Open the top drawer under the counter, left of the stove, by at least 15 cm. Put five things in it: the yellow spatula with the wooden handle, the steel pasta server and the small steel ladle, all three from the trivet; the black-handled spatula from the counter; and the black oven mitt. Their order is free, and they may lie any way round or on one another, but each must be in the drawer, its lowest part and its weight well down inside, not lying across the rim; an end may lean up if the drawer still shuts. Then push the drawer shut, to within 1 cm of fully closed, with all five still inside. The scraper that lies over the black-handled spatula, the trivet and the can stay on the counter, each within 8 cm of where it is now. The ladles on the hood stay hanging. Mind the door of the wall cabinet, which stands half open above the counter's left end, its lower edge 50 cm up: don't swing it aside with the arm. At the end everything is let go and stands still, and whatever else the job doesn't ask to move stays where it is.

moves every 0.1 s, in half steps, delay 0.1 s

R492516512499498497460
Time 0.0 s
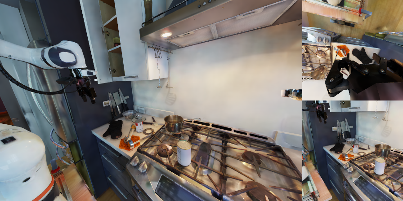C515 R394537403499599512412494546088e366472278

R483530522500496494460
R461566551498490487460
R445596575498484480460
R431622594496482478465
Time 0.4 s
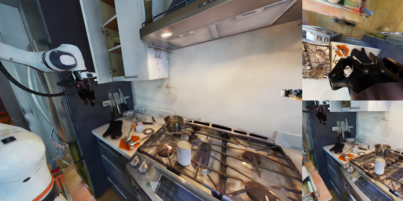C515 R392540405501599511410496544065e366471280

R425636604495480475475
R423642610495480475485
R424642616495478475500
R425640619495480477500
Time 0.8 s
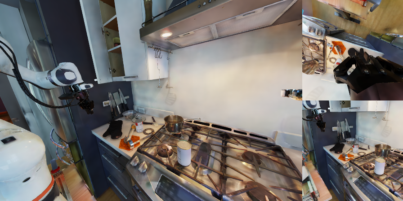C515 R379562419515598510406510533030e368466296

R421638624496480480500
R415642622497480484500
R410650619496480486500
R411652602495476482500
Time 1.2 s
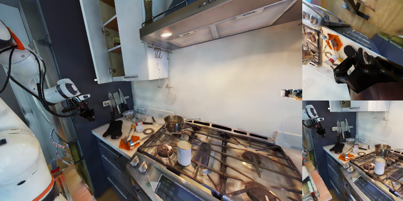C515 R370582432531594511406529521030e375464323

R414656586491470476500
R425652558487464462500
R436646538486458450500
R446648525488452439500
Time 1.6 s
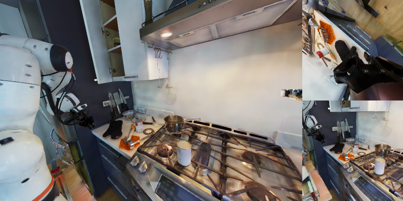C515 R359603441544589515410544502030e388474354

R452648519489448434500
R463650524492446432500
R473652531492446431500
R487640542494452437500
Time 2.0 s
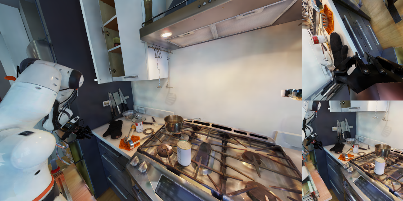C515 R352625440564572526432569475030e380492374

R495626551493458441500
R501592551495468455500
R503562549496476465500
R502528540498486479500
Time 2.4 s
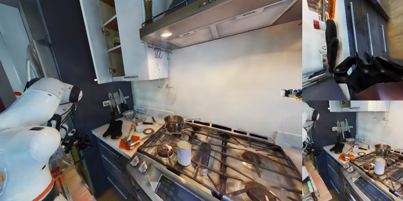C515 R351645443574555539459582460030e367511384

R502504534498492487500
R502490528500496492500
R501484523500498492500
R500486519502498492500
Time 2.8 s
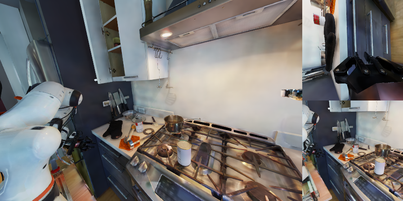C515 R351648446575552541465584458030e364516385

R502488515502498494500
R501492511
R500496506
R501498504
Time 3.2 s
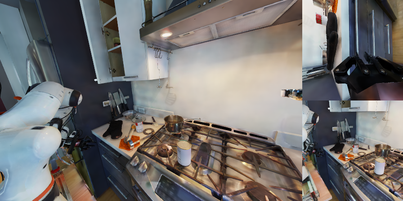C515 R351647447575551542467584458030e364517385

hold
hold
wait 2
R521514513
R542526526
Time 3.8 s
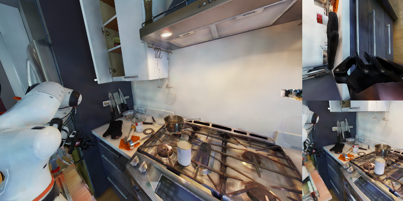C515 R351647448576550543468585458030e363517385

R558538535
R565548539
R555548532496500505500
R542544526496500507500
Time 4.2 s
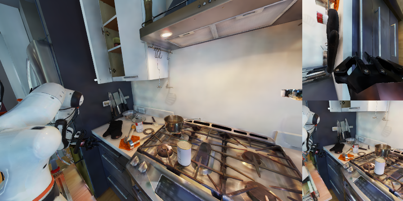C515 R360650453577546543471587460030e365519387

R522532515496500507500
R504522508498500508500
R495516503497500510500
R491512501497500510500
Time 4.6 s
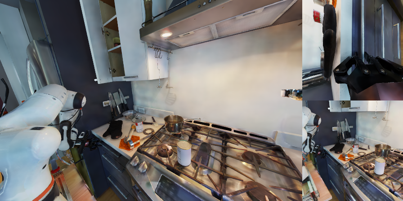C515 R365653455578546543471587459030e367522388

R491510501498500508471
R494510500498500508471
R496508499498500508473
R500504500499500504483
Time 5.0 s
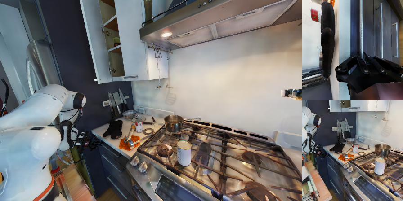C515 R364654455577548543469586459015e367522388

R502502501499500504487
R502502501499500504487
R502502501499500504487
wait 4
R488502484
R477502468496500505490
R450502432494500506490
R424502396493500508490
R397502361491500510490
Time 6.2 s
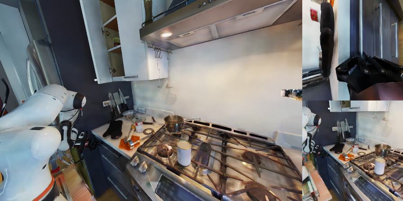C515 R363655454576548543469585458014e366522388

R378502336490500512490
R367502324490500512490
R367502322490500512490
R371502330490500512490
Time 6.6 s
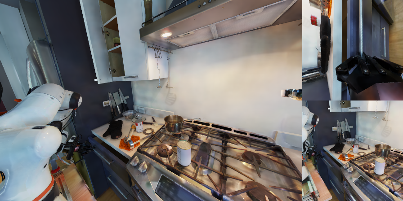C515 R350655437575552540467583455014e361520385

R378502340490500512490
R391502355492500512490
R399502368493500510490
R417502390494500511490
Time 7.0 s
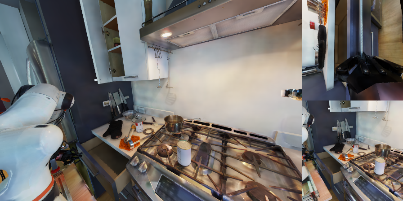C515 R334655416573556538465580451014e353518381

R432502409495502509490
R451500436498502508490
R468500456
R481500475
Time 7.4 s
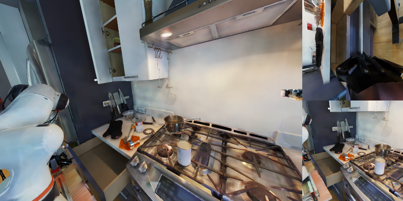C515 R325655404571559537463577449014e348518378

R488500484
R490500486
R490500486
R490500486501504503520
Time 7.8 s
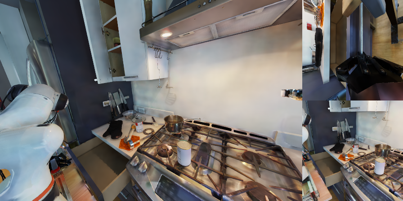C515 R324655403571560537463577448014e347518378

R490500486501504503520
R490500486501504503520
R497500491500504500511
R506500495
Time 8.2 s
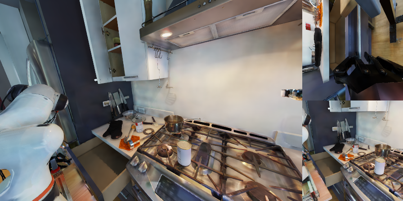C515 R322655402570561537461576449033e347518378

R511500499
R510498501
R510498503
R509496505
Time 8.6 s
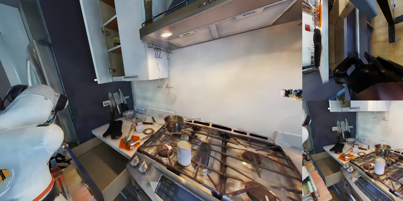C515 R322655401571561536460576449034e347518378

R507496504
R505496504
R503496503
R502496501
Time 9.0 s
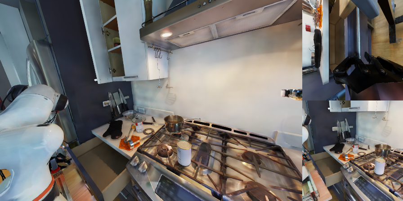C515 R323655401571560536460577449034e347518378

hold
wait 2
R480480492
R464464482
R461414484501508511525
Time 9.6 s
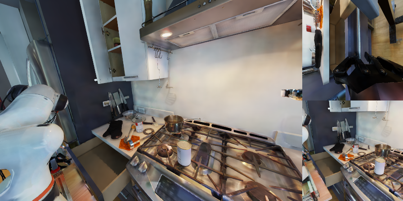C515 R323655401572560535460577450034e347517378

R468370488502518521525
R497330510504530535522
R532308525505538544513
R575320549505544552500
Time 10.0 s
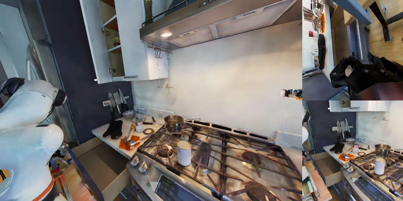C515 R316639399570566527449573455057e352507375

R606338563506548554500
R634384582506548554500
R647420592507546552500
R651458600508542549500
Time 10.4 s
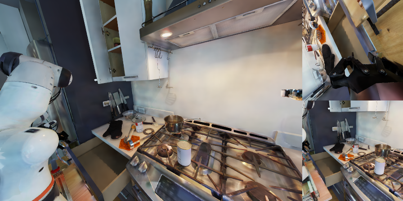C515 R328617411555583511421556475058e373484366

R647480601506540548500
R640494603506538546500
R632498606506538546500
R629498610506538546500
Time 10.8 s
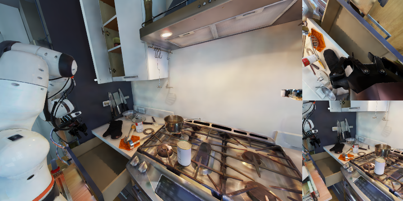C515 R350613429535594502406535497058e389476359

R624498612506538546500
R608496609506536542500
R593498605506532540500
R565504586504524533500
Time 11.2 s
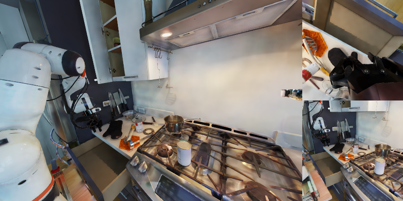C515 R371612444515599498403515520058e399477358

R545508571504516526500
R524510551504510520500
R511508537504504514500
R503506524505500510500
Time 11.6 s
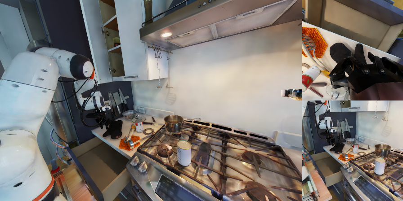C515 R379612453504600497405504530058e406480360

R499504516504498508500
R500502513505498506500
R501502511505498504500
R503502511505496504500
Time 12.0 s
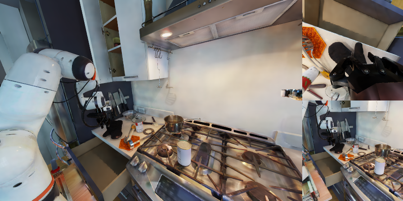C515 R379613454501600497405502531058e407481361

R501502511505496504500
R504502508
R503502505
hold
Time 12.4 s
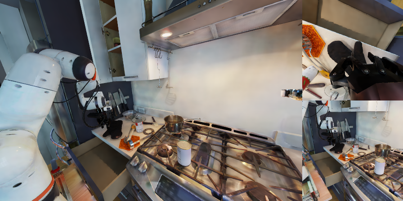C515 R379613455500600499405501530058e408481361

hold
hold
hold
hold
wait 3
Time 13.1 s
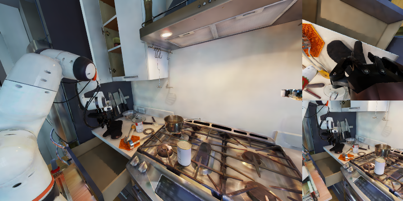C515 R379613456499600500405500530058e408482362

hold
R503500497
R501524496498496499500
R500546494498492499500
R499572496500490500500
R500590500501490498500
R501588503501494498500
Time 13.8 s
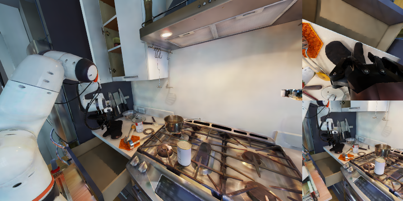C515 R379618455499600499404500527058e409484364

R499578504
R499560510
R502544515
R503528518
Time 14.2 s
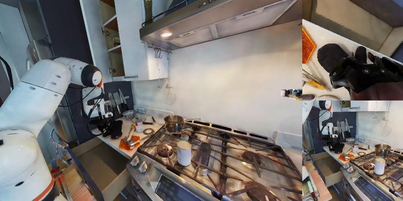C515 R379629453498600498403499523058e411489368

R505516518
R505508518
R505506516
R505506516
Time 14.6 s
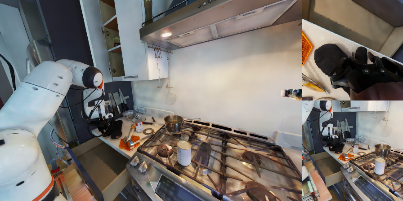C515 R378631453498600498403499523058e411490370

R504506514
R503506511501502496460
R501506509501502498460
R501504504500502500460
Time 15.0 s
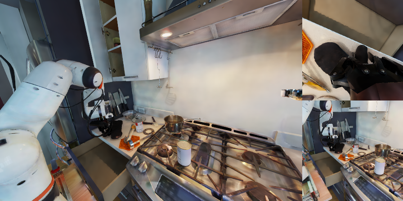C515 R379631455500600499403500524056e410491370

R502502501500500500460
R502502501500500500464
R503500499500500500465
R503500499500500500465
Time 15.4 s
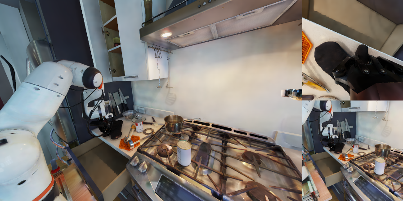C515 R379632455500600499403500525036e410491371

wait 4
R503476499
R503454499
R503426499
R499402496
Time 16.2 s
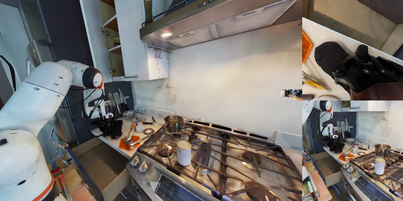C515 R379630456500600500403500525036e410490370

R499402489
R500414479
R500440473494496498490
R499464468494496500490
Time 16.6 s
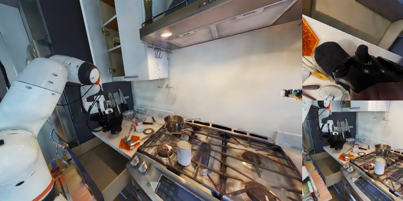C515 R379621459500600502404499527036e409486367

R498478466494496500490
R498484468492496500490
R497484470494496500490
R496482472494496500490
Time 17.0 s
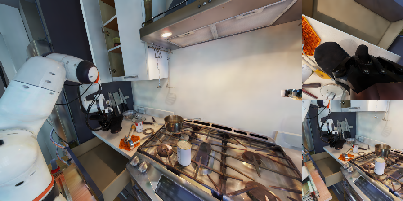C515 R379618458500600502404500526035e408484365

R497482476496496501490
R502484482
R501490490
R501496496
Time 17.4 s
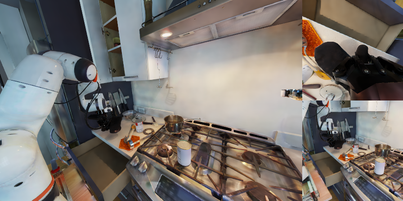C515 R379616455500600500403500525035e408483363

hold
R499504502
R499504504
R499504504
R498504506
R498504506
R498504506
R498504506
R498504506
R496504480500492500490
R494504454500484500490
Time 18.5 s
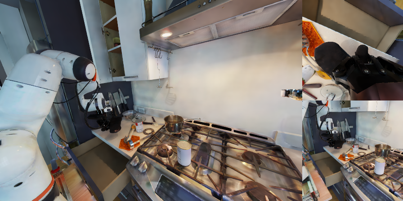C515 R379616455500600499403500524035e408482362

R488502404500470500490
R485498361502458501490
R479494328504450499490
R476494308506444495490
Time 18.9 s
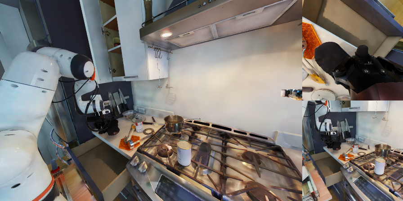C515 R375618443497600497400498509035e407479358

R461502305506440494490
R451510310507438490490
R452540338509444490490
R462568367509452490490
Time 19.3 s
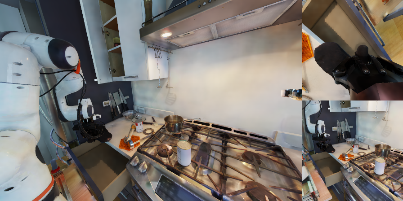C515 R367619420495600496402495483035e401471347

R485604416509468492490
R494632454506486500490
R497654482503496505490e519604655
R496674492498502508490
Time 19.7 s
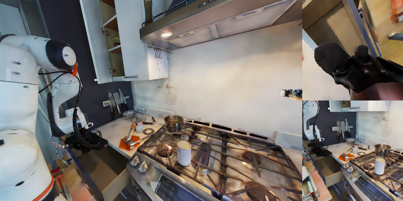C515 R364630403503600500408503462035e396471350

R501676509498504508490
R505670525498504506490
R515652545
R521636559
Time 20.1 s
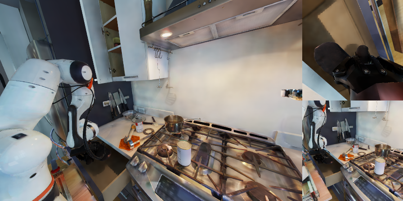C515 R368655402502600499408502462035e398489372

R523618566
R524606564
R518584550503500505490
R509566537502496507490
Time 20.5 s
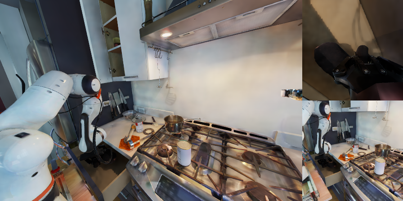C515 R373671411503600499407502464035e399504383

R502542521502496507490
R496522511502496507490
R494510505501496504490
R495504503
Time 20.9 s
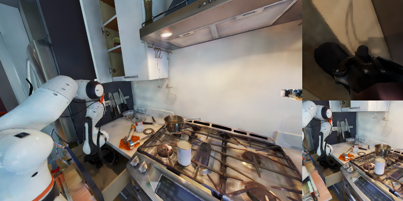C515 R374677414502600499407502464035e400511386

R496504501501496504524
R496504499501498504524
R494504498501498504524
R497504497501498504517
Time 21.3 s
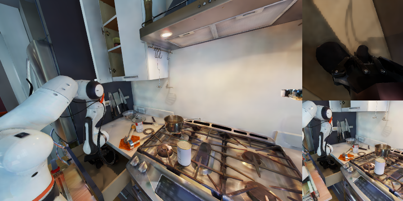C515 R374677415502600499407501463046e400511386

R499504497501498503507
hold
hold
hold
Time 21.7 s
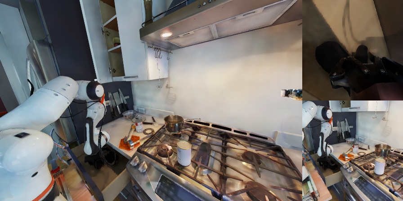C515 R374677414500600500408500461059e401512386

hold
hold
hold
hold
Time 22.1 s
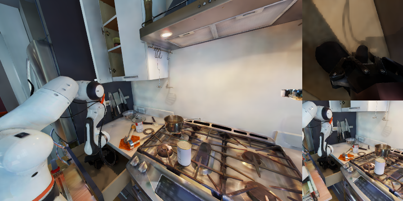C515 R374677414500600500408500462059e401512386

hold
hold
hold
hold
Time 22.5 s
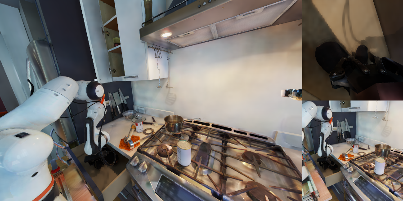C515 R374677414500600500407500462059e401512386

hold
R502472501
R504446501
R504394499
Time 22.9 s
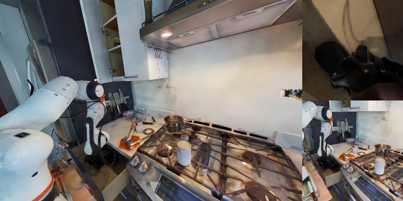C515 R373677415500600500407500462059e401511386

R504346495
R511308485501502498500
R521288473502504494500
R531282462504508493500
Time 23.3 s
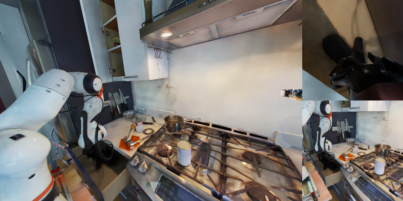C515 R370664419496600502407497464059e403501380

R533284454505510491500
R559298460507514490500
R585314470510516488500
R635364492512518487467
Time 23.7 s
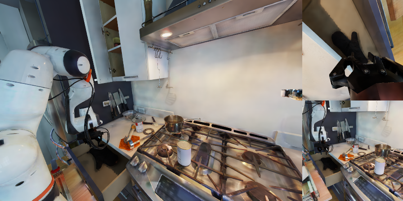C515 R369629423492599510404495473059e404477356

R670408512511518487467e442442390
R692454531510518488470
R686486548510516495480
R671504562510514501490
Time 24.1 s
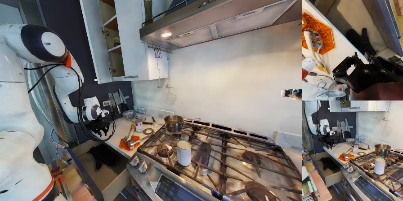C515 R392613429499598520401502485030e399467340

R662512578511512506500
R657518587512512508500
R653520592514512509500
R640520588512510508500
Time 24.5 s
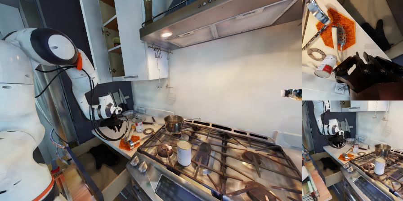C515 R418611439502596526400504495025e409470342

R627520582510508507500
R599520567508506507500
R577518554507504504500
R550516535
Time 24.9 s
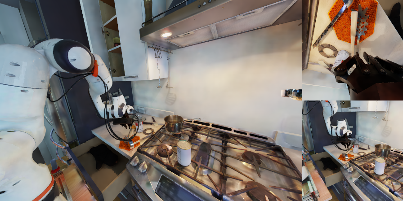C515 R437612451502595532400501503025e421477347

R531512522
R515508511
R510508503
R507508498497494501500
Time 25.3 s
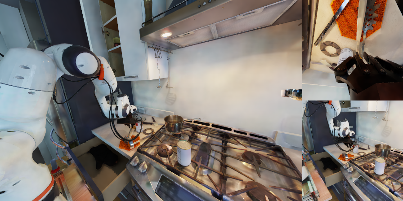C515 R441613455502594534400500505025e425480348

R506508495497494501500
R504508495497494501500e504502501
R504506493497494501500e502502501
R504506495
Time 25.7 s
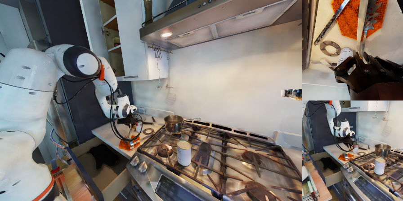C515 R442614455501594534400500504025e425480349

R504504495
R501502496
hold
hold
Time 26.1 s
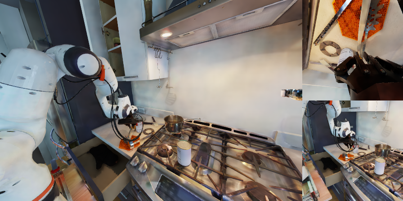C515 R442614455500594534400500502025e426481349

hold
hold
hold
hold
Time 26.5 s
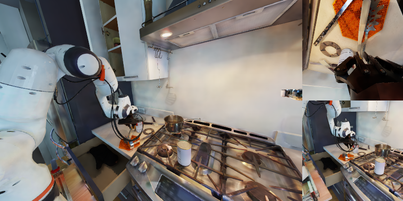C515 R442614454500594534400499502025e426481349

R500518506
R504538514
R504560520
R506574529
R505570531
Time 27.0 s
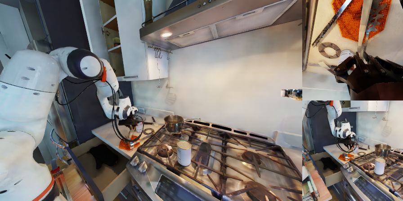C515 R442618455500595532400499502025e426483351

R504560533
R504540526507502498500
R504522520507502498500
R504510514507502498500
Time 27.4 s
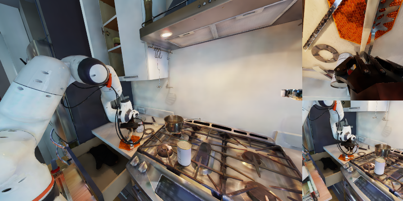C515 R442627457499595531400499501025e428488357

R505502512507502498500
R505500510505502497500
R504502508505502497500
R503504505505502497475
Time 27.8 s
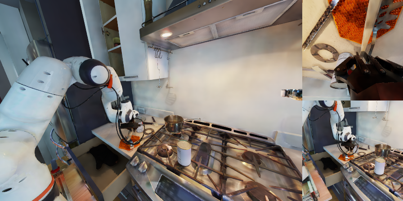C515 R443627458499595532400499501025e429489357

R501504504504502499475
R497504501503502499477
R498502499500502500485
R499500497500500500485
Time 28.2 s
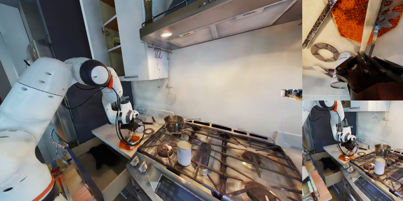C515 R443627459501594534400500502015e429490358

R499500497498500499485
hold
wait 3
R500476487
R500452479
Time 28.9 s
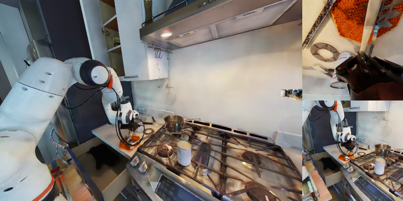C515 R443627459501594534400500502015e428489358

R499426468
R499402458
R500408452
R499422451
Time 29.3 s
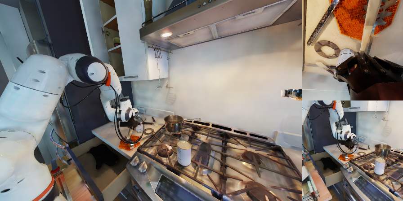C515 R443620459501594535400499503015e428486354

R497450457
R492472466
R494484473
R496490478
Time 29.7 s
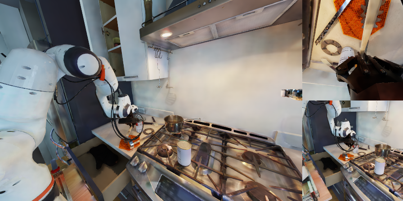C515 R443613456502594535400500504015e425481349

R497490482
R497488484
R498488487
R499490489
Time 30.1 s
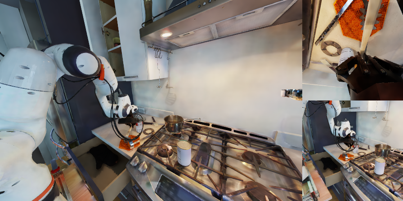C515 R443613454501594534400500503015e425480348

R500494494
R501498496
hold
hold
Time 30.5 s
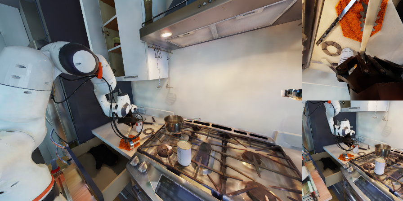C515 R443612453501594533400500502015e424479347

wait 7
R484502499501496503490
R466502496501492504490
R421502486500480506490
R383502478500470508490
R346500469499460510490
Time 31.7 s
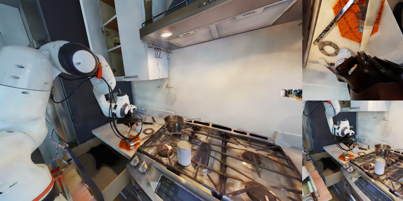C515 R440612452499594533400499499015e424478346

R328498461498456512490
R321496454498454512490
R322496453499452510490
R324498453501452511490
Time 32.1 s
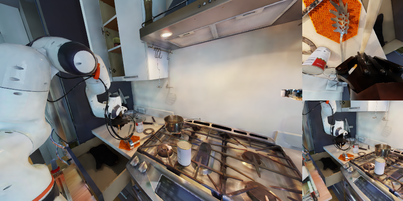C515 R412612447484594530403492476015e424477343

R323498455501452511490
R323498457500452513490
R320498460500452515490
R319496462501452517490
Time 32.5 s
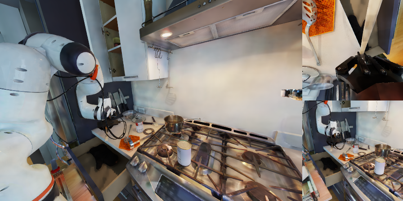C515 R386612439474594523412487453015e423476343

R318496466501452517490
R317514468501448517490e517542560
R317530468500444519490
R341574471502456515490
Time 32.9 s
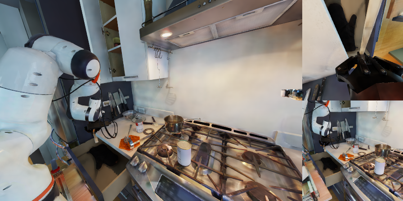C515 R364612433464592516425482437015e424478346

R371612478500470513490
R411650491503484509490
R438672497504492508490
R458682501504496508490
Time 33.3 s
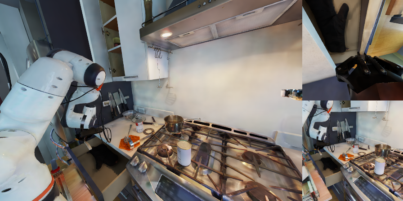C515 R344625426458591507439478424015e421486360

R465686504505498506490
R468680507505498506490
R470674507505498506490
R470652507507496504490
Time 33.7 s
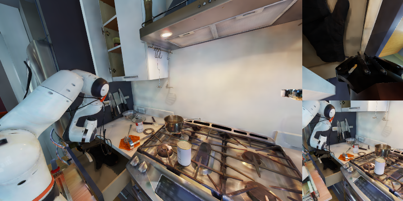C515 R341652424457590506439476424015e414504379

R474636509507496504490
R478604510508498502490
R480580510508498502490
R482550511508498502490
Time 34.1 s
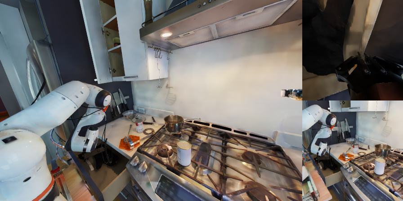C515 R339670423457590505439475424015e410520387

R484528512508496502490
R486516510508496502490
R489510507508496500490
R488510505506498502517
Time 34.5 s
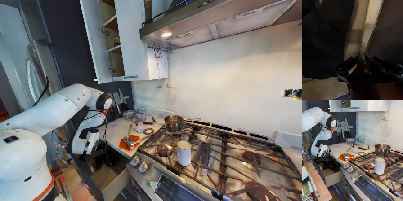C515 R338674424456590506440475424015e410524388

R489510503506498502517
R489510501504498501517
R494510500502500501509
R496508501
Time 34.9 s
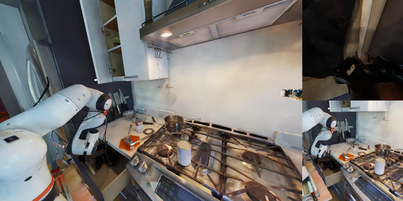C515 R337674424455589507441477423032e409525389

hold
hold
hold
R503496499
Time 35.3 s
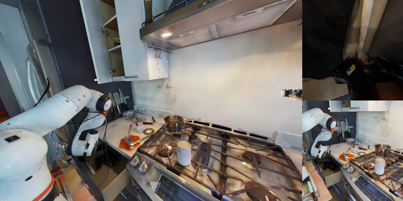C515 R337675424455589508441477423032e409526389

R503496499
R503496497
R503498497
R503498499
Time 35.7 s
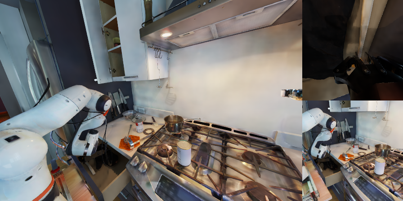C515 R337675425455589508440477423032e409526389

R503496499
R501496498
R501496498
R501496498
R501496498
R501496498
R501496498
R501496498
R501498496
R501498496
R501498496
hold
R504472501
R505446504
R510394509
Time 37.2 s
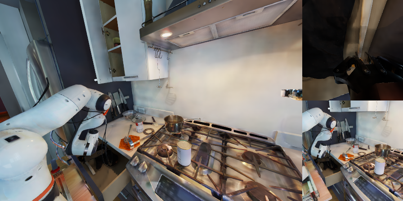C515 R337674425456589508440477423032e409524388

R513352512
R519320512495506494500
R529304509491514489500
R536300505489524482500
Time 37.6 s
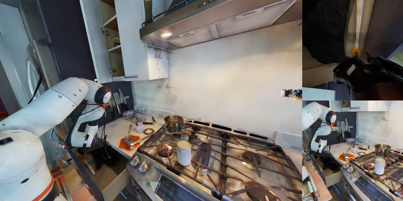C515 R337658428454588510440477424032e413513384

R539300502486530479500
R570318505482536476500
R599334512481540473500
R646382521483542474500
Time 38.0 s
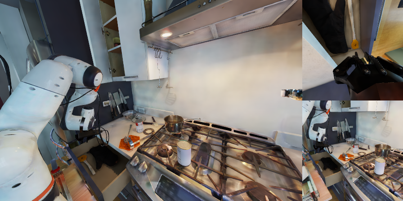C515 R342627432463592510427477436032e412487365

R674422525485542474500
R688462530486540479500
R683480532486540483500
R676488541487538488500
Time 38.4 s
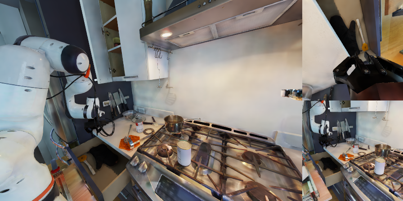C515 R368616435479597509412485454032e410474350

R673488550489536488500
R673488556489536488500
R674488561490534486500
R674492561490534486500
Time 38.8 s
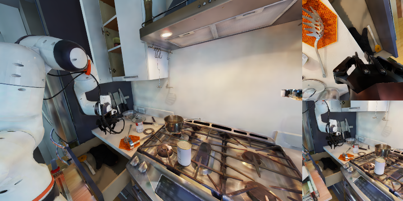C515 R393616438487599506405489471032e412473347

R669496563489532488500
R647502561490530493500
R628508559491526495500e541544544
R593512552492520498500e535542542
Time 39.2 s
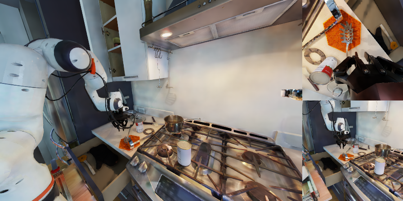C515 R424613443499600503400499490032e416475348

R565514546494514498500
R535514540496508501500
R519514533497506503500
R507514530
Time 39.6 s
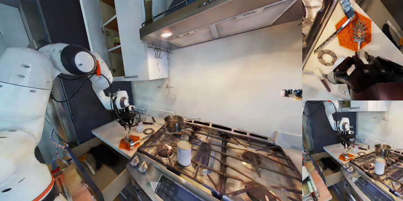C515 R436613446501600501400501498032e418478351

R502512526
R499512523
R497512522
R495512522
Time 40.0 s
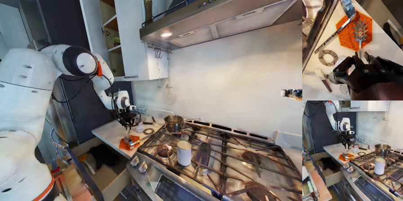C515 R437613447501600500400501500032e419479352

R495510522
R496510520
R498508514
R500506506
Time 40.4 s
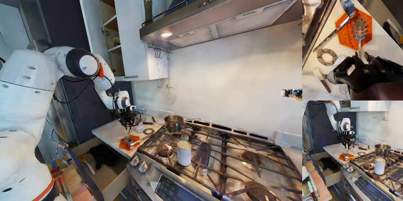C515 R436614449500600500400500500032e420480353

hold
hold
R501496498
R499494497
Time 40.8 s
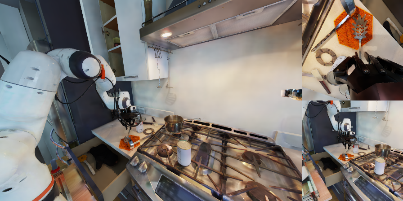C515 R437615450499600499400499500032e421482354

R499496497
R499496496
R499496496
R499496496
R499496496
R499496496
R494518498501492498500
R488540498501484498500
R488564498500486500500
R489584501500490500500
R494584506504494501500
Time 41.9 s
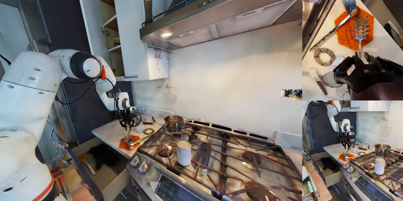C515 R436618449501600497400501495032e421483356

R498578512506498502500
R499554516506500502500
R500534519506502502500
R499518523508504502500
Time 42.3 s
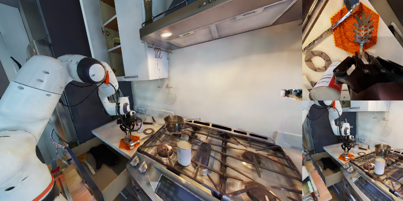C515 R435627447501600496400500491032e423487359

R501512523508504500500
R500512521508504500468
R500514519506504500468
R500514515504502501471
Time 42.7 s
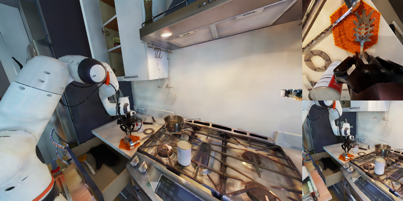C515 R435628448500600498400500492025e424487359

R499512510504502501481
R500508508502502501489
R500508508502502501489
R500510508502500501489
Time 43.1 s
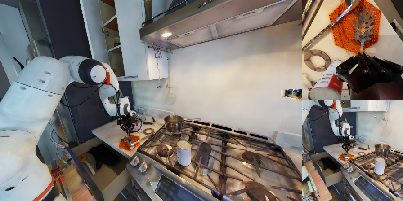C515 R435628449501600498400500493011e424488360

R498510508
R498508506
R498508506
R498508506
R498488506
R498468506
R498432506
R497398503
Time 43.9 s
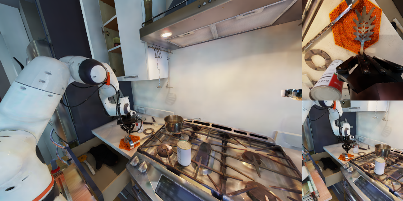C515 R435627450501600500400501493011e424487359

R496382492
R496376478
R497396470493496502490
R494418465491496501490
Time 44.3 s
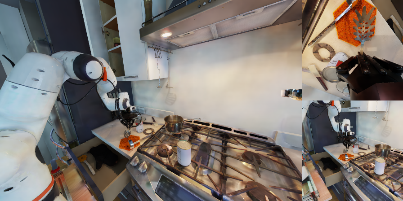C515 R436615454501600503400501495011e422483356

R493448462491496501490
R491466462491496501490
R489478463492496504490
R489480463492496504490
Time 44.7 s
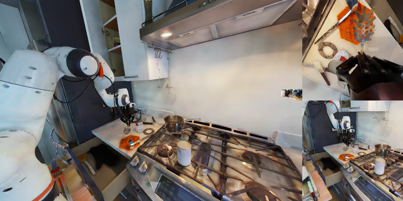C515 R436609455502600503400502495011e419480354

R489480463492496504490
R491480463492496504490
R493480468493496502490
R497482476
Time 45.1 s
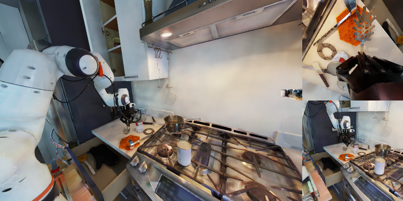C515 R435609452500600501400500494011e419480353

R496488486
R497496495
hold
R501504503
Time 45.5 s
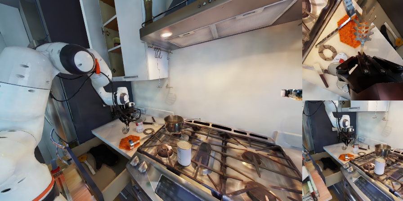C515 R435606449500600499400500493011e417477351

R501504504
R503504505
R503504505
R502504507
R502504507
R500504506
R500504506
R483504495499494502490
R466502481499488504490
R425502453498472508490
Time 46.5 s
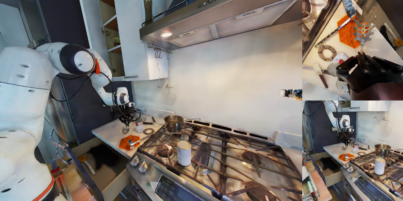C515 R435607449500600499400500492011e417477351

R389500425495460509490
R362494398494450511490
R353488380495446509490
R352486370496444507490
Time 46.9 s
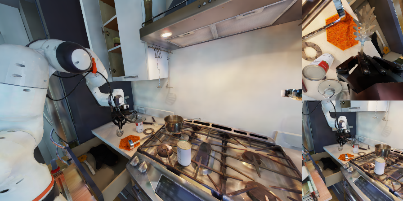C515 R417609441491599494404490473011e414475348

R360488366496442505490
R366492366497442503490
R372496368499440502490
R391526367499440502490
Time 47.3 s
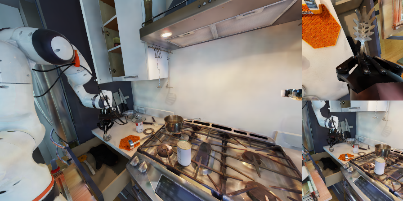C515 R391608424484598487418479446011e402468341

R407556368500440500490
R453604383501458496490
R485640401503478497490
R514668423504490499490
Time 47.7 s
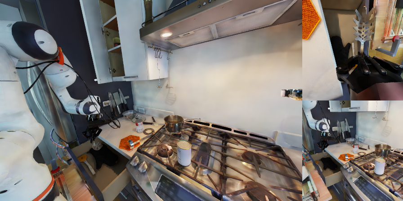C515 R377616406488597481436478426011e393466339

R520688435502500507490
R515696444499504510490
R512698447499506510490e571636667
R512686454498504508490
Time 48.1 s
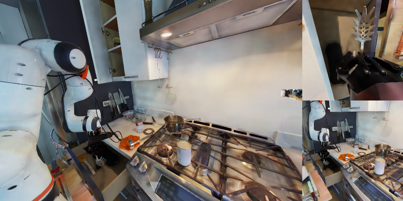C515 R383640395489598482439479424011e408476354

R514672461
R517650472
R517632478
R512600487
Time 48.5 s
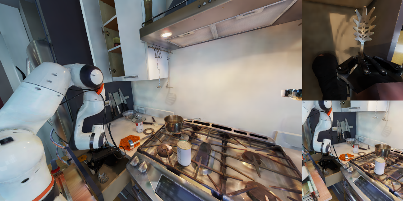C515 R386664387487597480438476425011e412494373

R506574494
R501544503
R498522506
R498510506
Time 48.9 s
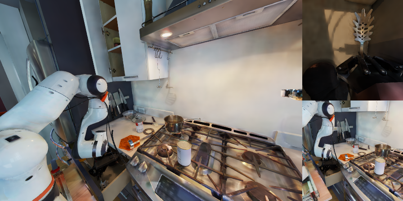C515 R388674385486597480439476425011e411505380

R498504506
R497502503504502499517
R497502503504502499517
R496502501503502499517
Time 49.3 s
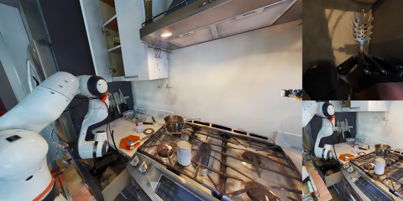C515 R388675386487597480439476425011e411506381

R496502499503502499508
R496500499
hold
hold
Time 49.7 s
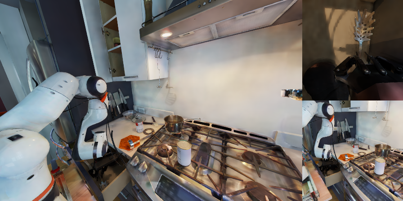C515 R388675386487598482438478425028e410506382

hold
hold
hold
hold
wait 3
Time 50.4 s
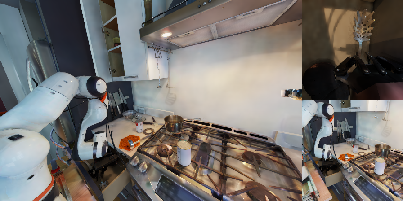C515 R388675386487598482437478425028e409506381

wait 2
R493476510
R485454521
R469410538
R459370550
R460336554492510493540
R469316553488522486540
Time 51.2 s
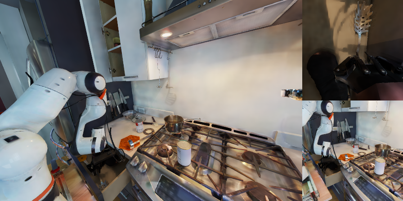C515 R381666393485597484438478425029e410498376

R478304543482542476540
R481302534479558468540
R490306526476568463533
R496312526474572463524
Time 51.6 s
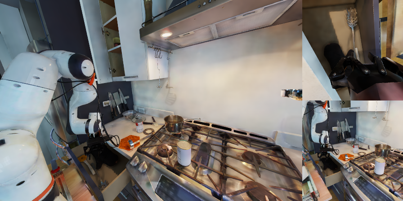C515 R377640403489597480421479442064e406479359

R525336527474576463514
R549358532476578463505
R587400529475580465500
R613432527474582469500
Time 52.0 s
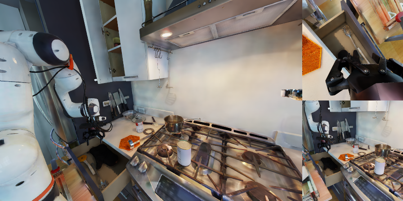C515 R381620407499596473404491473084e394469345

R641464525473582473500
R660484525473580473500
R667498527473578473500
R664506531472576475500
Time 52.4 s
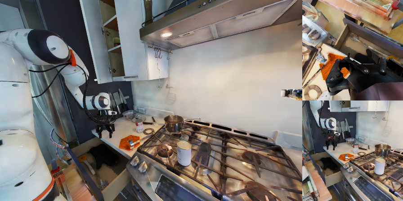C515 R405610410503593462402511519084e399469345

R661508534472576475500
R658508537472576475500
R643506539474570477500
R627506538475562480500
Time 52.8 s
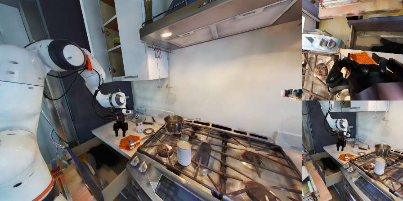C515 R433610412500588453419528552084e409475352

R596506534479550485500
R570504530483538488500
R538502525485526493500
R519500519489516496500
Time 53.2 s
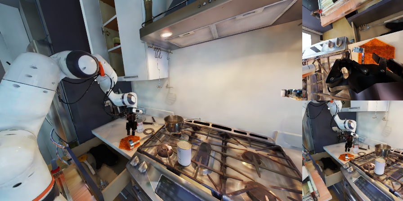C515 R450611415495585448438539568084e417483359

R502498515490510499500
R494496511491504501500
R489494509492502504500
R487494507492502504500
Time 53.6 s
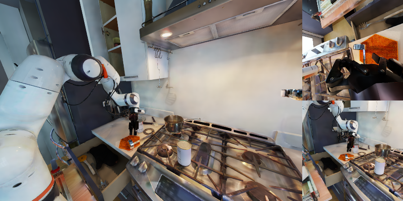C515 R453612416495584446443541571084e419486361

R487494507492502504500
R487494507492500504500
R487498508495500503500
R489500507
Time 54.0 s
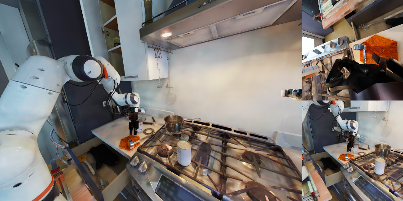C515 R452611416494583445443543570084e419486362

R490500505
R496500501
hold
hold
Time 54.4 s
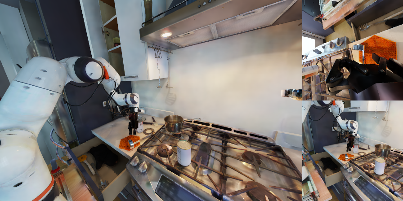C515 R451611417494582443442543569084e419487363

hold
R488508484501504503500
R480518469501506503500
R480538456
R483554447
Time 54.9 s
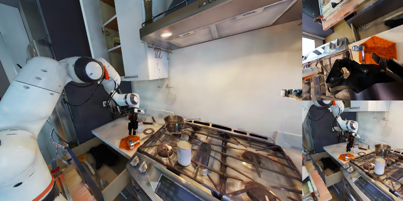C515 R450612416492582443443543570084e419487363

R487564448
R491568449
R497558457505500497500
R501548465506498495500
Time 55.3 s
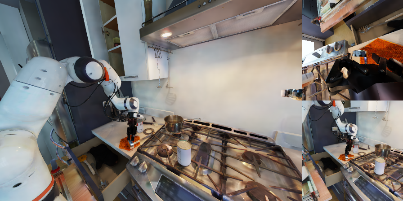C515 R448620409490581442444543570084e420488362

R505532477506498495500
R507520485506496495500
R509512492506496495500
R510508495506496495500
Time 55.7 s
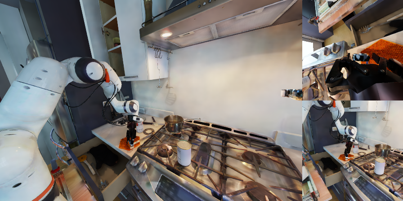C515 R447624406489581442444543571084e421488362

R510508495506496495460
R510508495506496495460
R509506492504498495460
R505502491503498497460
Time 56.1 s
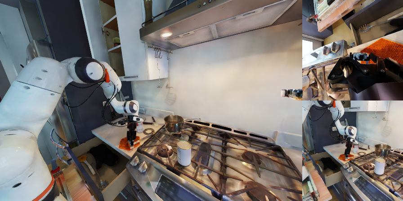C515 R448625406491582443444543571068e421488362

R502502494503500499460
R502502494503500499460
R501500496500500500460
R501500496
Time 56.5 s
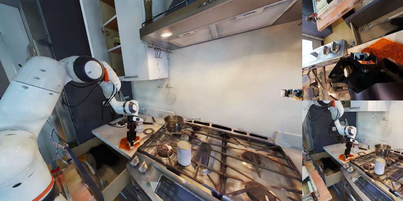C515 R448625406492583444444542571066e421487361

R501500496
R501500496
R501500496
R503476511
R504452526
R501426530508500488490
R496404532519500474490
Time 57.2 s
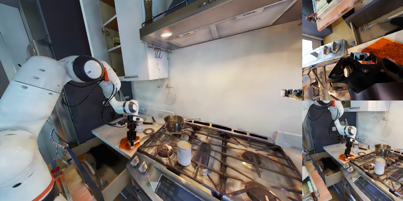C515 R448625406492583445444542571066e420487361

R488406524522500471490
R477418512522498471490
R476442503516498482490
R479466500510498488490
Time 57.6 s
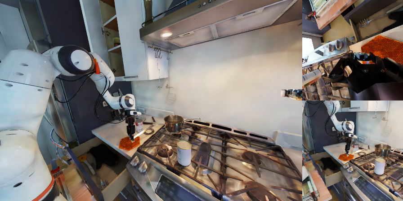C515 R450614409501587451449542575066e414479355

R486482504506498495490
R491490510
R491492514
R493490517
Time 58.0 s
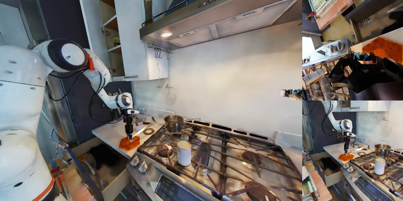C515 R448611408505589454451542576066e411475351

R493490515
R494490513
R497492510
R498496506
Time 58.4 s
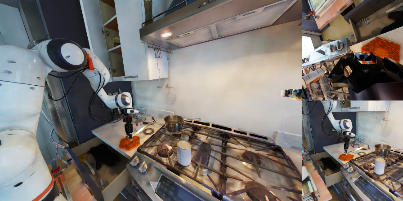C515 R447611409506589455450541576066e410475351

hold
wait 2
R477498493501494498490
R452496487503486497490
R400492471509472492490
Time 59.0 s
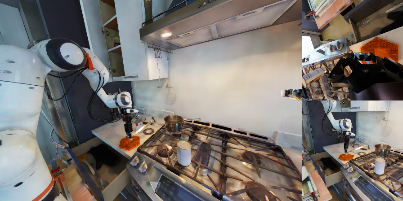C515 R446610410507589456450541576066e409474350

R361486456512460487490
R337486451514448488490
R333484450514442490490
R362488459508432502490
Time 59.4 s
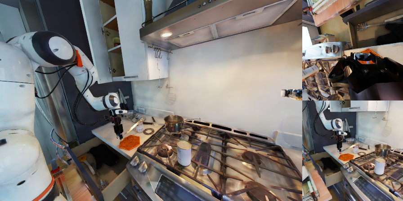C515 R426610408518591462437540566066e400470345

R393494468502424513490
R417502482495416522490
R427510494492412527490
R422516501490410531490
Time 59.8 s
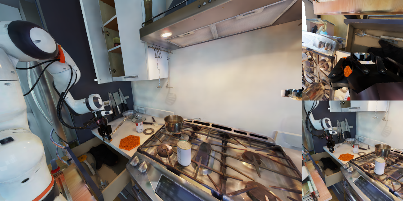C515 R407609405526592471415536538066e391466338

R414518507488410532490
R412522508488410532490
R411524510487410534490
R418534508487410534490
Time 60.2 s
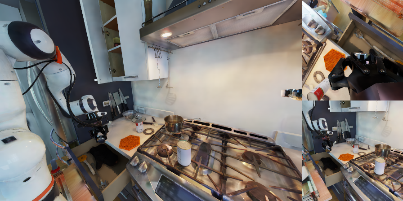C515 R395611407525594477403525494066e389466338

R425542506485410535490
R436556503485414533490
R441568502485418533490
R460612494490444524490
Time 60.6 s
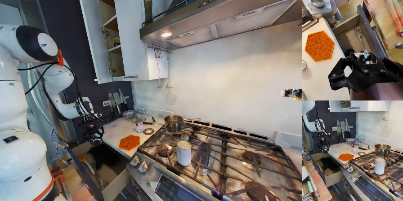C515 R385616408521596481413510451066e389467341

R479652485493466517490
R506686475494482511490
R523706465495494509490
R534702467496500507490
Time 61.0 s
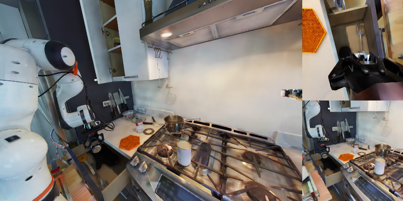C515 R383634406519597483424504435066e394474355

R537692474496502507490
R533668483
R530650491
R522616496
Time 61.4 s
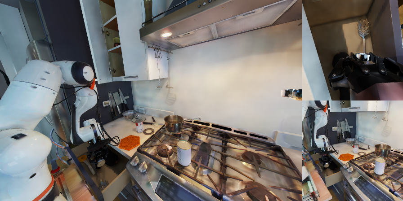C515 R390659399517597481424500435066e400490373

R515588500
R507556504
R504532508
R502518507
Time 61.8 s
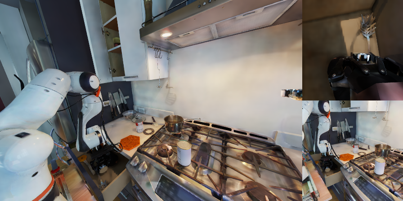C515 R392670398516597480424499435066e399500381

R503510505
R503510503502500501515
R504510501502500501515
R503510499502500501515
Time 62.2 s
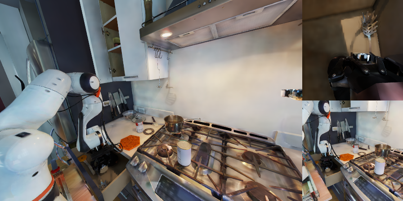C515 R392671399516597481424500435069e399501381

R501508498502500501509
R501506498
hold
hold
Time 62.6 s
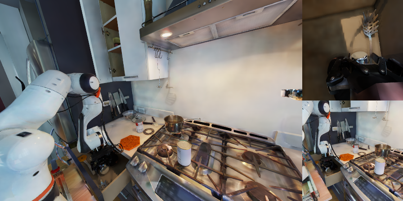C515 R392672399516597481424500435081e398502382

hold
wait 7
R490476505
R481454513
R463406526
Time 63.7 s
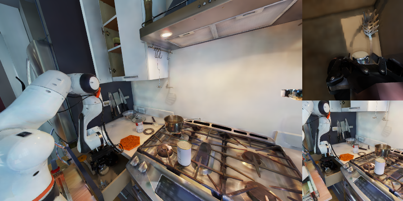C515 R392672399516597482424500435081e398502382

R451364535
R453324529499492497500
R462298520499486497500
R477288505501480496500
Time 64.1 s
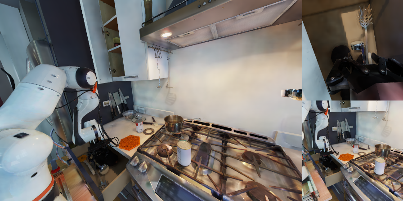C515 R384661407514598484423500436081e398494376

R487288496501476496500
R512300510503472497500
R531312527503470497500
R568356557505468497462
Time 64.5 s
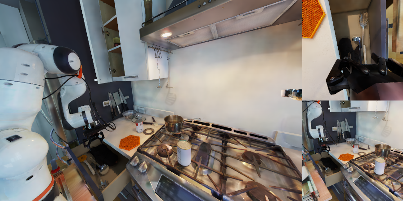C515 R377629416514599491430503428081e394474355

R594398582505468497462
R613444600502472501464
R619478615499474502475
R619496628499474504485
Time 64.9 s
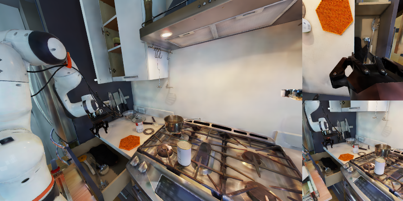C515 R390612430516599500441510420052e393469345

R617510635498474506495
R615514641498474506500
R614516645498472506500
R613514647499472504500
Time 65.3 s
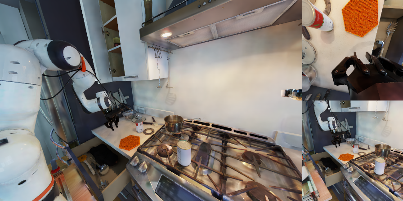C515 R408611450515599506450513414042e402474353

R613512649499472504500
R612510650501474504500
R613510653501474504500
R619512648500472506500
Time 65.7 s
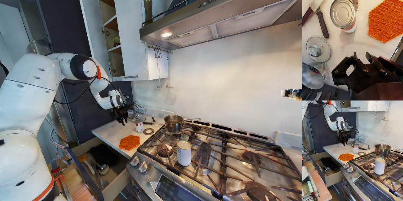C515 R425611471514598512461516410042e412485363

R625512644502472507500
R641516626502476507500
R651520608501480509500
R654522578499486510500
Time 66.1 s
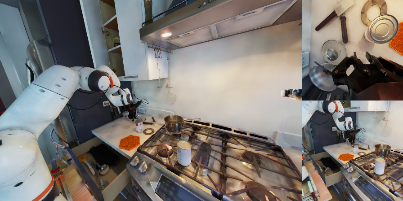C515 R443611488513598516471519406042e420497371

R653522554496490511500
R630520533496494511500
R609516522498494512500
R570512516498496512500
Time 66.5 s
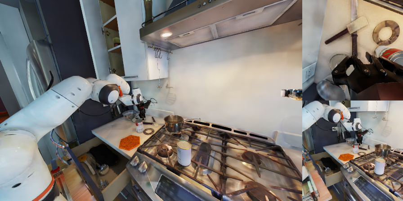C515 R470614496513598516474519405042e429514376

R542508513498496512500
R513502511498494512500
R497500510498494512500
R487498507498494512500
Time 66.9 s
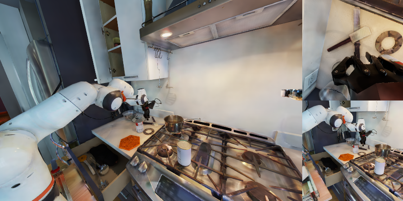C515 R480615497513598516474519405042e431522378

R482496505499494510500
R482496503499496510500
R481496500499496510500
R487498500499496510500
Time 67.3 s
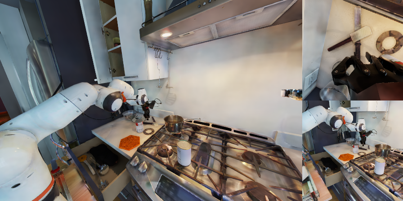C515 R479615498512598516475519405042e431523378

R492498500500496506500
hold
hold
hold
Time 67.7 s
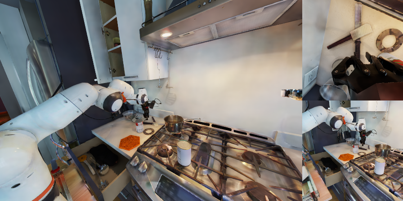C515 R477615498508598516476518405042e431523378

hold
hold
hold
hold
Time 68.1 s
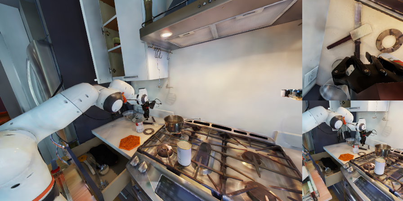C515 R478615498508598516476518405042e432524378

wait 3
R505520506
R508540513499496497500
R511560518
R516576524
R516572524
R516562522
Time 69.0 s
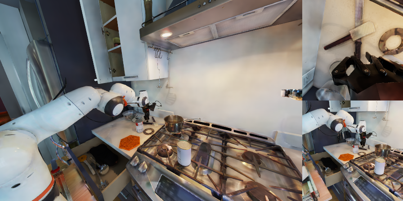C515 R478621499506598516477517404042e432529379

R515546519500498494500
R515534517500498494500
R512518514500498494500
R512508510500500494500
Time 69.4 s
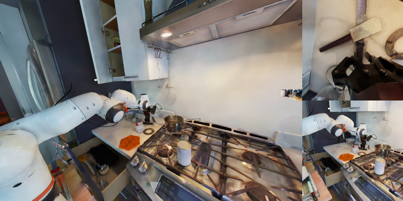C515 R478630501505598517478517404042e430539381

R510502507498500493500
R508498507498500493500
R507498504498500493500
R507498504498500493500
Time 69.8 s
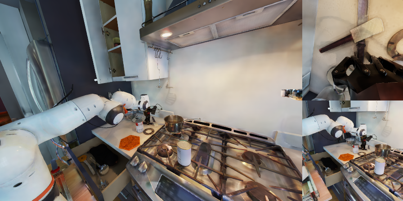C515 R479631501506598517478518404042e430542382

R505500504
R504502501
R504502501
R504502499
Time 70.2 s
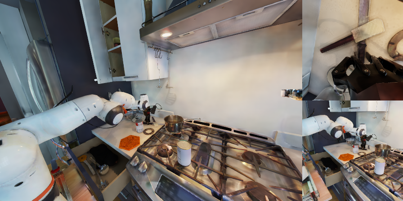C515 R479631502508598516479518404042e428543383

R505500497
hold
hold
R499500497500500500460
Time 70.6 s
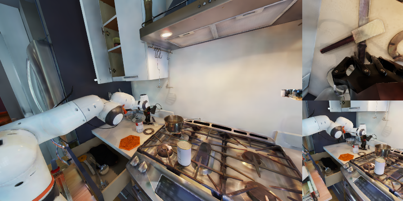C515 R480631502509598516478518404042e428544383

R499500497500500500460
R499500497500500500460
R498500499499500502471
R498500499499500502474
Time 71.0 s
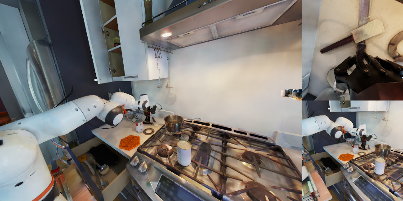C515 R480631502509598516479518404026e428544383

R498500499499500502474e503496499
R498500499499500502474e503496499
Re503496499
Re503496499
Re503496499
Re503496499
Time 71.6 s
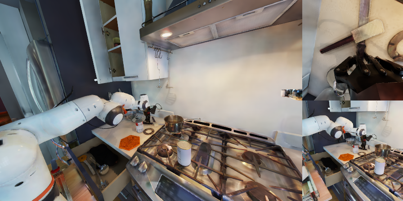C515 R480631502509598516478517404026e428544383

R496480501503506505490e508476494
R491462501505510510490e514458490
R479442502507520517490
R468424501509528526490
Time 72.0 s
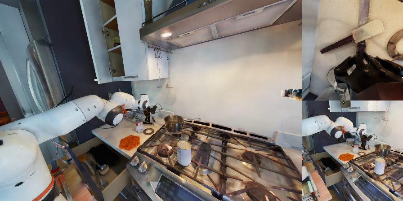C515 R480630502507598516475518405026e428543383

R451420495509530526490
R437422488507530525490
R424434482504530520490
R414444479505528516490
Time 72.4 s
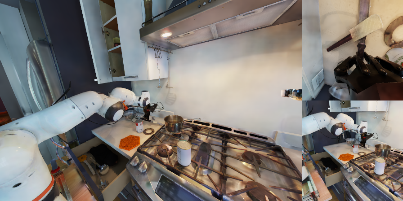C515 R475620503498598521460518410026e431535381

R411456476503524509490
R408466471503520505490
R420472469501514503490
R432478468502512501490
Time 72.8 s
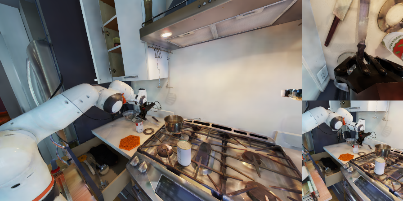C515 R465615503495597522449516416026e431523378

R457482470503508499490
R475484473503506499490
R488486477
R493488481
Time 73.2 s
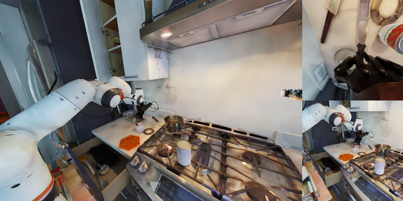C515 R459614501495598521446515417026e430517377

R493488487
R493488489
R489494488
R482504484
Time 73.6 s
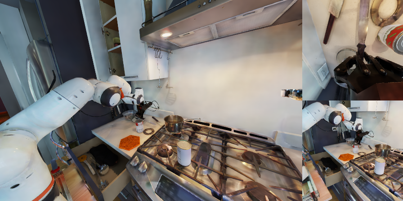C515 R460611502496597524445518418026e430515376

R478516483
R481522488
R488520492
R496512499
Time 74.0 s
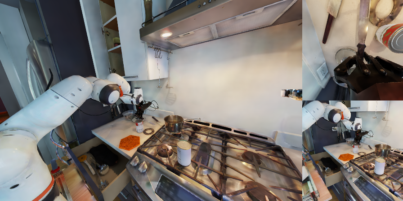C515 R458611499496597523445517418026e430512374

R501504503
R505498506
R504498508
R502498507
R502498507
R502498507
R502500507
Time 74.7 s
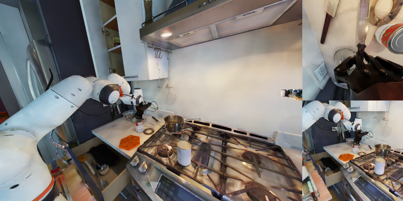C515 R458612499496597523445517418026e430512374

R503500505
R501502503
R499504502
R499506502
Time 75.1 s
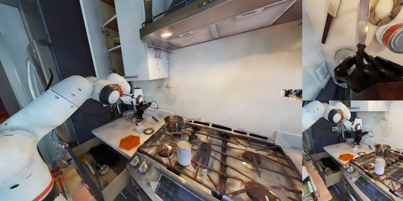C515 R458612499496597523445517418026e430512374

R499506502
R499506502
hold
hold
hold
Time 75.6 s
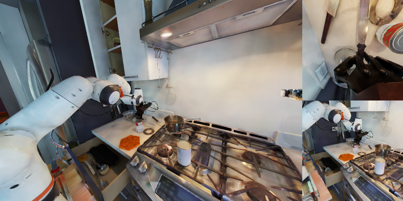C515 R458612500496597523445517418026e430512375

hold
hold
hold
hold
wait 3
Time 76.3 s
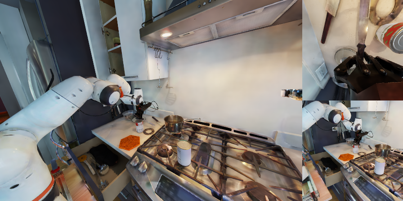C515 R458613500496597523445517418026e430513375

hold
R479494508496498492490
R454490519490496484490
R408482540483492467490
R373474557476492455490
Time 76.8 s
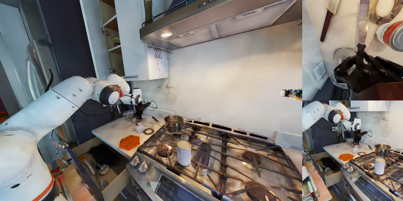C515 R454612501499598520448517416026e427513377

R341470553473492445490
R326468546472494441490
R329478509483500455490
R341490477492506472490
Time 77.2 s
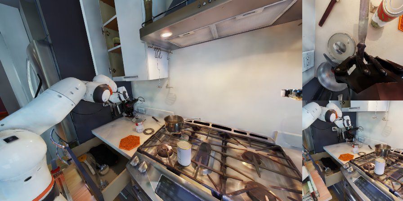C515 R428608507522597507459515410026e409514385

R360502437498510485490
R378502401499512491490
R383498371496514499490
R375494356496516505490
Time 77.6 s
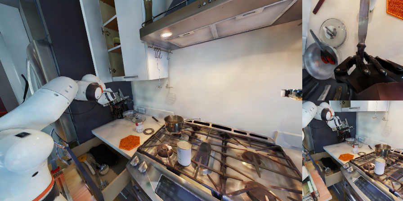C515 R402610502530595503459516410026e395510386

R368494345496518511490
R364498338495522515490
R364502333494522519490
R366506334493524521490
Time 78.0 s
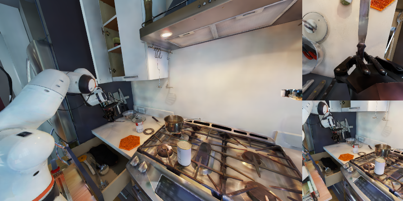C515 R381610485526596497453510412026e391499380

R367506335495524522490
R369506335496526520490
R371508338496526520490
R373510338494526519490
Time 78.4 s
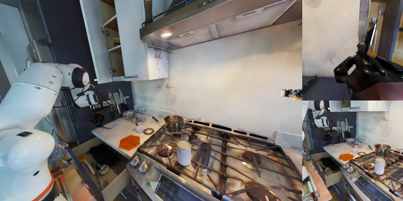C515 R361612467517598490445501416026e389491375

R382538348494526519490
R391566359494526519490
R424614388498520514490e475508505
R449650415500516508490e473540533
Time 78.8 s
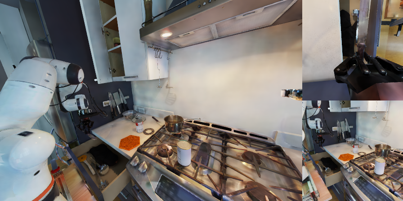C515 R338618445506599484438491422026e385487371

R475680446503512505490
R489698469503512503490
R498696485504510501490
R500686494504508501490
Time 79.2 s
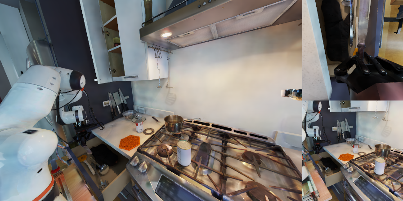C515 R333643436503598483436489424026e381495378

R497660503504508501490
R493640508504508501490
R494604511504508501490
R494576511506506500490
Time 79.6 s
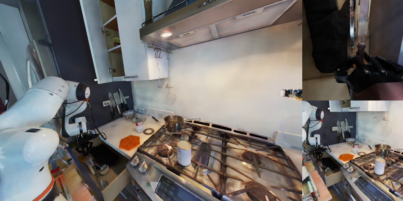C515 R333666433502598481436487424026e378511386

R498542512506506500490
R498520512506506500490
R501506511506508500490
R504500508506506500490
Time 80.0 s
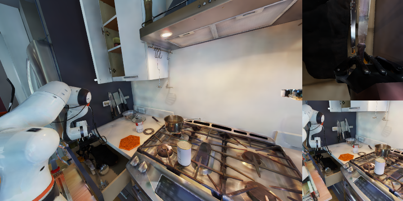C515 R332674434502598482436487424026e376518389

R505500504504506499516
R504502501504506499516
R504502499504506499516
R503502497503504499509
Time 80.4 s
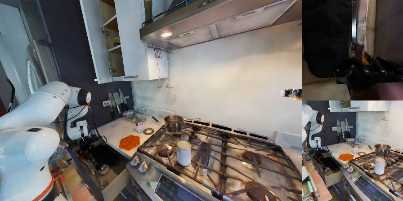C515 R332674436502599483435488425037e376518389

R502500492
R503500490
R502498492
R503496497
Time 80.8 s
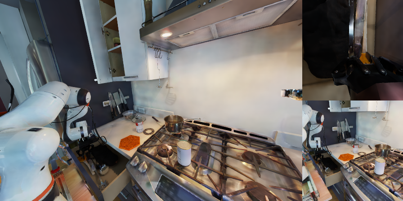C515 R332674435502599484433489426042e375518389

R503496499
R502494501
R502494501
R502494501
R503494499
R503496499
hold
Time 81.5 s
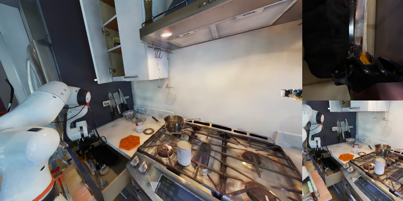C515 R332674435502599484434489426042e375518389

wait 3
R500474500
R500446500
R501394498
R500350494
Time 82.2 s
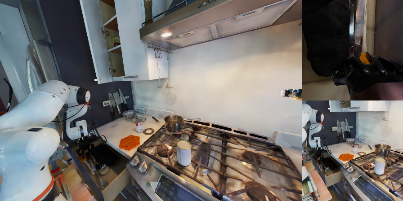C515 R332671436502599485434490426042e376514387

R493316481511498491500
R491298470527496481500
R458322434541496469460
R426354403552494460460
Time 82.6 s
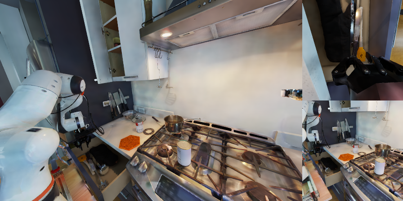C515 R331648437506600494435500424041e375498378

R388412381557494459461
R366456372558494464471
R380526395561494460482
R404578426566494458491
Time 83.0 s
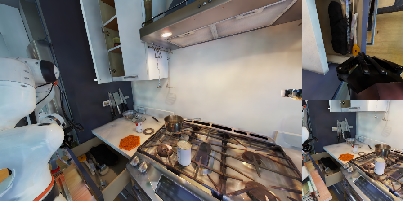C515 R314634420526594523442534426004e357485360

R448628477563496459500
R475666519558496462500
R492668546548498469500
R497658556539498475500
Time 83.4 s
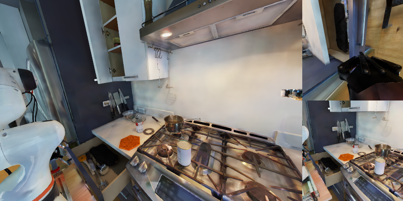C515 R307643409540578548453562438000e338492352

R493622550531498482500
R485586541523498486500
R480550529516498490500
R478526523510498495500
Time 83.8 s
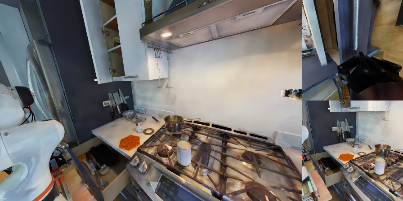C515 R309663414547565560461576448000e325513354

R480514517508498496500
R485508514507498498500
R488510511506500495500
R489512507506500495500
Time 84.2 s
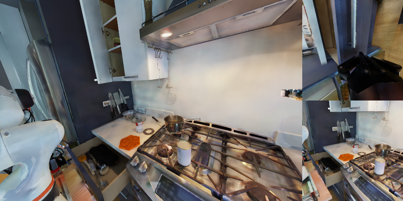C515 R308664416547563561461577450000e323516354

R491512503
R494512500
R496510499
R500504500
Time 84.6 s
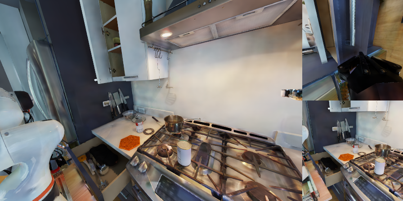C515 R306665416548561563463579451000e322518353

hold
R503496499
R503496497
R503496497
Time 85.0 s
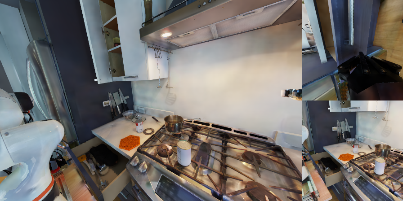C515 R306666417548561563463580452000e322519353

R503496497
R503496497
R503496497
R503496499
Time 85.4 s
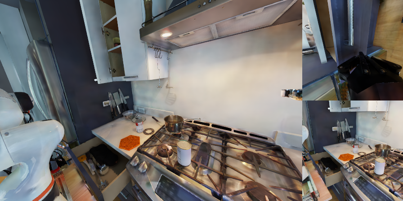C515 R306666417549561563463579452000e322519353

R503496499
R512496510
R520496523
R529498534
R533498542
R545500558
R556500576497494501500
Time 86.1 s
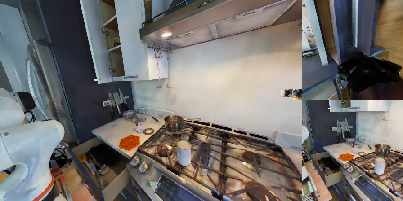C515 R310666420550561562461580453000e323519355

R576500606497492501500
R596500629498494499500
R608500643498494499500
R611498648
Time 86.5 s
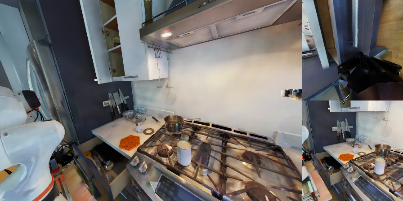C515 R318666431549561562461579453000e326519360

R611498646
R606502642499496497500
R594506634499494497500
R584512627499492497500
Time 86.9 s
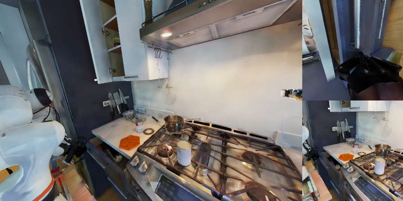C515 R334664450549562561460579453000e334519368

R565516606499492497500
R550520587499492497500
R535520570497490497500
R522522557496490499500
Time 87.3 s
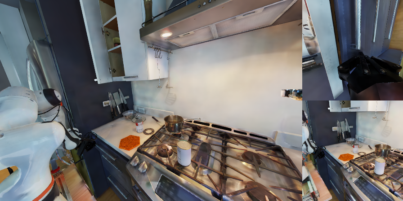C515 R346663465551561561460579454000e340522374

R514522548496490499500
R511522545498490499500
R506522535498490499500
R501520530498488499500
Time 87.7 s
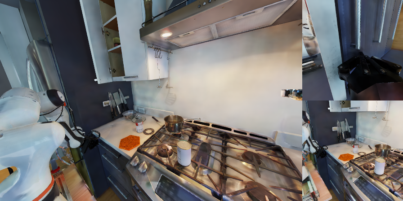C515 R349663469551561561460579454000e342523376

R499520525496488499500
R498518520496490499500
R496518520497490501500
R497518518497490501500
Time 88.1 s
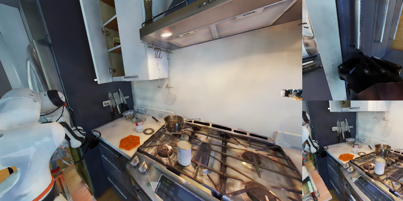C515 R349664471550561561461579454000e342524377

R499516516498492499500
R502510513
R503506511
R505500510
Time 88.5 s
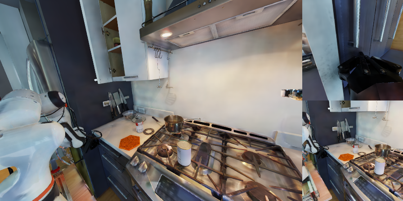C515 R349666472548562562462579451000e342526377

R506498508
R508498509
R508496509
R508496509
R508496509
R508496509
R508496509
R508496509
R496486492
R484476476
R462456446
R440436418
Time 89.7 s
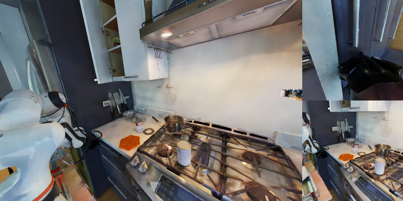C515 R348666472548562562462578451000e342526377

R432404389501500498540
R438380365501504498540
R462362360500506500540
R484352363500508500540
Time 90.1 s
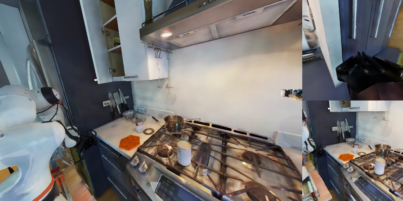C515 R338657464546561564464579450017e339517372

R504364375500508500540
R513378385498510499540
R517408400498508499540
R515432412496508499537
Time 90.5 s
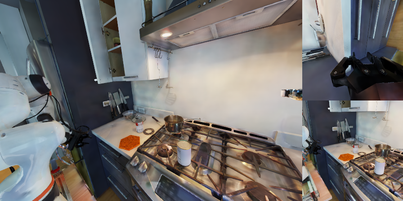C515 R335640454546561565463579451056e341501363

R512456428497506497528
R510472440497504497518
R506480447499504496509
R505484451
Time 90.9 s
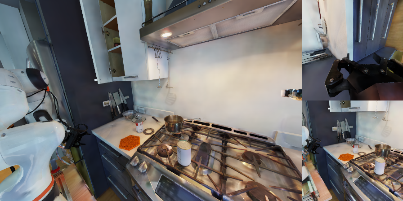C515 R337635450546562564462579451088e343495360

R502484454
R501484456
R500484460
R503486471
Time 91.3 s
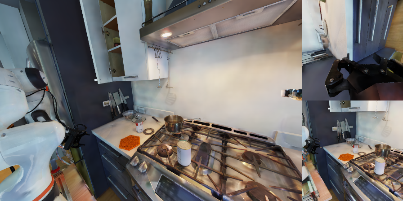C515 R337635447547561563463579451088e343494359

R505492485
R506498495
R504502501
R503504505
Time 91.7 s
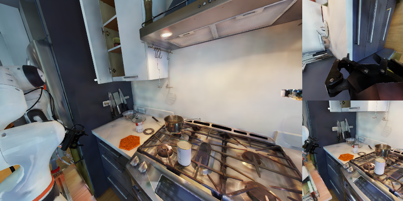C515 R337632444548561563463579452088e344491357

R500506506
R500506506
R500506506
R498506506
R496506505
R496506505
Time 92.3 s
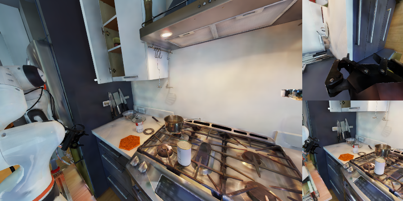C515 R338632444548561563463579452088e344491357

R494506505
R495506503
R495506503
R497506503
R497504501
R497504501
hold
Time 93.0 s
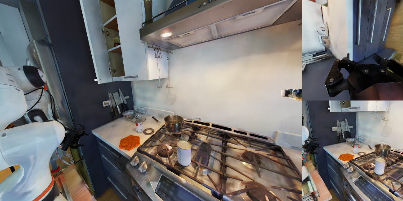C515 R337633445549561563463579452088e344492358

hold
hold
hold
hold
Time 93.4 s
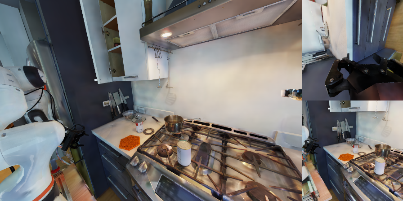C515 R337633445548561563463579452088e343492358

hold
hold
hold
hold
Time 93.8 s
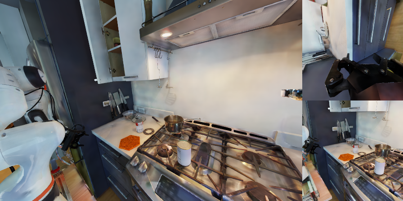C515 R337633445548561563463579452088e344492358

hold
hold
hold
hold
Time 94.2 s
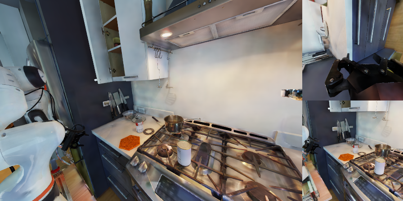C515 R337633445548561563463579452088e344492358

done
